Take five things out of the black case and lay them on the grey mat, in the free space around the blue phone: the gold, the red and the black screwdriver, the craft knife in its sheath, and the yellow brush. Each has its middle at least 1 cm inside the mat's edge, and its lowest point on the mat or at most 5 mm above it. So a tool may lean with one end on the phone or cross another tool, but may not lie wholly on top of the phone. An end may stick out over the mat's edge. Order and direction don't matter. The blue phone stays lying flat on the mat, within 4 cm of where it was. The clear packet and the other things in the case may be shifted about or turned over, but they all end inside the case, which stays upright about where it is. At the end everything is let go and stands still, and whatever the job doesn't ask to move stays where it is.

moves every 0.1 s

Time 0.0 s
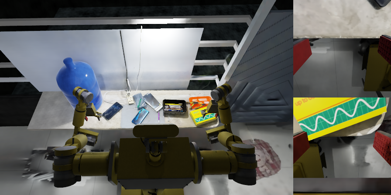C555 R612785402501600501600499498085e621756358 L393786398499600498600501502085e384757355

R500500500500519500460
R503501498500538500460
R501501498500540500465
R501501499500540500484
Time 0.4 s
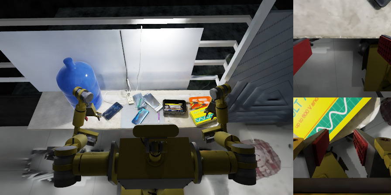C555 R612784402501600501589500454036e615757358 L393786399499600498600501502084e384757355

R501501499500540500500
R501501498500540500500
R501501498500541500500
R501501499500541500500
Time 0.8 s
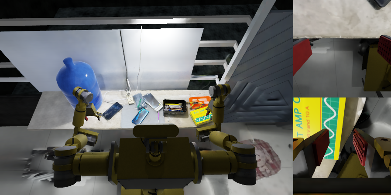C555 R612784402501600501536501407036e604757359 L393786399499600498600501502084e384757355

R501501499499522500500
R501501498499503500500
R502501498
R503501499
R503501499
R503501498
R502501499
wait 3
R497500504e499499501
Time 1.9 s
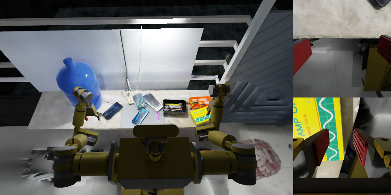C555 R612784402501600501524500403036e601756360 L393786399499600498600501502084e384757355

R490499514e498495505
R479498526501500500500e496490509
R469497536502500500500e494486513
R459497542e493482516
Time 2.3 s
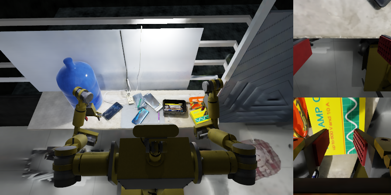C555 R602784415501600502524502403036e600752364 L393786399499600498600501502084e384757355

R451498543501501501500e492478518
R446499541501503501500e490475518
R444501537500504501500e489473519
R444503531500506501500e489471518
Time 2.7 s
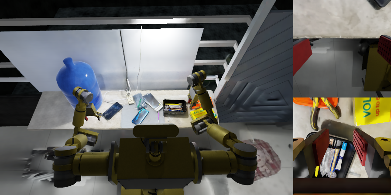C555 R577784433499600503517503402036e596740372 L393786399499600498600501502084e384757355

R449504524499508500500e489471516
R456506518498509500500e489470514
R463507514499511500500e490472512
R472506511499511499500e492475510
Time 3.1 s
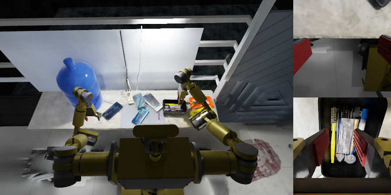C555 R558787440499600502501502400036e591729377 L393786399499600498600501502084e384757355

R480505508499510499500e492478508
R487504505499508499500e494484505
R494503503499504499500e496490503
Re499497501
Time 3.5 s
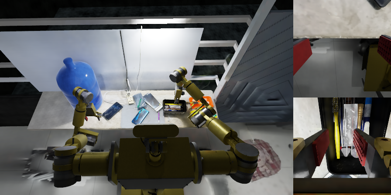C555 R553789442500600500492500400036e589723379 L393786399499600498600501502084e384757355

hold
hold
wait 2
R501511496e503513496
R502532487500498500500e508533489
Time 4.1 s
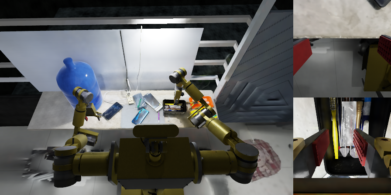C555 R553793440500600500493500400036e589725379 L393786399499600498600501502084e384757355

R502537483e510537487
R502520490e506519493
R501504498
hold
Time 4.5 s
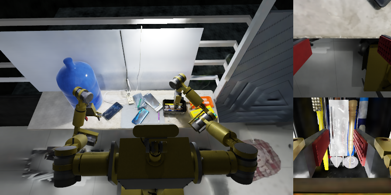C555 R553800437500600499494499400036e591733376 L393786399499600498600501502084e384757355

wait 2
R500501500
R500502500
R500502501
R500502501e509496503
R500502501e511495504
R502502502
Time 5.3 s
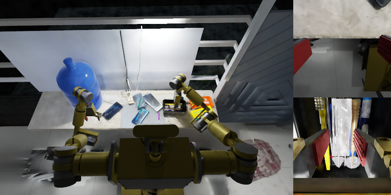C555 R553801438500600500494500400036e593731377 L393786399499600498600501502084e384757355

R501502501
R500502500
R500503501
R500503501e508496503
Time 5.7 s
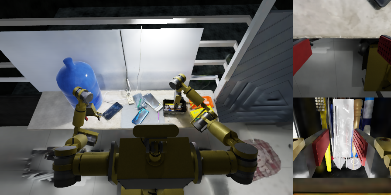C555 R553801438500600500494500400036e593731377 L393786399499600498600501502084e384757355

R500502500e510495503
R502502501
R501502500
R500502500
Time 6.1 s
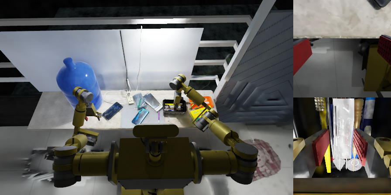C555 R553802438500600500494500400036e596730378 L393786399499600498600501502084e384757355

R500502500
R500503500e507498502
R500503500e507497502
R500500500
R500500500
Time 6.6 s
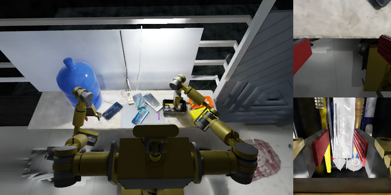C555 R553803438500600501494501400036e597729379 L393786399499600498600501502084e384757355

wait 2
R500498500
R500496500
R500498500500500500483
R500500500500500500483
R500500500500500500489
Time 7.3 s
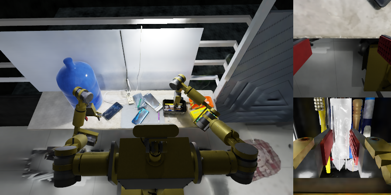C555 R553802438500600500494500400024e597728379 L393786399499600498600501502084e384757355

R500500500500500500495
R500500500500500500495
R500500500500500500495
R500496500500500500505
R500492500
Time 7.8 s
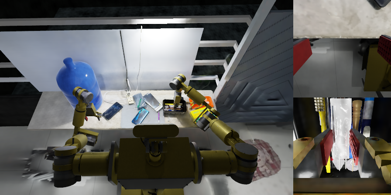C555 R553802438501600500494500400024e597728379 L393786399499600498600501502084e384757355

R500495500
hold
Re504497502
Re504497502
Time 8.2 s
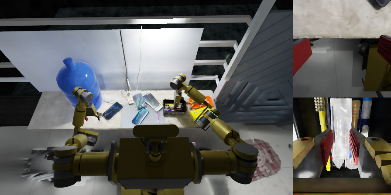C555 R553801438500600500494500400024e598727379 L393786399499600498600501502084e384757355

hold
hold
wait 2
R501500495
R503500489
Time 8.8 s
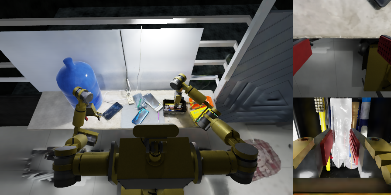C555 R554800437500600500494500400024e599728379 L393786399499600498600501502084e384757355

R505501487
R505501488
R503504491
R501507494
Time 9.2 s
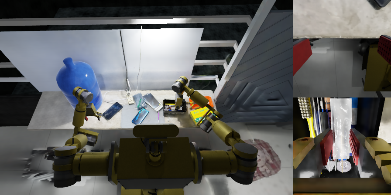C555 R555801432500600500494500400024e602732377 L393786399499600498600501502084e384757355

R500505497500500500514
R500502499500500500508
R500500500500500500505
hold
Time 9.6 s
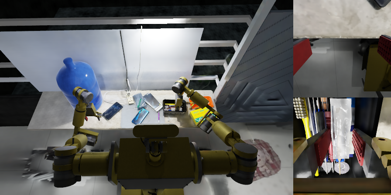C555 R555802431500600500494500400033e603733377 L393786399499600498600501502084e384757355

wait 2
R501490500
R501479501
R494474504500500500477
R489473505500500500477
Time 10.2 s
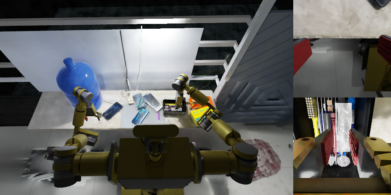C555 R555794433501600500494500400014e602729379 L393786399499600498600501502084e384757355

R492484504500500501487e498485506
R498496502e504493503
R502500500
hold
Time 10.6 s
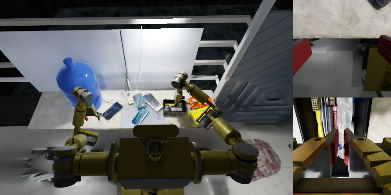C555 R553791433500600500494500400008e601725380 L393786399499600498600501502084e384757355

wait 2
R490501504500500504500e500501500
R467502515501499515500e499502499
R454500523502499522500e499504498
R465498519502500517500e498503499
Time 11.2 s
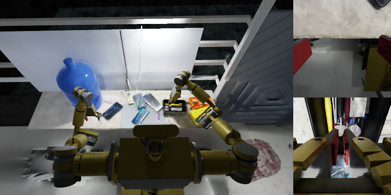C555 R540791440478598502495501400008e601726380 L393786399499600498600501502084e384757355

R486498507500501507500e499501500
R498500500
hold
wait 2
R500511500e501506498
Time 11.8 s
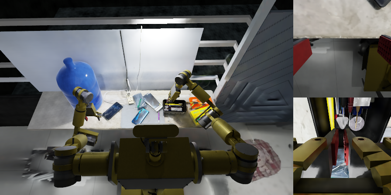C555 R538791441474597502494500400008e601727379 L393786399499600498600501502084e384757355

R500532499e501516494
R502536497e502518493
R502519497e501509496
R500504499
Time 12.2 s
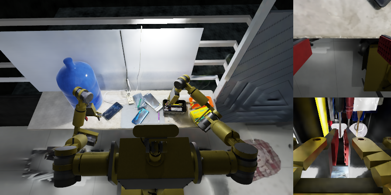C555 R537802440474596501494499400008e601732377 L393786399499600498600501502084e384757355

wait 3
R501501500
R501501501
R501502501
R502502500
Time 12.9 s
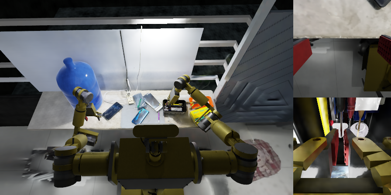C555 R537802440473596501494500400008e601732377 L393786399499600498600501502084e384757355

R502501500
R501502500
R500503500
R500503500e505497502
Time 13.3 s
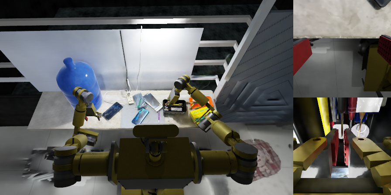C555 R537803440473596501494500400008e601732377 L393786399499600498600501502084e384757355

R500502500e506497502
R502502500
R501502500
R501502500
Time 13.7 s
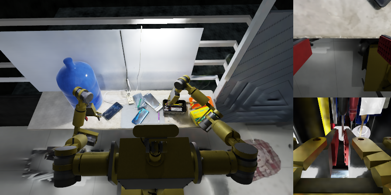C555 R537804441474596502494500400008e602731378 L393786399499600498600501502084e384757355

R500503500
R500503500
hold
R500502500
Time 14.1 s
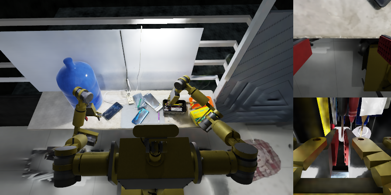C555 R537804441473596502494500400008e602732378 L393786399499600498600501502084e384757355

R500503500
R500502500
R500502500e505497501
R500500500
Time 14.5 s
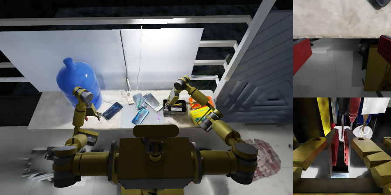C555 R537805441473596502495501400008e603731378 L393786399499600498600501502084e384757355

R500500500
hold
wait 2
R500500500
R500500500500500500492
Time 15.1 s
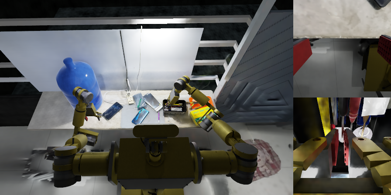C555 R537805441474596502494500400005e603731378 L393786399499600498600501502084e384757355

R500500500500500500492
hold
hold
hold
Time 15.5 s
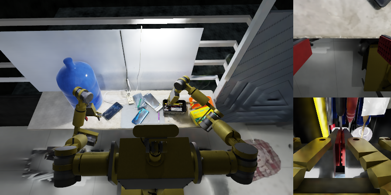C555 R537805441474596502494500400002e603731378 L393786399499600498600501502084e384757355

hold
R500497500
R500494500
R500490500
R500488500
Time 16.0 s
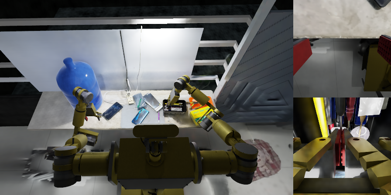C555 R538803440474597501494500400002e603729379 L393786399499600498600501502084e384757355

R500480500
R500472500
R499470502
R499470502
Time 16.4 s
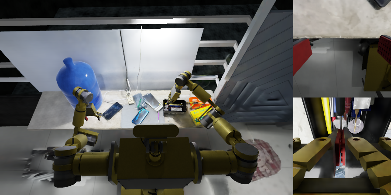C555 R538792440475597501494500400002e603725380 L393786399499600498600501502084e384757355

R500483501
R500496500
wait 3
R499500500e499500500
R497501500499503500498e498500500
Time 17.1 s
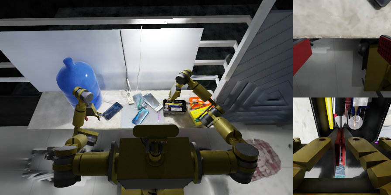C555 R538789441474597502493500400002e603723381 L393786399499600498600501502084e384757355

R495502499499506499498e496500500
R493502498499507498498e494501500
R491503498499509498498e491501500
R489503497499511498498e490502499
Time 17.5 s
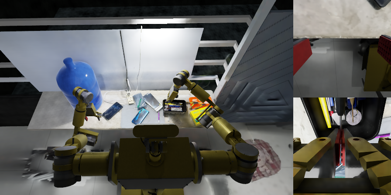C555 R535790440477597503479498402002e600724381 L393786399499600498600501502084e384757355

R487503496499513497498e488501499
R485504496499515497498e486501499
R484503496499515498498e485501499
R483502496500516498498e485501498
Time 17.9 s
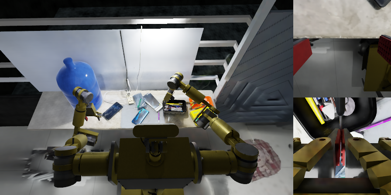C555 R529791438481598506459497409002e596724380 L393786399499600498600501502084e384757355

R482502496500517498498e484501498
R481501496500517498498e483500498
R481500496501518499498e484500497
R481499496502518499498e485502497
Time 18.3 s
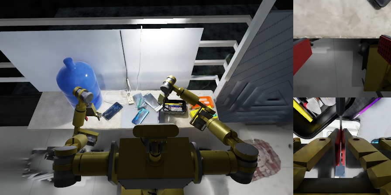C555 R521792437487598512432500427002e588724379 L393786399499600498600501502084e384757355

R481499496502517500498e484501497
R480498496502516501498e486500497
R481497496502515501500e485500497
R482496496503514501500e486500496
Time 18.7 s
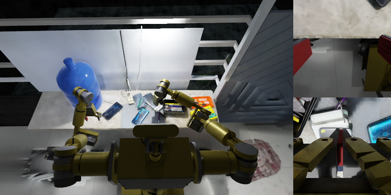C555 R513791435490598518415501447000e582724378 L393786399499600498600501502084e384757355

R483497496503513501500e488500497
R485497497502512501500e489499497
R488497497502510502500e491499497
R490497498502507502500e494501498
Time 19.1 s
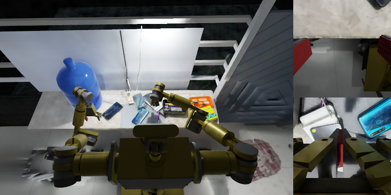C555 R507789434491597523407500463000e577724376 L393786399499600498600501502084e384757355

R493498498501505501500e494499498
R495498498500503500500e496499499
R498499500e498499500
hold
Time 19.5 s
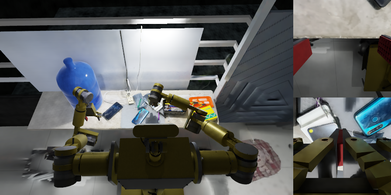C555 R505789433491597524406500466000e576724376 L393786399499600498600501502084e384757355

hold
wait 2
R500500500500500500525
R500499500500500500525
R500499500500500500521
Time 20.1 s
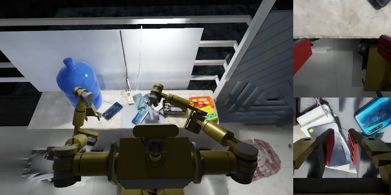C555 R505789433491597524406500466022e576724376 L393786399499600498600501502084e384757355

hold
hold
hold
R499500498501498500500e501505499
R497501494502493500500e501514495
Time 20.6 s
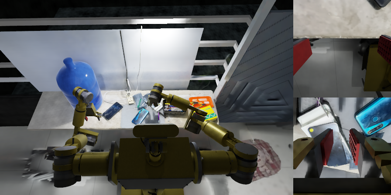C555 R505788433491597524406500466024e576724376 L393786399499600498600501502084e384757355

R496503489502488500500e500523491
R497502486503485500500e500531486
R501501485504484500500e499538480
R508501484505484500500e499542475
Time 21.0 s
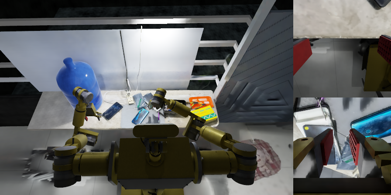C555 R506789427486595528418505443024e576739368 L393786399499600498600501502084e384757355

R516501485505486500500e499543470
R526503486504490500500e499540467
R534505485503493499500e499537466
R538508485502496498500e499531467
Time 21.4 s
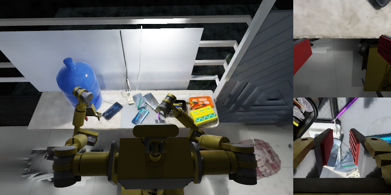C555 R518789422483593532428511431024e575756355 L393786399499600498600501502084e384757355

R537509486501498499500e499525470
R531508487e499518476
R518506491499500499500e500510486
R506503497e499503496
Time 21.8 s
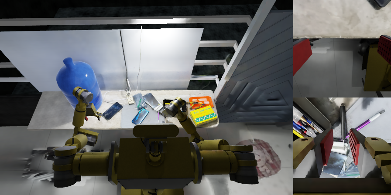C555 R529792418484593532429512430024e575763346 L393786399499600498600501502084e384757355

hold
hold
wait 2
R503503496500499499500
R505506493499497497500
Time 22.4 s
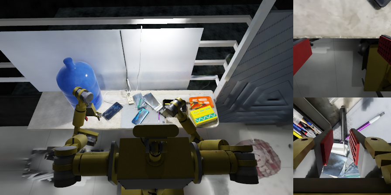C555 R530793417485594532430513429024e576763346 L393786399499600498600501502084e384757355

R505506493498497497500e518500510
R504506496e523500513
R505508500500498498500
R503508499
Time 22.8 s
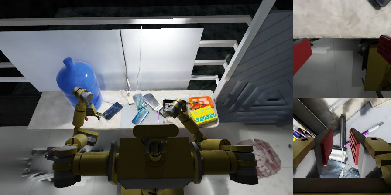C555 R531796415486594530433513427024e582763349 L393786399499600498600501502084e384757355

R501505499e516498509
R500505500e520495513
R502505503
R501505502
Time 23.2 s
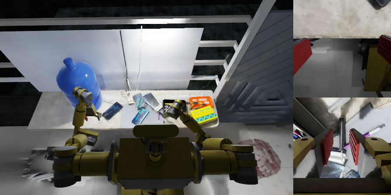C555 R531798416486594530433513427024e588763352 L393786399499600498600501502084e384757355

R500505501e510496508
R500505501e513495510
R502503502
R500502501
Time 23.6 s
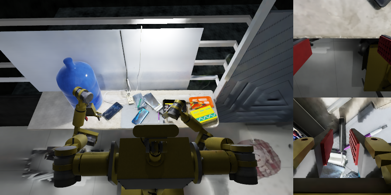C555 R531799416486594530433513427024e591762354 L393786399499600498600501502084e384757355

R499503501
R500503501e506496506
R500503501e508495507
R501502501
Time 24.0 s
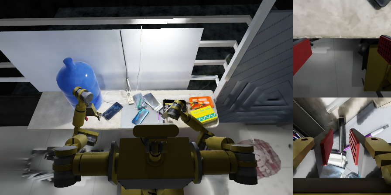C555 R531800416486594530433513427024e593762355 L393786399499600498600501502084e384757355

R501502501
R500502501
R500502500
R500503500
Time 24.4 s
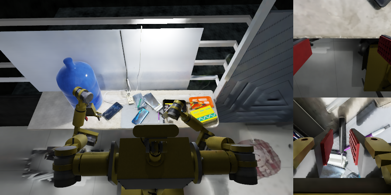C555 R530801417486594530433513427024e594761355 L393786399499600498600501502084e384757355

R500503501e503497504
R500502501e503496505
R501502501
R500502501
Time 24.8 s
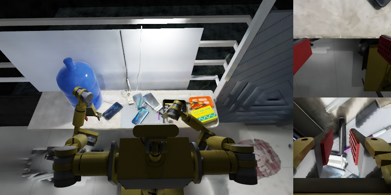C555 R530802417486594530433513427024e595761356 L393786399499600498600501502084e384757355

R500502501
hold
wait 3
R500501500
R499502500
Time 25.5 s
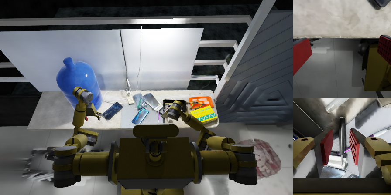C555 R530803417486594530433513427024e595761356 L393786399499600498600501502084e384757355

R499502501
R500502501
R500502500
R500503500
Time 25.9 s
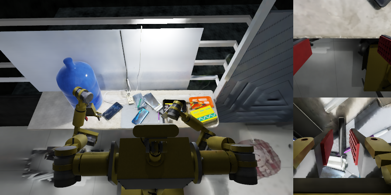C555 R530804417486594530433513427024e595761356 L393786399499600498600501502084e384757355

R500503501
R500502501
R499502500
R499502501
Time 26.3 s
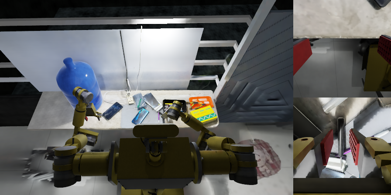C555 R530804417486594530433513427024e595762355 L393786399499600498600501502084e384757355

R500502501
R500503500
R500503500
R500502501
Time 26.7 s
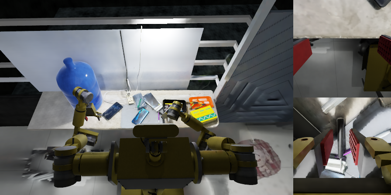C555 R530806418486594530433513427024e595762355 L393786399499600498600501502084e384757355

R499502501
R499502501
R500503500
R500502500
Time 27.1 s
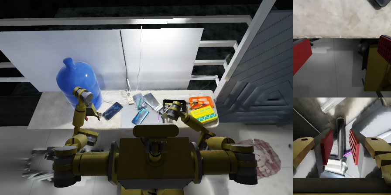C555 R529807418486594530433513427024e595762355 L393786399499600498600501502084e384757355

R500501501
R500502501
R499503500
R500502500
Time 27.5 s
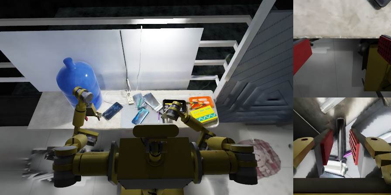C555 R529807418486594530433513427024e596762355 L393786399499600498600501502084e384757355

R500502501
R500502501
R500502500
R499502500
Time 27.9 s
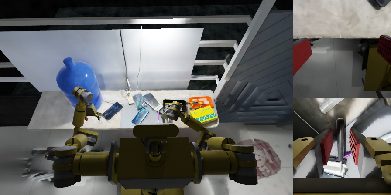C555 R529808418486594530433513427024e596762355 L393786399499600498600501502084e384757355

R499502501
R500500500
R500500500
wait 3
R500500500
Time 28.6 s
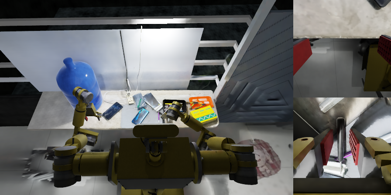C555 R529808419486594530433513427024e596762355 L393786399499600498600501502084e384757355

R500500500500500500476
R500500500500500500476
R500500500500500500487
R500500500500500500492
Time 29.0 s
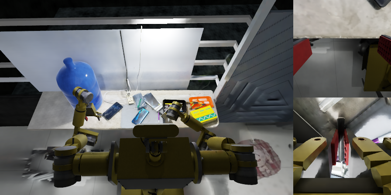C555 R529808419486594530433513426008e596762355 L393786399499600498600501502084e384757355

R500500500500500500492
R500500500500500500492
R500497499
R501493498
R501486495
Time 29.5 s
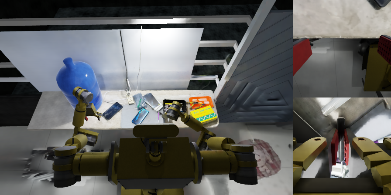C555 R531807418487595530433514427008e595762355 L393786399499600498600501502084e384757355

R500479492
R499477492
R499477492
R499487496
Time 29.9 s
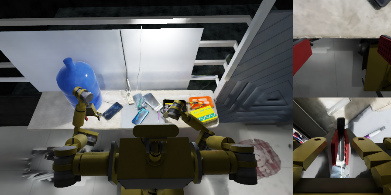C555 R531798415487595530433514427008e594760357 L393786399499600498600501502084e384757355

R499497499
hold
hold
R497500501499501500492e498498502
R490501501497506501492e493493506
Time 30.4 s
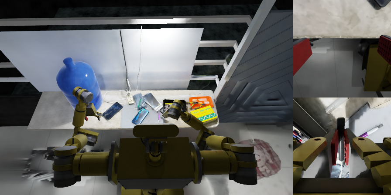C555 R530798415487595529431512429008e592759358 L393786399499600498600501502084e384757355

R483502502495511502492e487488510
R477501502494514502492e482482514
R474500501493517501492e478477516
R475500500493519501492e477475515
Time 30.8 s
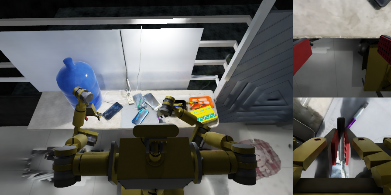C555 R521799415490597523417505444008e586752363 L393786399499600498600501502084e384757355

R477499500493519501492e478475513
R481497499494516500492e479476511
R485497499496513499492e484480508
R491498500498508499492e490488505
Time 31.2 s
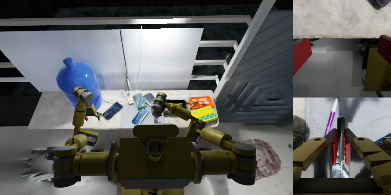C555 R512798414495599516405500468008e577742367 L393786399499600498600501502084e384757355

R497498500e497496501
hold
hold
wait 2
R500506500
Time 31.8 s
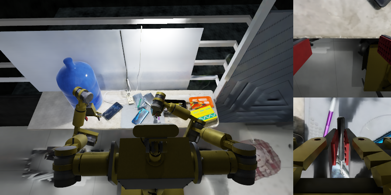C555 R512798414495599515405500469008e576741368 L393786399499600498600501502084e384757355

R500512500
R501514499
R501514499
R501514500e506503501
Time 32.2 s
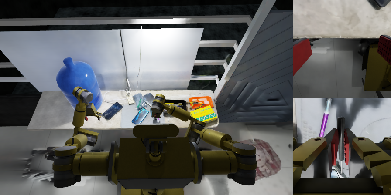C555 R511803414495599515405499469008e577743366 L393786399499600498600501502084e384757355

R501512500e506502501
R501510500
R500509500
R501506500
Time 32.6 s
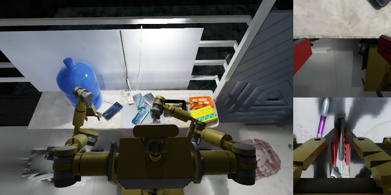C555 R511807414495599515405500469008e578744366 L393786399499600498600501502084e384757355

R501503500
R500501500500500500514
R500501500500500500510
R500500500500500500508
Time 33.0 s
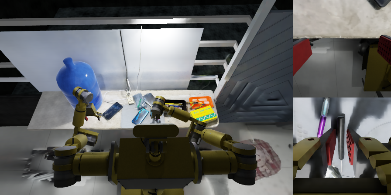C555 R511808414495599515405499469016e578745366 L393786399499600498600501502084e384757355

hold
hold
hold
R500489500
R500478500
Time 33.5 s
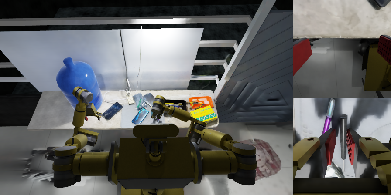C555 R512806414496599515405501469017e578744367 L393786399499600498600501502084e384757355

R499476501500495501493
R499478500500489501493
R500478501500488500495
R500476501500488500500
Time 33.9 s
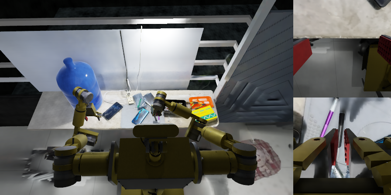C555 R511797414493599514410500457009e579740370 L393786399499600498600501502084e384757355

R500476501500488500500
R500478501500489500500
R500487501502477498500
R500497501504466496500e512486510
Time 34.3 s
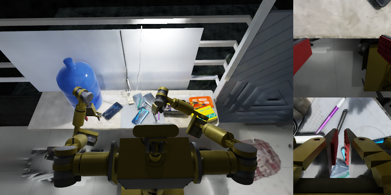C555 R511789414491599513425501434009e580734373 L393786399499600498600501502084e384757355

R501500501503464495500e511487509
R502500501503464494500
R501499501504464495500
R501500501504464495500
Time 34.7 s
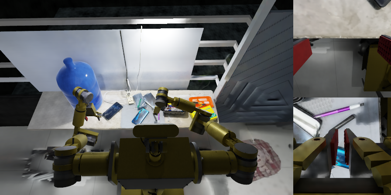C555 R511789414491599513481511403009e584729377 L393786399499600498600501502084e384757355

R502500501502481497500e500501500
Re497505497
hold
hold
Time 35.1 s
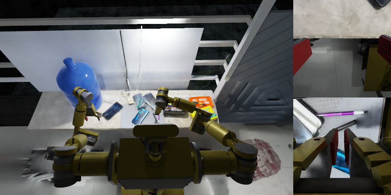C555 R513789414492599513490513401009e585729377 L393786399499600498600501502084e384757355

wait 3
R505503504498499501500e506498502
R521510515495497501500e522493507
R539513530493497503500e539486511
R550509541493498507500e551481512
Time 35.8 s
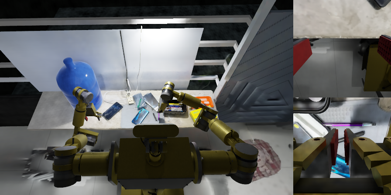C555 R522793422486599505496504400009e595725380 L393786399499600498600501502084e384757355

R553500546495500510500e553478509
R546492543498502510500e545479505
R531491529500503507500e529485502
R513496512e511494500
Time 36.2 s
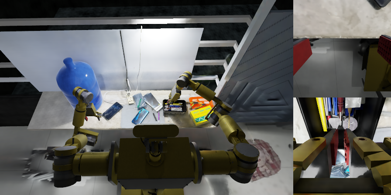C555 R538791438474597502493500400009e612718382 L393786399499600498600501502084e384757355

R503500502
hold
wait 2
R501512501e499505499
R503534501e499516496
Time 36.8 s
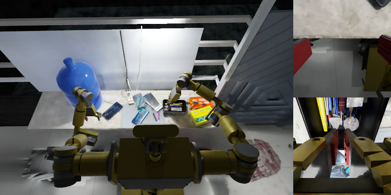C555 R538794438473596502494500400009e612719382 L393786399499600498600501502084e384757355

R503538499500499499500e499518495
R502520498e499509498
R501504499
hold
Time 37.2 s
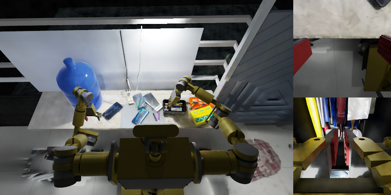C555 R539802438474597501494500400009e612724380 L393786399499600498600501502084e384757355

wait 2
R500501500
R501502500
R501502500
R501502500e493515495
Re492517494
R497502499
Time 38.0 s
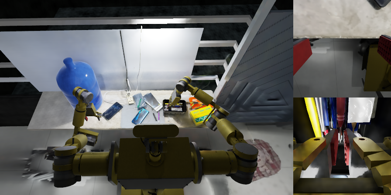C555 R540804438475597501494500400009e610727379 L393786399499600498600501502084e384757355

R499502500
R500502500
R500502500
R500502500e495509497
R500502500e495510496
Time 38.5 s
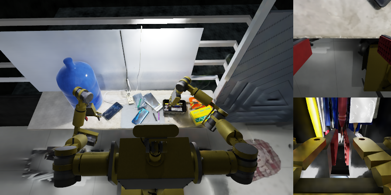C555 R540804438475597502495500400009e609729378 L393786399499600498600501502084e384757355

R498502499
R500503500
R500503500
hold
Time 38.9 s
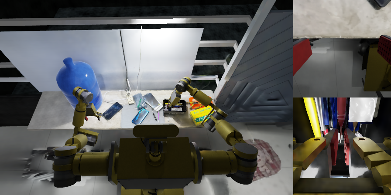C555 R539805438475597502495501400009e609730378 L393786399499600498600501502084e384757355

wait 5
R500499500
R500499500500500500491
R500500500500500500491
hold
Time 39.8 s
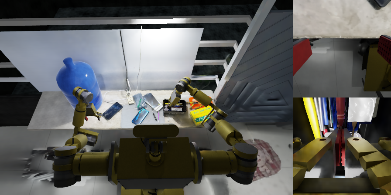C555 R539805438474597502495501400002e609730378 L393786399499600498600501502084e384757355

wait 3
R500497500
R500494500
R500491502
R500488504
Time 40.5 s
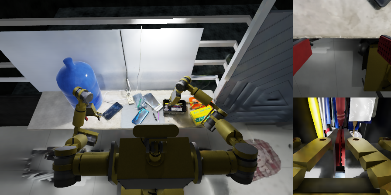C555 R540803438475597502495501400002e609729379 L393786399499600498600501502084e384757355

R500480503
R500474501
R499473501
R499473501
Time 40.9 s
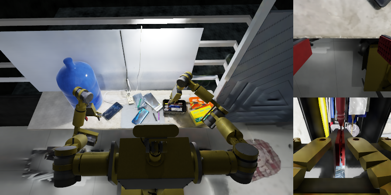C555 R540793439475597502495500400002e608724380 L393786399499600498600501502084e384757355

R500484501
R500496501
hold
hold
R489503493e492504499
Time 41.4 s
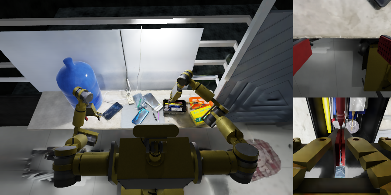C555 R539789439475597502495501400002e606723381 L393786399499600498600501502084e384757355

R459509475499498498499e472512497
R426512453498495498499e447519492
R406506438499495500499e435522485
R405497434500496501499e434519480
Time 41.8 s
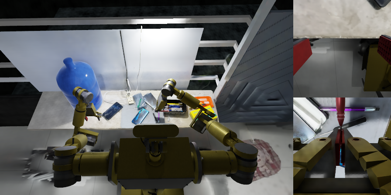C555 R513792421477597499498499400002e589730377 L393786399499600498600501502084e384757355

R419489442501497503499e443513479
R447488462501498503499e465507485
R480494484e486502494
R497499497
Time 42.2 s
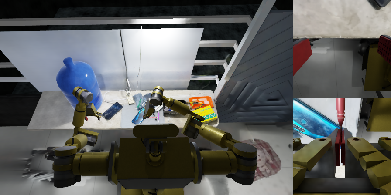C555 R489788404474597500502500400002e573733371 L393786399499600498600501502084e384757355

hold
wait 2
R500506500
R500512500
R501514500
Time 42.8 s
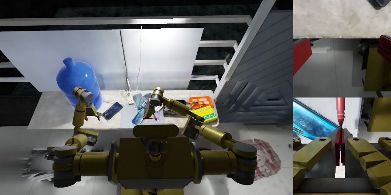C555 R489791404473596500501500400002e574734371 L393786399499600498600501502084e384757355

R501514499e509502503
R501514499e509501503
R503513501
R501513500
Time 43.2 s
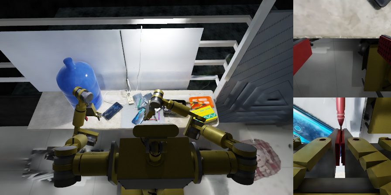C555 R489796404473596500501500400002e576735371 L393786399499600498600501502084e384757355

R501514500
R501514500
R501514500
R501514499
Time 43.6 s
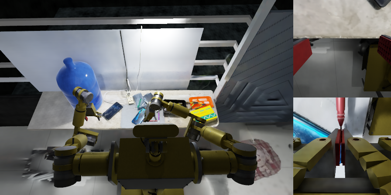C555 R489803404473596500501500400002e577738370 L393786399499600498600501502084e384757355

R501513499
R501511500
R501510500
R500506499
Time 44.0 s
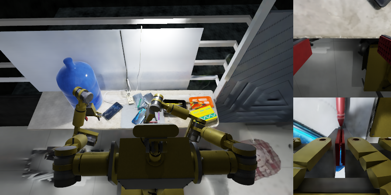C555 R490807404473596500501500400002e577740369 L393786399499600498600501502084e384757355

R500502500
R500501500500500500514
R500501500500500500508
R500500500500500500507
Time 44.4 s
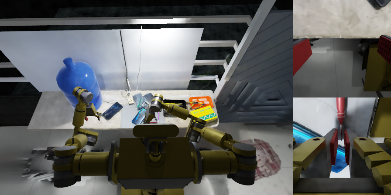C555 R490808404474596500501500400009e577740369 L393786399499600498600501502084e384757355

hold
hold
hold
R500489500
R500478500
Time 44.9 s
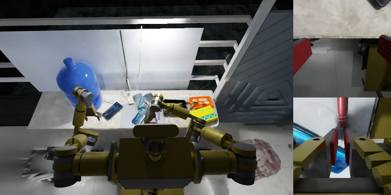C555 R491806404475597500501500400009e577739369 L393786399499600498600501502084e384757355

R504476504500495500529
R508478507500490501529
R510477508500488501520
R512475509500488500500
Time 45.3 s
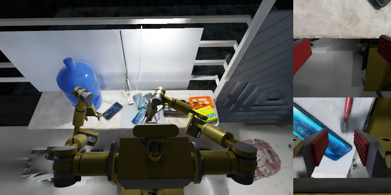C555 R494795406474596496517500402038e578733373 L393786399499600498600501502084e384757355

R511475509500489500500
R511477509500489500500
R506488506506474501500
R501497502511459503500
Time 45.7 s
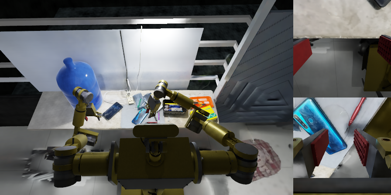C555 R497788409475596493550507414038e580725377 L393786399499600498600501502084e384757355

R501500500511457503500
R501500501511457503500
R501500501511457503500
R501500500512457503500
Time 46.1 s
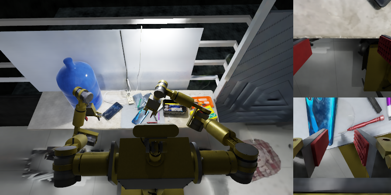C555 R497788409475597493593522469038e581723378 L393786399499600498600501502084e384757355

R501500500506477502500
R501500500501497500500
hold
hold
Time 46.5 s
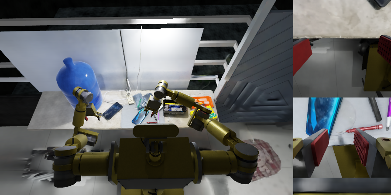C555 R497788409475597493595523481038e584722379 L393786399499600498600501502084e384757355

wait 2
R513502510501499499500e506501501
R548506533506497496500e523505503
R589507556511495491500e544510504
R619505564512495487500e555510502
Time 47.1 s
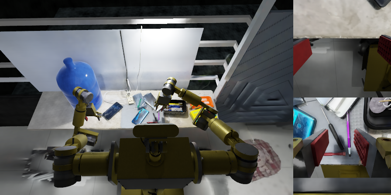C555 R525790427485599503598515490038e595725380 L393786399499600498600501502084e384757355

R629499558511496486500e558508499
R615495543509497487500e551505496
R575494524505499491500e532502496
R529497508502500496500e512500498
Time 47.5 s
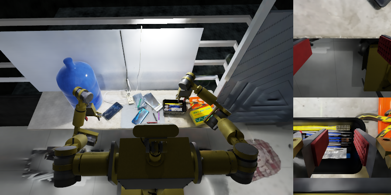C555 R566788443501599514600500494038e613727379 L393786399499600498600501502084e384757355

R504500501
hold
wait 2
R500511500e500505498
R499532499e501515494
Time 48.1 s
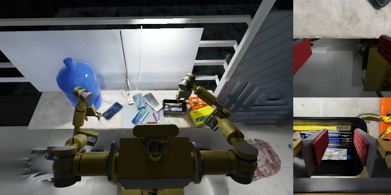C555 R564792443500599515600501495038e613728378 L393786399499600498600501502084e384757355

R499535498e501517493
R501518498e500509496
R500504499
hold
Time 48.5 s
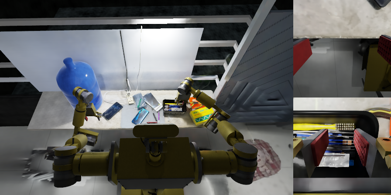C555 R564799442500599514600500495038e614732377 L393786399499600498600501502084e384757355

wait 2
R501501500
R501501501500501500500
R501501501
R501502501
R501502501
hold
R501502501
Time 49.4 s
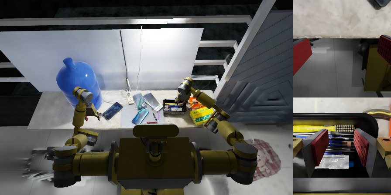C555 R565800443500599515600500494038e613733377 L393786399499600498600501502084e384757355

R501502501
R501502501e496505498
R501501501e496505498
R499502500
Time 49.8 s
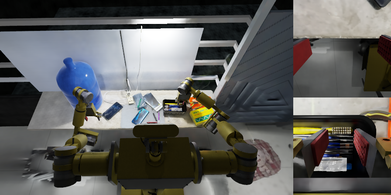C555 R566801444501599515600500494038e613734376 L393786399499600498600501502084e384757355

R500503500
R500503500
R500502500
hold
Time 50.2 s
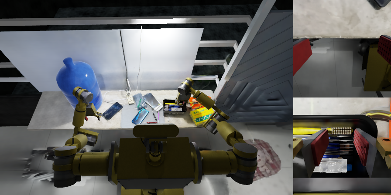C555 R566801444501599515600500494038e613734376 L393786399499600498600501502084e384757355

R500502500
R500502500
R501502500
R500503500
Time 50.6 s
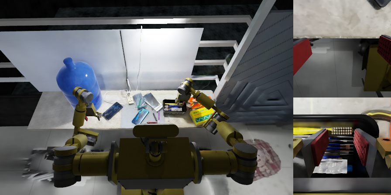C555 R566802444501599515600500494038e613734376 L393786399499600498600501502084e384757355

hold
hold
hold
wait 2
R501500500500500500486
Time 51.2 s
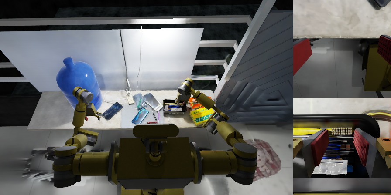C555 R566803444501599515600500494035e613735376 L393786399499600498600501502084e384757355

R501500500500500500486
R500500500500500500491
R500500500500500500495
R500500500500500500495
R500500500500500501495
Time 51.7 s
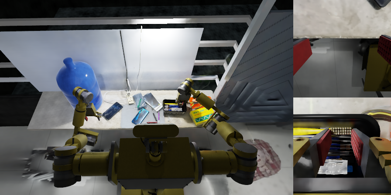C555 R566803444501599515600500494029e613734376 L393786399499600498600501502084e384757355

R499481499500500500505
R498463498
R497458500
R496458500
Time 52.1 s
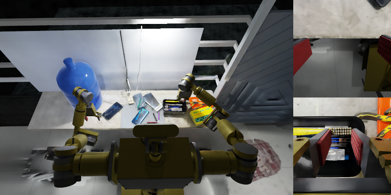C555 R566789443502599514600499494029e612729378 L393786399499600498600501502084e384757355

R497476500
R499494501
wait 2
R499500499e500500500
R497501497499502501500e498501500
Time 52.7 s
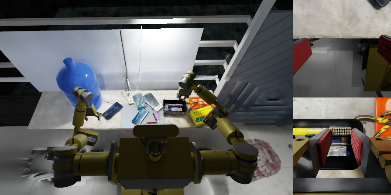C555 R565784443501599515600500494029e611726379 L393786399499600498600501502084e384757355

R494502495499505501500e495501500
R490502492499507501500e493502500
R488503489498509500500e490502500
R485504488498511500500e488503500
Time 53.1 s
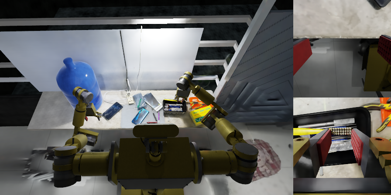C555 R560786439502599512598501480029e608727379 L393786399499600498600501502084e384757355

R483504486498512501500e487504499
R482504484498513500500e487505499
R481504482498515500500e485504499
R479503481499516500500e484505498
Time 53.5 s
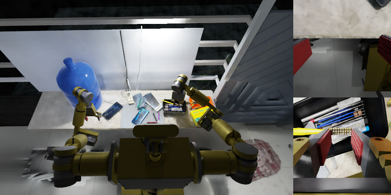C555 R553788431504600508591500458029e602729379 L393786399499600498600501502084e384757355

R479503480499517500500e483505497
R478502479499517500500e482504497
R478501478499517499500e481504497
R479501478499518499500e480504496
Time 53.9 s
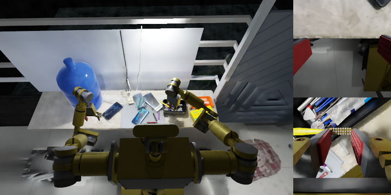C555 R545788423507600505578498437029e595731378 L393786399499600498600501502084e384757355

R479500478499518499500e481504496
R479499478500518499500e481503496
R480499479501518499500e482503495
R481498479500518499500e482503495
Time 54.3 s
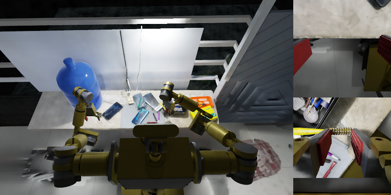C555 R536788413510599502552497415029e586732376 L393786399499600498600501502084e384757355

R482497480500517499500e482502495
R483497481501516499500e484502495
R485497482502515499500e486502495
R487496484502513499500e487502495
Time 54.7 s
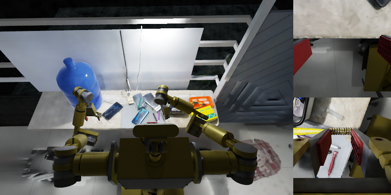C555 R530787405512599501531497405029e579733374 L393786399499600498600501502084e384757355

R488496486501512500500e487501495
R489496487501511500500e489501496
R491497489501509499500e490500496
R493498492501507499500e492500497
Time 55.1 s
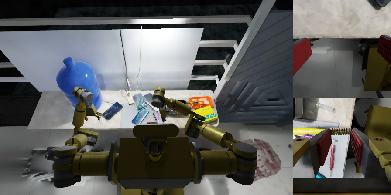C555 R525785399513599501513500401029e574733372 L393786399499600498600501502084e384757355

R495498494501505500500e495500498
R497499497501503500500e498500499
Re499500500
hold
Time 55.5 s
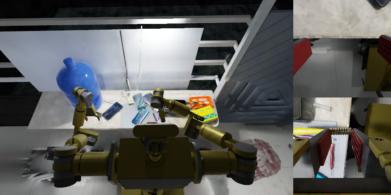C555 R525785398514599502509500400029e573733371 L393786399499600498600501502084e384757355

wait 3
R500506500
R500512500
R500513499
R501514499
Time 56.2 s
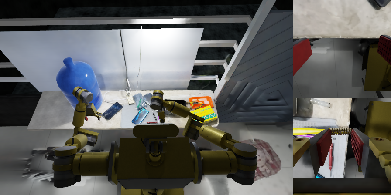C555 R524788398513599502509501400029e573735370 L393786399499600498600501502084e384757355

R501514500e508502502
R500514500e507501502
R502511501
R501511500
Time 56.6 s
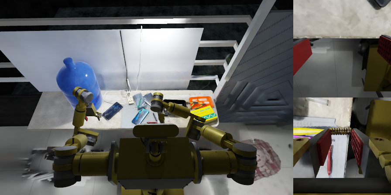C555 R524794398513599502509501400029e576736371 L393786399499600498600501502084e384757355

R500513500
R500514500
R500514499
R500514499
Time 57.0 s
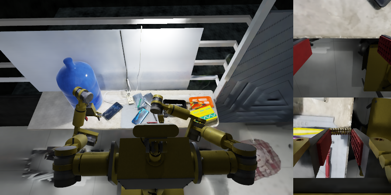C555 R523800398513599502509501400029e577739369 L393786399499600498600501502084e384757355

R501514500
R501512500
R500510500
R500509500e497509493
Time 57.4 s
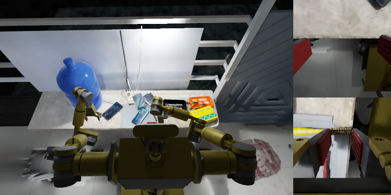C555 R524805398514599502509501400029e577741368 L393786399499600498600501502084e384757355

R501506499e496509493
R499503498
R499500500500500500514
R500500500499500500511
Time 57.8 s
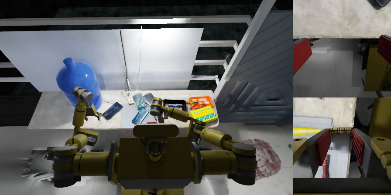C555 R524807398514599502509501400035e577743367 L393786399499600498600501502084e384757355

R500500500499500500508
hold
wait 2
R500489500
R500478500
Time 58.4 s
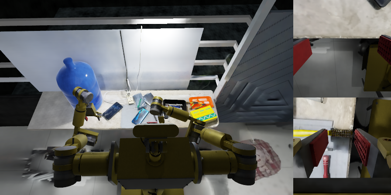C555 R525804398515599501509500400039e576741368 L393786399499600498600501502084e384757355

R502473509500500501460
R505470517501500501460
R507469519501500500474
R506469519500500500494
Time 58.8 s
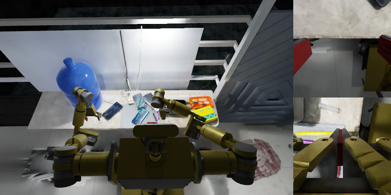C555 R527791405514599502509501400000e576735371 L393786399499600498600501502084e384757355

R503483512
R500496503
hold
hold
R502503507499501502500e505498502
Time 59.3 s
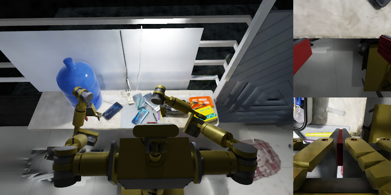C555 R527788407513599502509501400000e577731373 L393786399499600498600501502084e384757355

R506509524496502507500e517495508
R512511546496505514500e532491513
R519507564498508519500e542488514
R525499572501510521500e543486513
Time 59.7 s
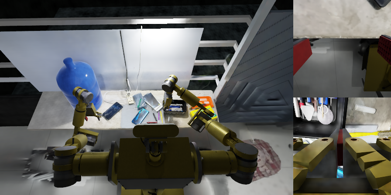C555 R531792429489599498502498400000e589727378 L393786399499600498600501502084e384757355

R525491566503510519500e537487509
R519491543503507512500e524490505
R509496516502503504500e510496502
R503499503
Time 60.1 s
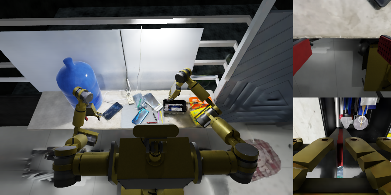C555 R538789444474597502493501400000e599724380 L393786399499600498600501502084e384757355

hold
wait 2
R499515503e497502499
R498542507e492507497
R500547505499499500500e491508496
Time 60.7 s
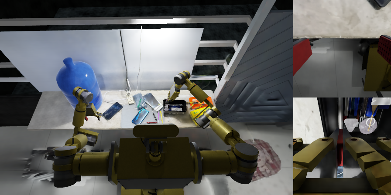C555 R537800446474596502495501400000e598726379 L393786399499600498600501502084e384757355

R501523501e494503499
R500505500
hold
hold
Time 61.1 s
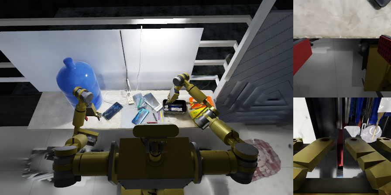C555 R537804446474597501495500400000e596727379 L393786399499600498600501502084e384757355

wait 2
R500501501
R500502501
R499502501
R499502501
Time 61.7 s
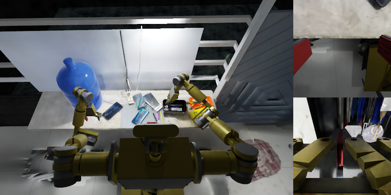C555 R537804446474596501495500400000e596727379 L393786399499600498600501502084e384757355

R500502500e504495503
R500502500e505495503
R503503501
R501503501
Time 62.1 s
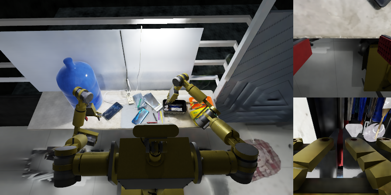C555 R536805447473596502496501400000e597726380 L393786399499600498600501502084e384757355

R500503500
R500500500
R500500500
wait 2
R500501499
R500501498
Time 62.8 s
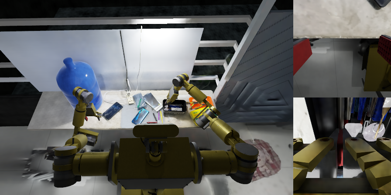C555 R536805446473596502496501400000e597726379 L393786399499600498600501502084e384757355

R500501496500498500500
R500500494500496500500
R500500494500496500500
R500501495500497500500
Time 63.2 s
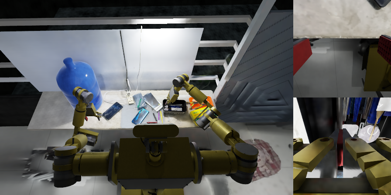C555 R536805444473596501500501400000e598727379 L393786399499600498600501502084e384757355

R500500497e506497502
R500500497500498500500e506496502
R501501496500497500500
R500500496500497500500
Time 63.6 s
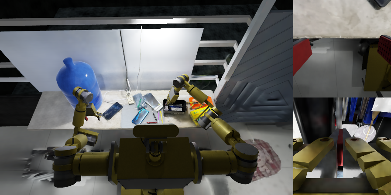C555 R536805443473596500504501400000e600726380 L393786399499600498600501502084e384757355

R500500498
R500497499
R500494499
R500496501500500500517
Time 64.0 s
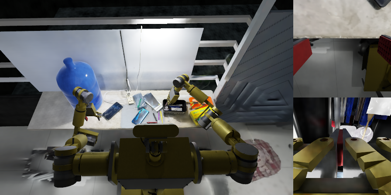C555 R537804442474596499505500400001e600726380 L393786399499600498600501502084e384757355

R500499502500500500517
R500499502500500500515
R500499502e502493503
R500500502e503492503
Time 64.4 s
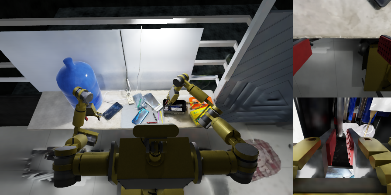C555 R536804443473596499505500400016e600724380 L393786399499600498600501502084e384757355

R501500503
R500500502
hold
hold
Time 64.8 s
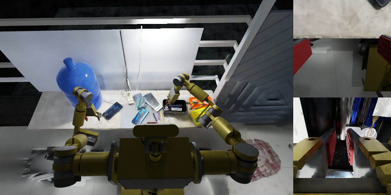C555 R537804444474597499504500400016e600723381 L393786399499600498600501502084e384757355

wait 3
R500501499500501500500
R500502499
R500502499
R499502499
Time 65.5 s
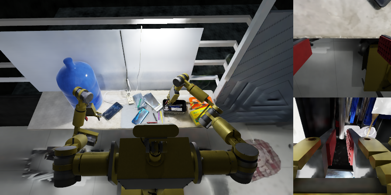C555 R537804443474596499504500400016e600723381 L393786399499600498600501502084e384757355

R500502499500502500500
R500502498
R500502499
R500502500
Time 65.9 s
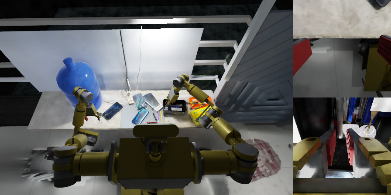C555 R536805443473596499503500400016e600724380 L393786399499600498600501502084e384757355

R500502500
R500502500
R500502499
R500502499
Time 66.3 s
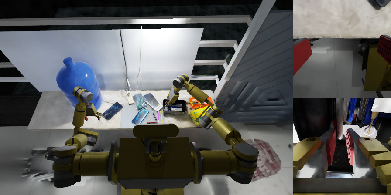C555 R536806443473596499503500400016e600725380 L393786399499600498600501502084e384757355

R500503500
hold
hold
hold
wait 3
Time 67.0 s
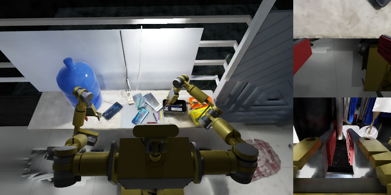C555 R536806443473596500502500400016e600725380 L393786399499600498600501502084e384757355

R500500500500500500484
R499500500500500500484
R500500500500500500492
R500500500500500500494
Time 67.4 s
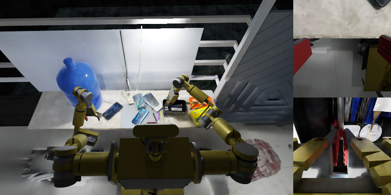C555 R536806443473596500502500400006e600725380 L393786399499600498600501502084e384757355

R500500500500500500494
R500500500500500500494
R500497500
R500494500
R500478501
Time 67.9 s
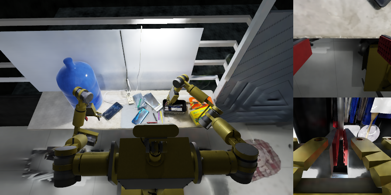C555 R536804443474597499503500400006e601724380 L393786399499600498600501502084e384757355

R500463500
R500459501
R500459502
R499476502
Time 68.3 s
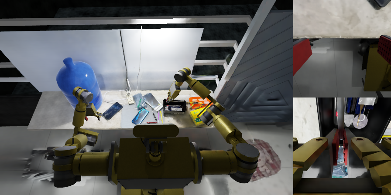C555 R537788443474597500503500400006e601718382 L393786399499600498600501502084e384757355

R499494501
hold
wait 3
R493502495e496503499
R475508479499499498494e485511497
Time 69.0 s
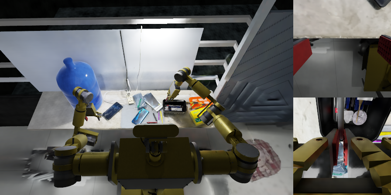C555 R534788441475597499502500400006e600719382 L393786399499600498600501502084e384757355

R452513460498499496494e470519493
R434512445499499497494e461525488
R426506436e457528484
R427498434501500501494e456526480
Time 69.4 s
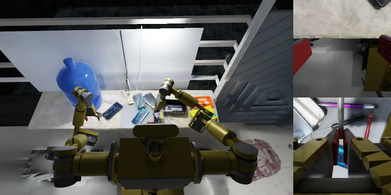C555 R511792421478598498502498400006e587728378 L393786399499600498600501502084e384757355

R433490439501501503494e460521480
R448487451501501504494e469515482
R469490469501501503494e481509488
R488496488e493503495
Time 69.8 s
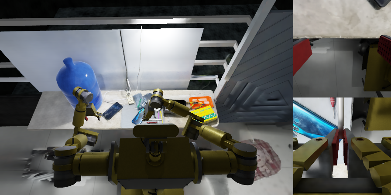C555 R488787399474596501500501400006e573735370 L393786399499600498600501502084e384757355

R498500498
hold
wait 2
R500506500
R500512500
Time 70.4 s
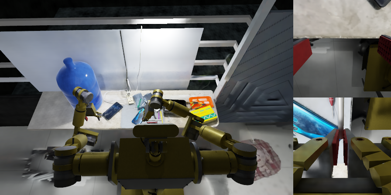C555 R488788399473596501500500400006e573735370 L393786399499600498600501502084e384757355

R500514500
R500514500e506502502
R501514499e507501502
R502514501
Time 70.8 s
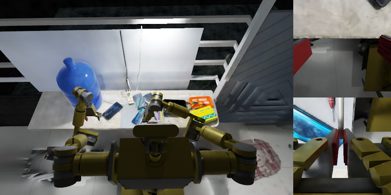C555 R488794399473596501500501400006e575737370 L393786399499600498600501502084e384757355

R500509500
R500510499
R500513500
R501514500
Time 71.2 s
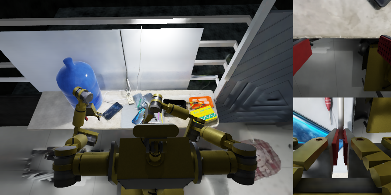C555 R487799399473596501499500400006e576739369 L393786399499600498600501502084e384757355

R501514500
R501514500
R500514500
R500510500
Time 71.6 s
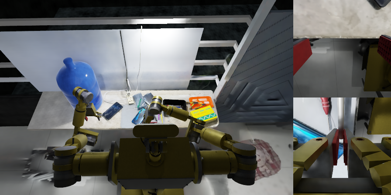C555 R487805399473596501499500400006e576741368 L393786399499600498600501502084e384757355

R501507499
R501508499
R500506500e497507494
R500503500e495506494
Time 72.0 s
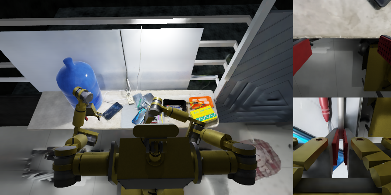C555 R488808399474597501499501400006e576743366 L393786399499600498600501502084e384757355

R499500499499500500514
R500500500500500500508
R500500500500500500507
hold
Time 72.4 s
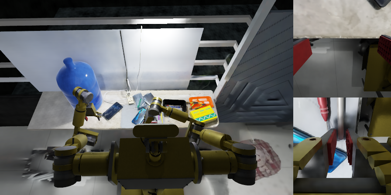C555 R488808399474597500499500400014e576743366 L393786399499600498600501502084e384757355

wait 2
R500489500
R500478500
R506471506500500501496
R513468512
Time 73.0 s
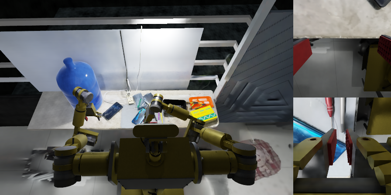C555 R489801400474597500500500400014e575741368 L393786399499600498600501502084e384757355

R515468513
R516467513
R509481508e508486510
R501496503e505493505
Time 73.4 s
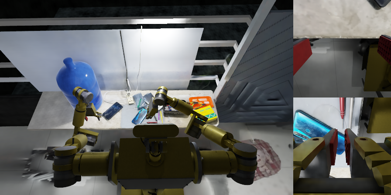C555 R495788405473596500500500400010e579735372 L393786399499600498600501502084e384757355

hold
hold
hold
R512502509e508499503
R543507531499501498500e528498508
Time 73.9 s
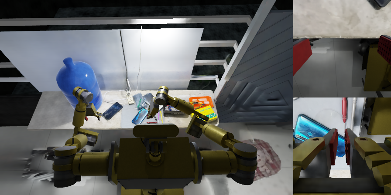C555 R497789406474596500500500400010e581735373 L393786399499600498600501502084e384757355

R577509554499502498500e548496512
R594503563500504500500e560494511
R591497555501505501500e556491507
R561495535501503501500e538492503
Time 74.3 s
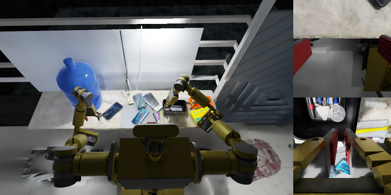C555 R535791431474597501496500400010e603732377 L393786399499600498600501502084e384757355

R525497514e514496501
R504499503
hold
hold
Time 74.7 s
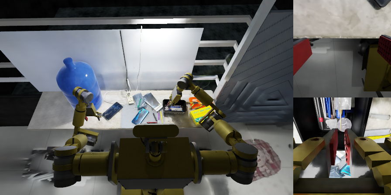C555 R539791433474597501495500400010e607732377 L393786399499600498600501502084e384757355

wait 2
R500512501e500506497
R500535503500501500500e500516493
R501540501e501517492
R501520499e501509496
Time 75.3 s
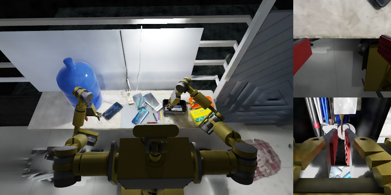C555 R538802434474596501494499400010e606736376 L393786399499600498600501502084e384757355

R501504499
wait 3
R501501500
hold
R500501499
R501502499
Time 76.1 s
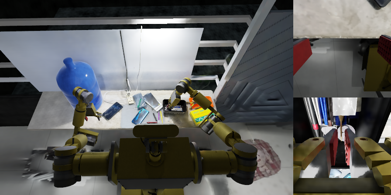C555 R538802434474596501494500400010e606736375 L393786399499600498600501502084e384757355

R500502499
R500502499
R501503500
R500503500
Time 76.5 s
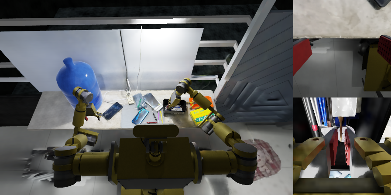C555 R538803433473596501494500400010e607737375 L393786399499600498600501502084e384757355

R500503500
R500502500
R500502500
R501503500
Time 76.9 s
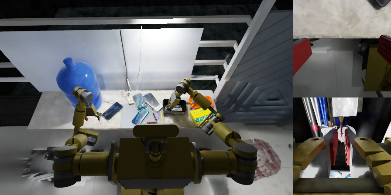C555 R538803434473596502494500400010e607737375 L393786399499600498600501502084e384757355

R501503500
R500502500
R500502499
R500500500
R500500500
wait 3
R500500500
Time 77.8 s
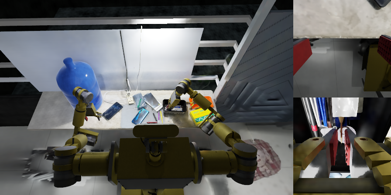C555 R538804434473596502494500400010e607737375 L393786399499600498600501502084e384757355

R500500500500500500490
R500500500500500500490
hold
hold
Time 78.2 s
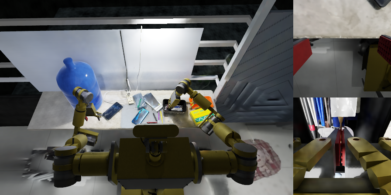C555 R538804434473596501494500400002e607737375 L393786399499600498600501502084e384757355

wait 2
R500497500
R501494500
R500490503
R500487506
R499478504
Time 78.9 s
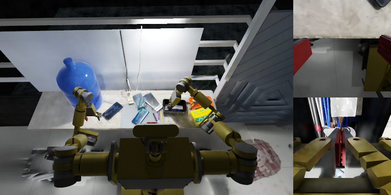C555 R540800435475597501494500400002e606734376 L393786399499600498600501502084e384757355

R500471501
R500469501
R499469501
R499482501
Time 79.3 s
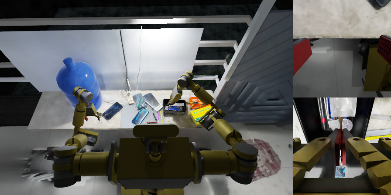C555 R540788435475597502494500400002e606729379 L393786399499600498600501502084e384757355

R499496501
hold
hold
R500506502
R500511503
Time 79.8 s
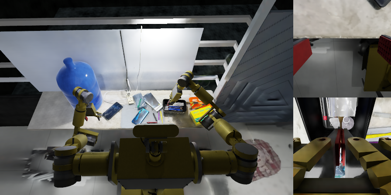C555 R539789436474596502494500400002e606729379 L393786399499600498600501502084e384757355

R500510502
R500511502
R500513503
R500511502
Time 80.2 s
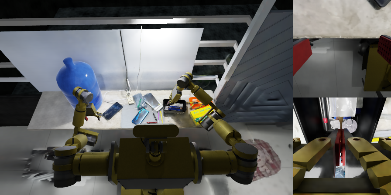C555 R539793437473596502494500400002e606730378 L393786399499600498600501502084e384757355

R500509502
R500509502
R500509502
R500508502
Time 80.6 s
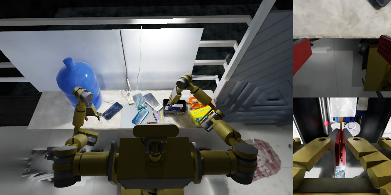C555 R539797438473596502494500400002e605732377 L393786399499600498600501502084e384757355

R500507501503500500498
R501507501506500499498
R500507500507500499498
R500505500504500500498
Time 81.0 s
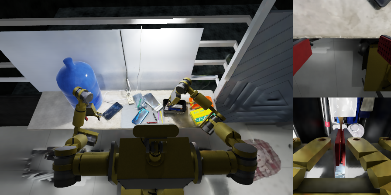C555 R538800438474596509494508400002e608737375 L393786399499600498600501502084e384757355

R501504500506500500498
R500504501510500499498
R500506499510499499498
R500504499507499500498
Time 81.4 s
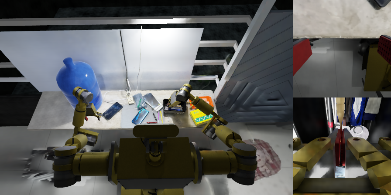C555 R539802439475594522494521402002e613744370 L393786399499600498600501502084e384757355

R501503499510500499498
R501501500516500499498
R500503498516500499498
R501503498514500498498
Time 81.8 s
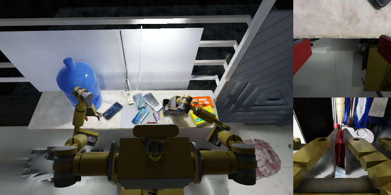C555 R539802440476587542494542410002e618752364 L393786399499600498600501502084e384757355

R500502499508499499498e495521482
R500502501e488516487
R498501502
R500500502
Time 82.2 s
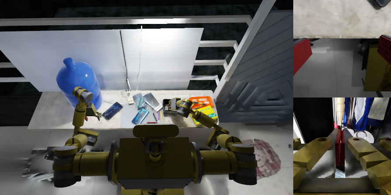C555 R539802440476586546495546411002e616758359 L393786399499600498600501502084e384757355

R500500502
Re491507494
R500500502e490508493
hold
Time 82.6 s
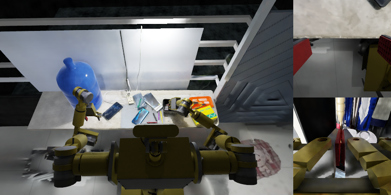C555 R539802441476586546495546412002e614759358 L393786399499600498600501502084e384757355

R500500502
R500500503
R500500503
R501500502e495504497
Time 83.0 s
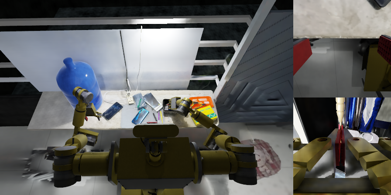C555 R539802442477585546495546412002e613759358 L393786399499600498600501502084e384757355

R500500502e494504496
R499500501
hold
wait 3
R500491500494500500498
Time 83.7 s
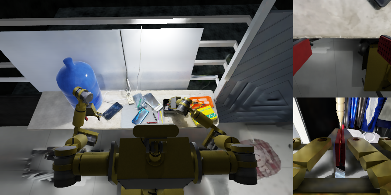C555 R539802442476585546495546412002e612760357 L393786399499600498600501502084e384757355

R500482499488500501498
R498474501486500502498
R499473501485500501498
R499473502486501501498
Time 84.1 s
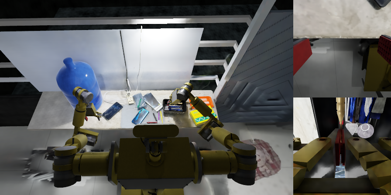C555 R540793442476594524495524403002e605746370 L393786399499600498600501502084e384757355

R498474502486501502498
R499485502492500501498
R499495502
hold
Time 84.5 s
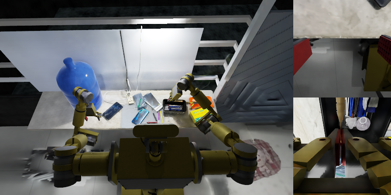C555 R540787443475596515494514401002e602737375 L393786399499600498600501502084e384757355

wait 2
R499500500e500501500
R495500499500502500498e498499500
R491500498499505500498e496497501
R486501498498507500498e493495503
R482501498497509501498e490493503
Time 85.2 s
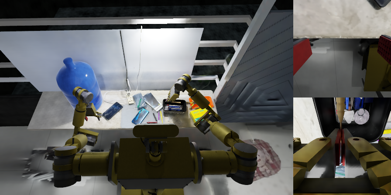C555 R535788441476596515485511402002e599735376 L393786399499600498600501502084e384757355

R480500497496510501498e489491504
R478501496496512500498e487489504
R475501496497514500498e486489504
R474500496497515500498e485488504
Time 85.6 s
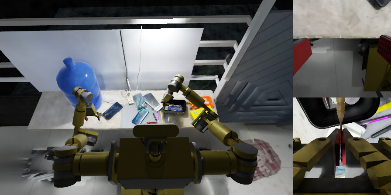C555 R525788440478596514464505407002e594731377 L393786399499600498600501502084e384757355

R475501496497516500498e483487504
R475501496497516500498e483486503
R476500496497517500498e482485503
R478500497498518499498e483485502
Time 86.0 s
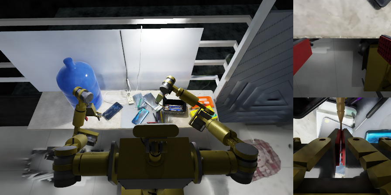C555 R514789438482597515440501420002e586725379 L393786399499600498600501502084e384757355

R479500497499518499498e483485501
R481499498500518500498e484486501
R482499499500517500498e484486500
R484499500500516500498e483486499
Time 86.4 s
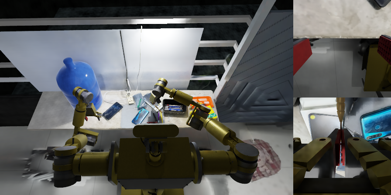C555 R506789437486597519420500440002e579718379 L393786399499600498600501502084e384757355

R486498501501516500499e485487499
R489498502501515500499e487488499
R490497502501513501499e489490499
R492498502502511501499e492492499
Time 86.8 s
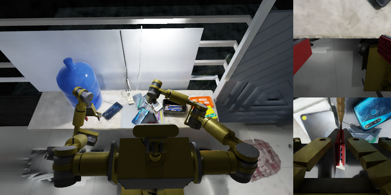C555 R501788438490597523409500459002e574713378 L393786399499600498600501502084e384757355

R494498502502508500499e493493499
R496498501501506500499e493494499
R497499500500504500498e496497499
Re498499500
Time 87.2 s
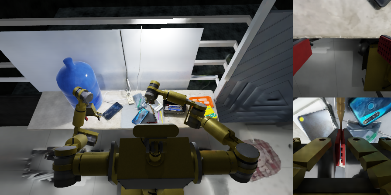C555 R499788438491597524406500466002e571711378 L393786399499600498600501502084e384757355

hold
hold
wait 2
R500506500
R500512500
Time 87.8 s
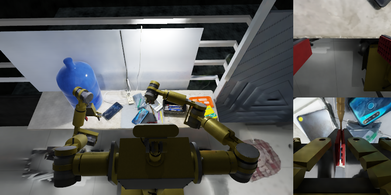C555 R499789438491597524406500466002e571711378 L393786399499600498600501502084e384757355

R500514499
R500514499e500513497
R500514500e500512497
R499514499
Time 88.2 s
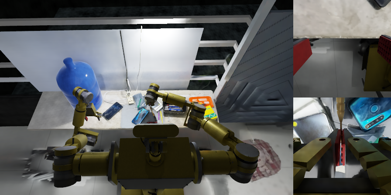C555 R499795438491597524406500467002e571714377 L393786399499600498600501502084e384757355

R500510499e500509498
R500510499e501510498
R499513499
R500514500
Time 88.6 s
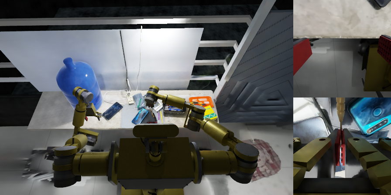C555 R499800438491597524406500467002e571717376 L393786399499600498600501502084e384757355

R500514499
R500514499
R499514499
R499509499
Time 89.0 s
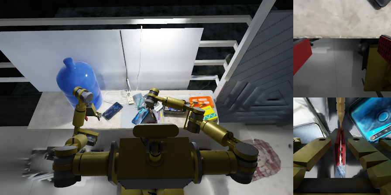C555 R498805437491597524406499467002e571720375 L393786399499600498600501502084e384757355

R500508500
R500509500
R500506500
R499503500
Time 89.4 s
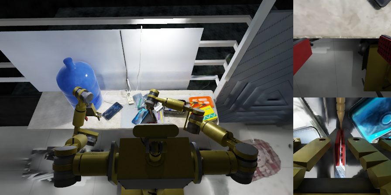C555 R498808438490596525406499467002e571722375 L393786399499600498600501502084e384757355

R500501500500500499514
R500500500500500499508
R499500500500500499507
hold
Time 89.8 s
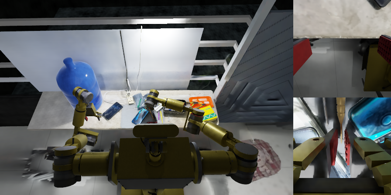C555 R498808437490596525406499466010e571722375 L393786399499600498600501502084e384757355

hold
hold
R500489500
R500478500
R503472497500500500540
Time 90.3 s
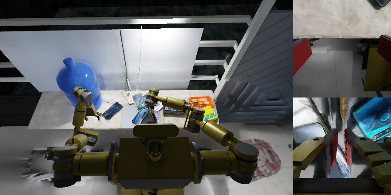C555 R499804437492597525406501467010e571720375 L393786399499600498600501502084e384757355

R507470492500500500540
R510468490500500500540
R510466489500500500520e510509501
R510468490500500500508e505512498
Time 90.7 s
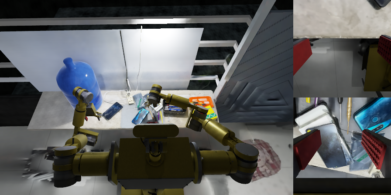C555 R504788432493597524406501467059e576719378 L393786399499600498600501502084e384757355

R507471489
R504484495
R501496500
hold
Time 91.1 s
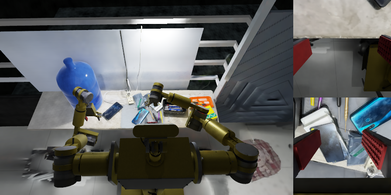C555 R504782430491597525406500466059e577720378 L393786399499600498600501502084e384757355

hold
hold
hold
hold
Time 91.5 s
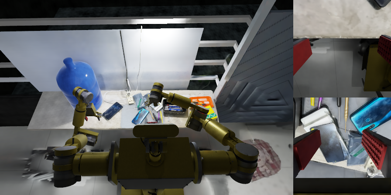C555 R504782430491597525406500466059e577720378 L393786399499600498600501502084e384757355

hold
hold
hold
hold
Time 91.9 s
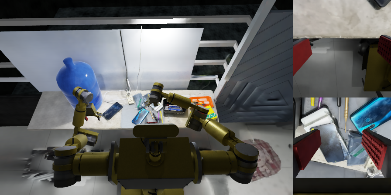C555 R504782430491597525406500466059e577720378 L393786399499600498600501502084e384757355

hold
hold
hold
hold
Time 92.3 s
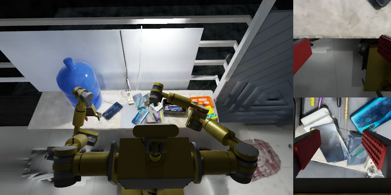C555 R504782430491597525406500466059e577720378 L393786399499600498600501502084e384757355

done
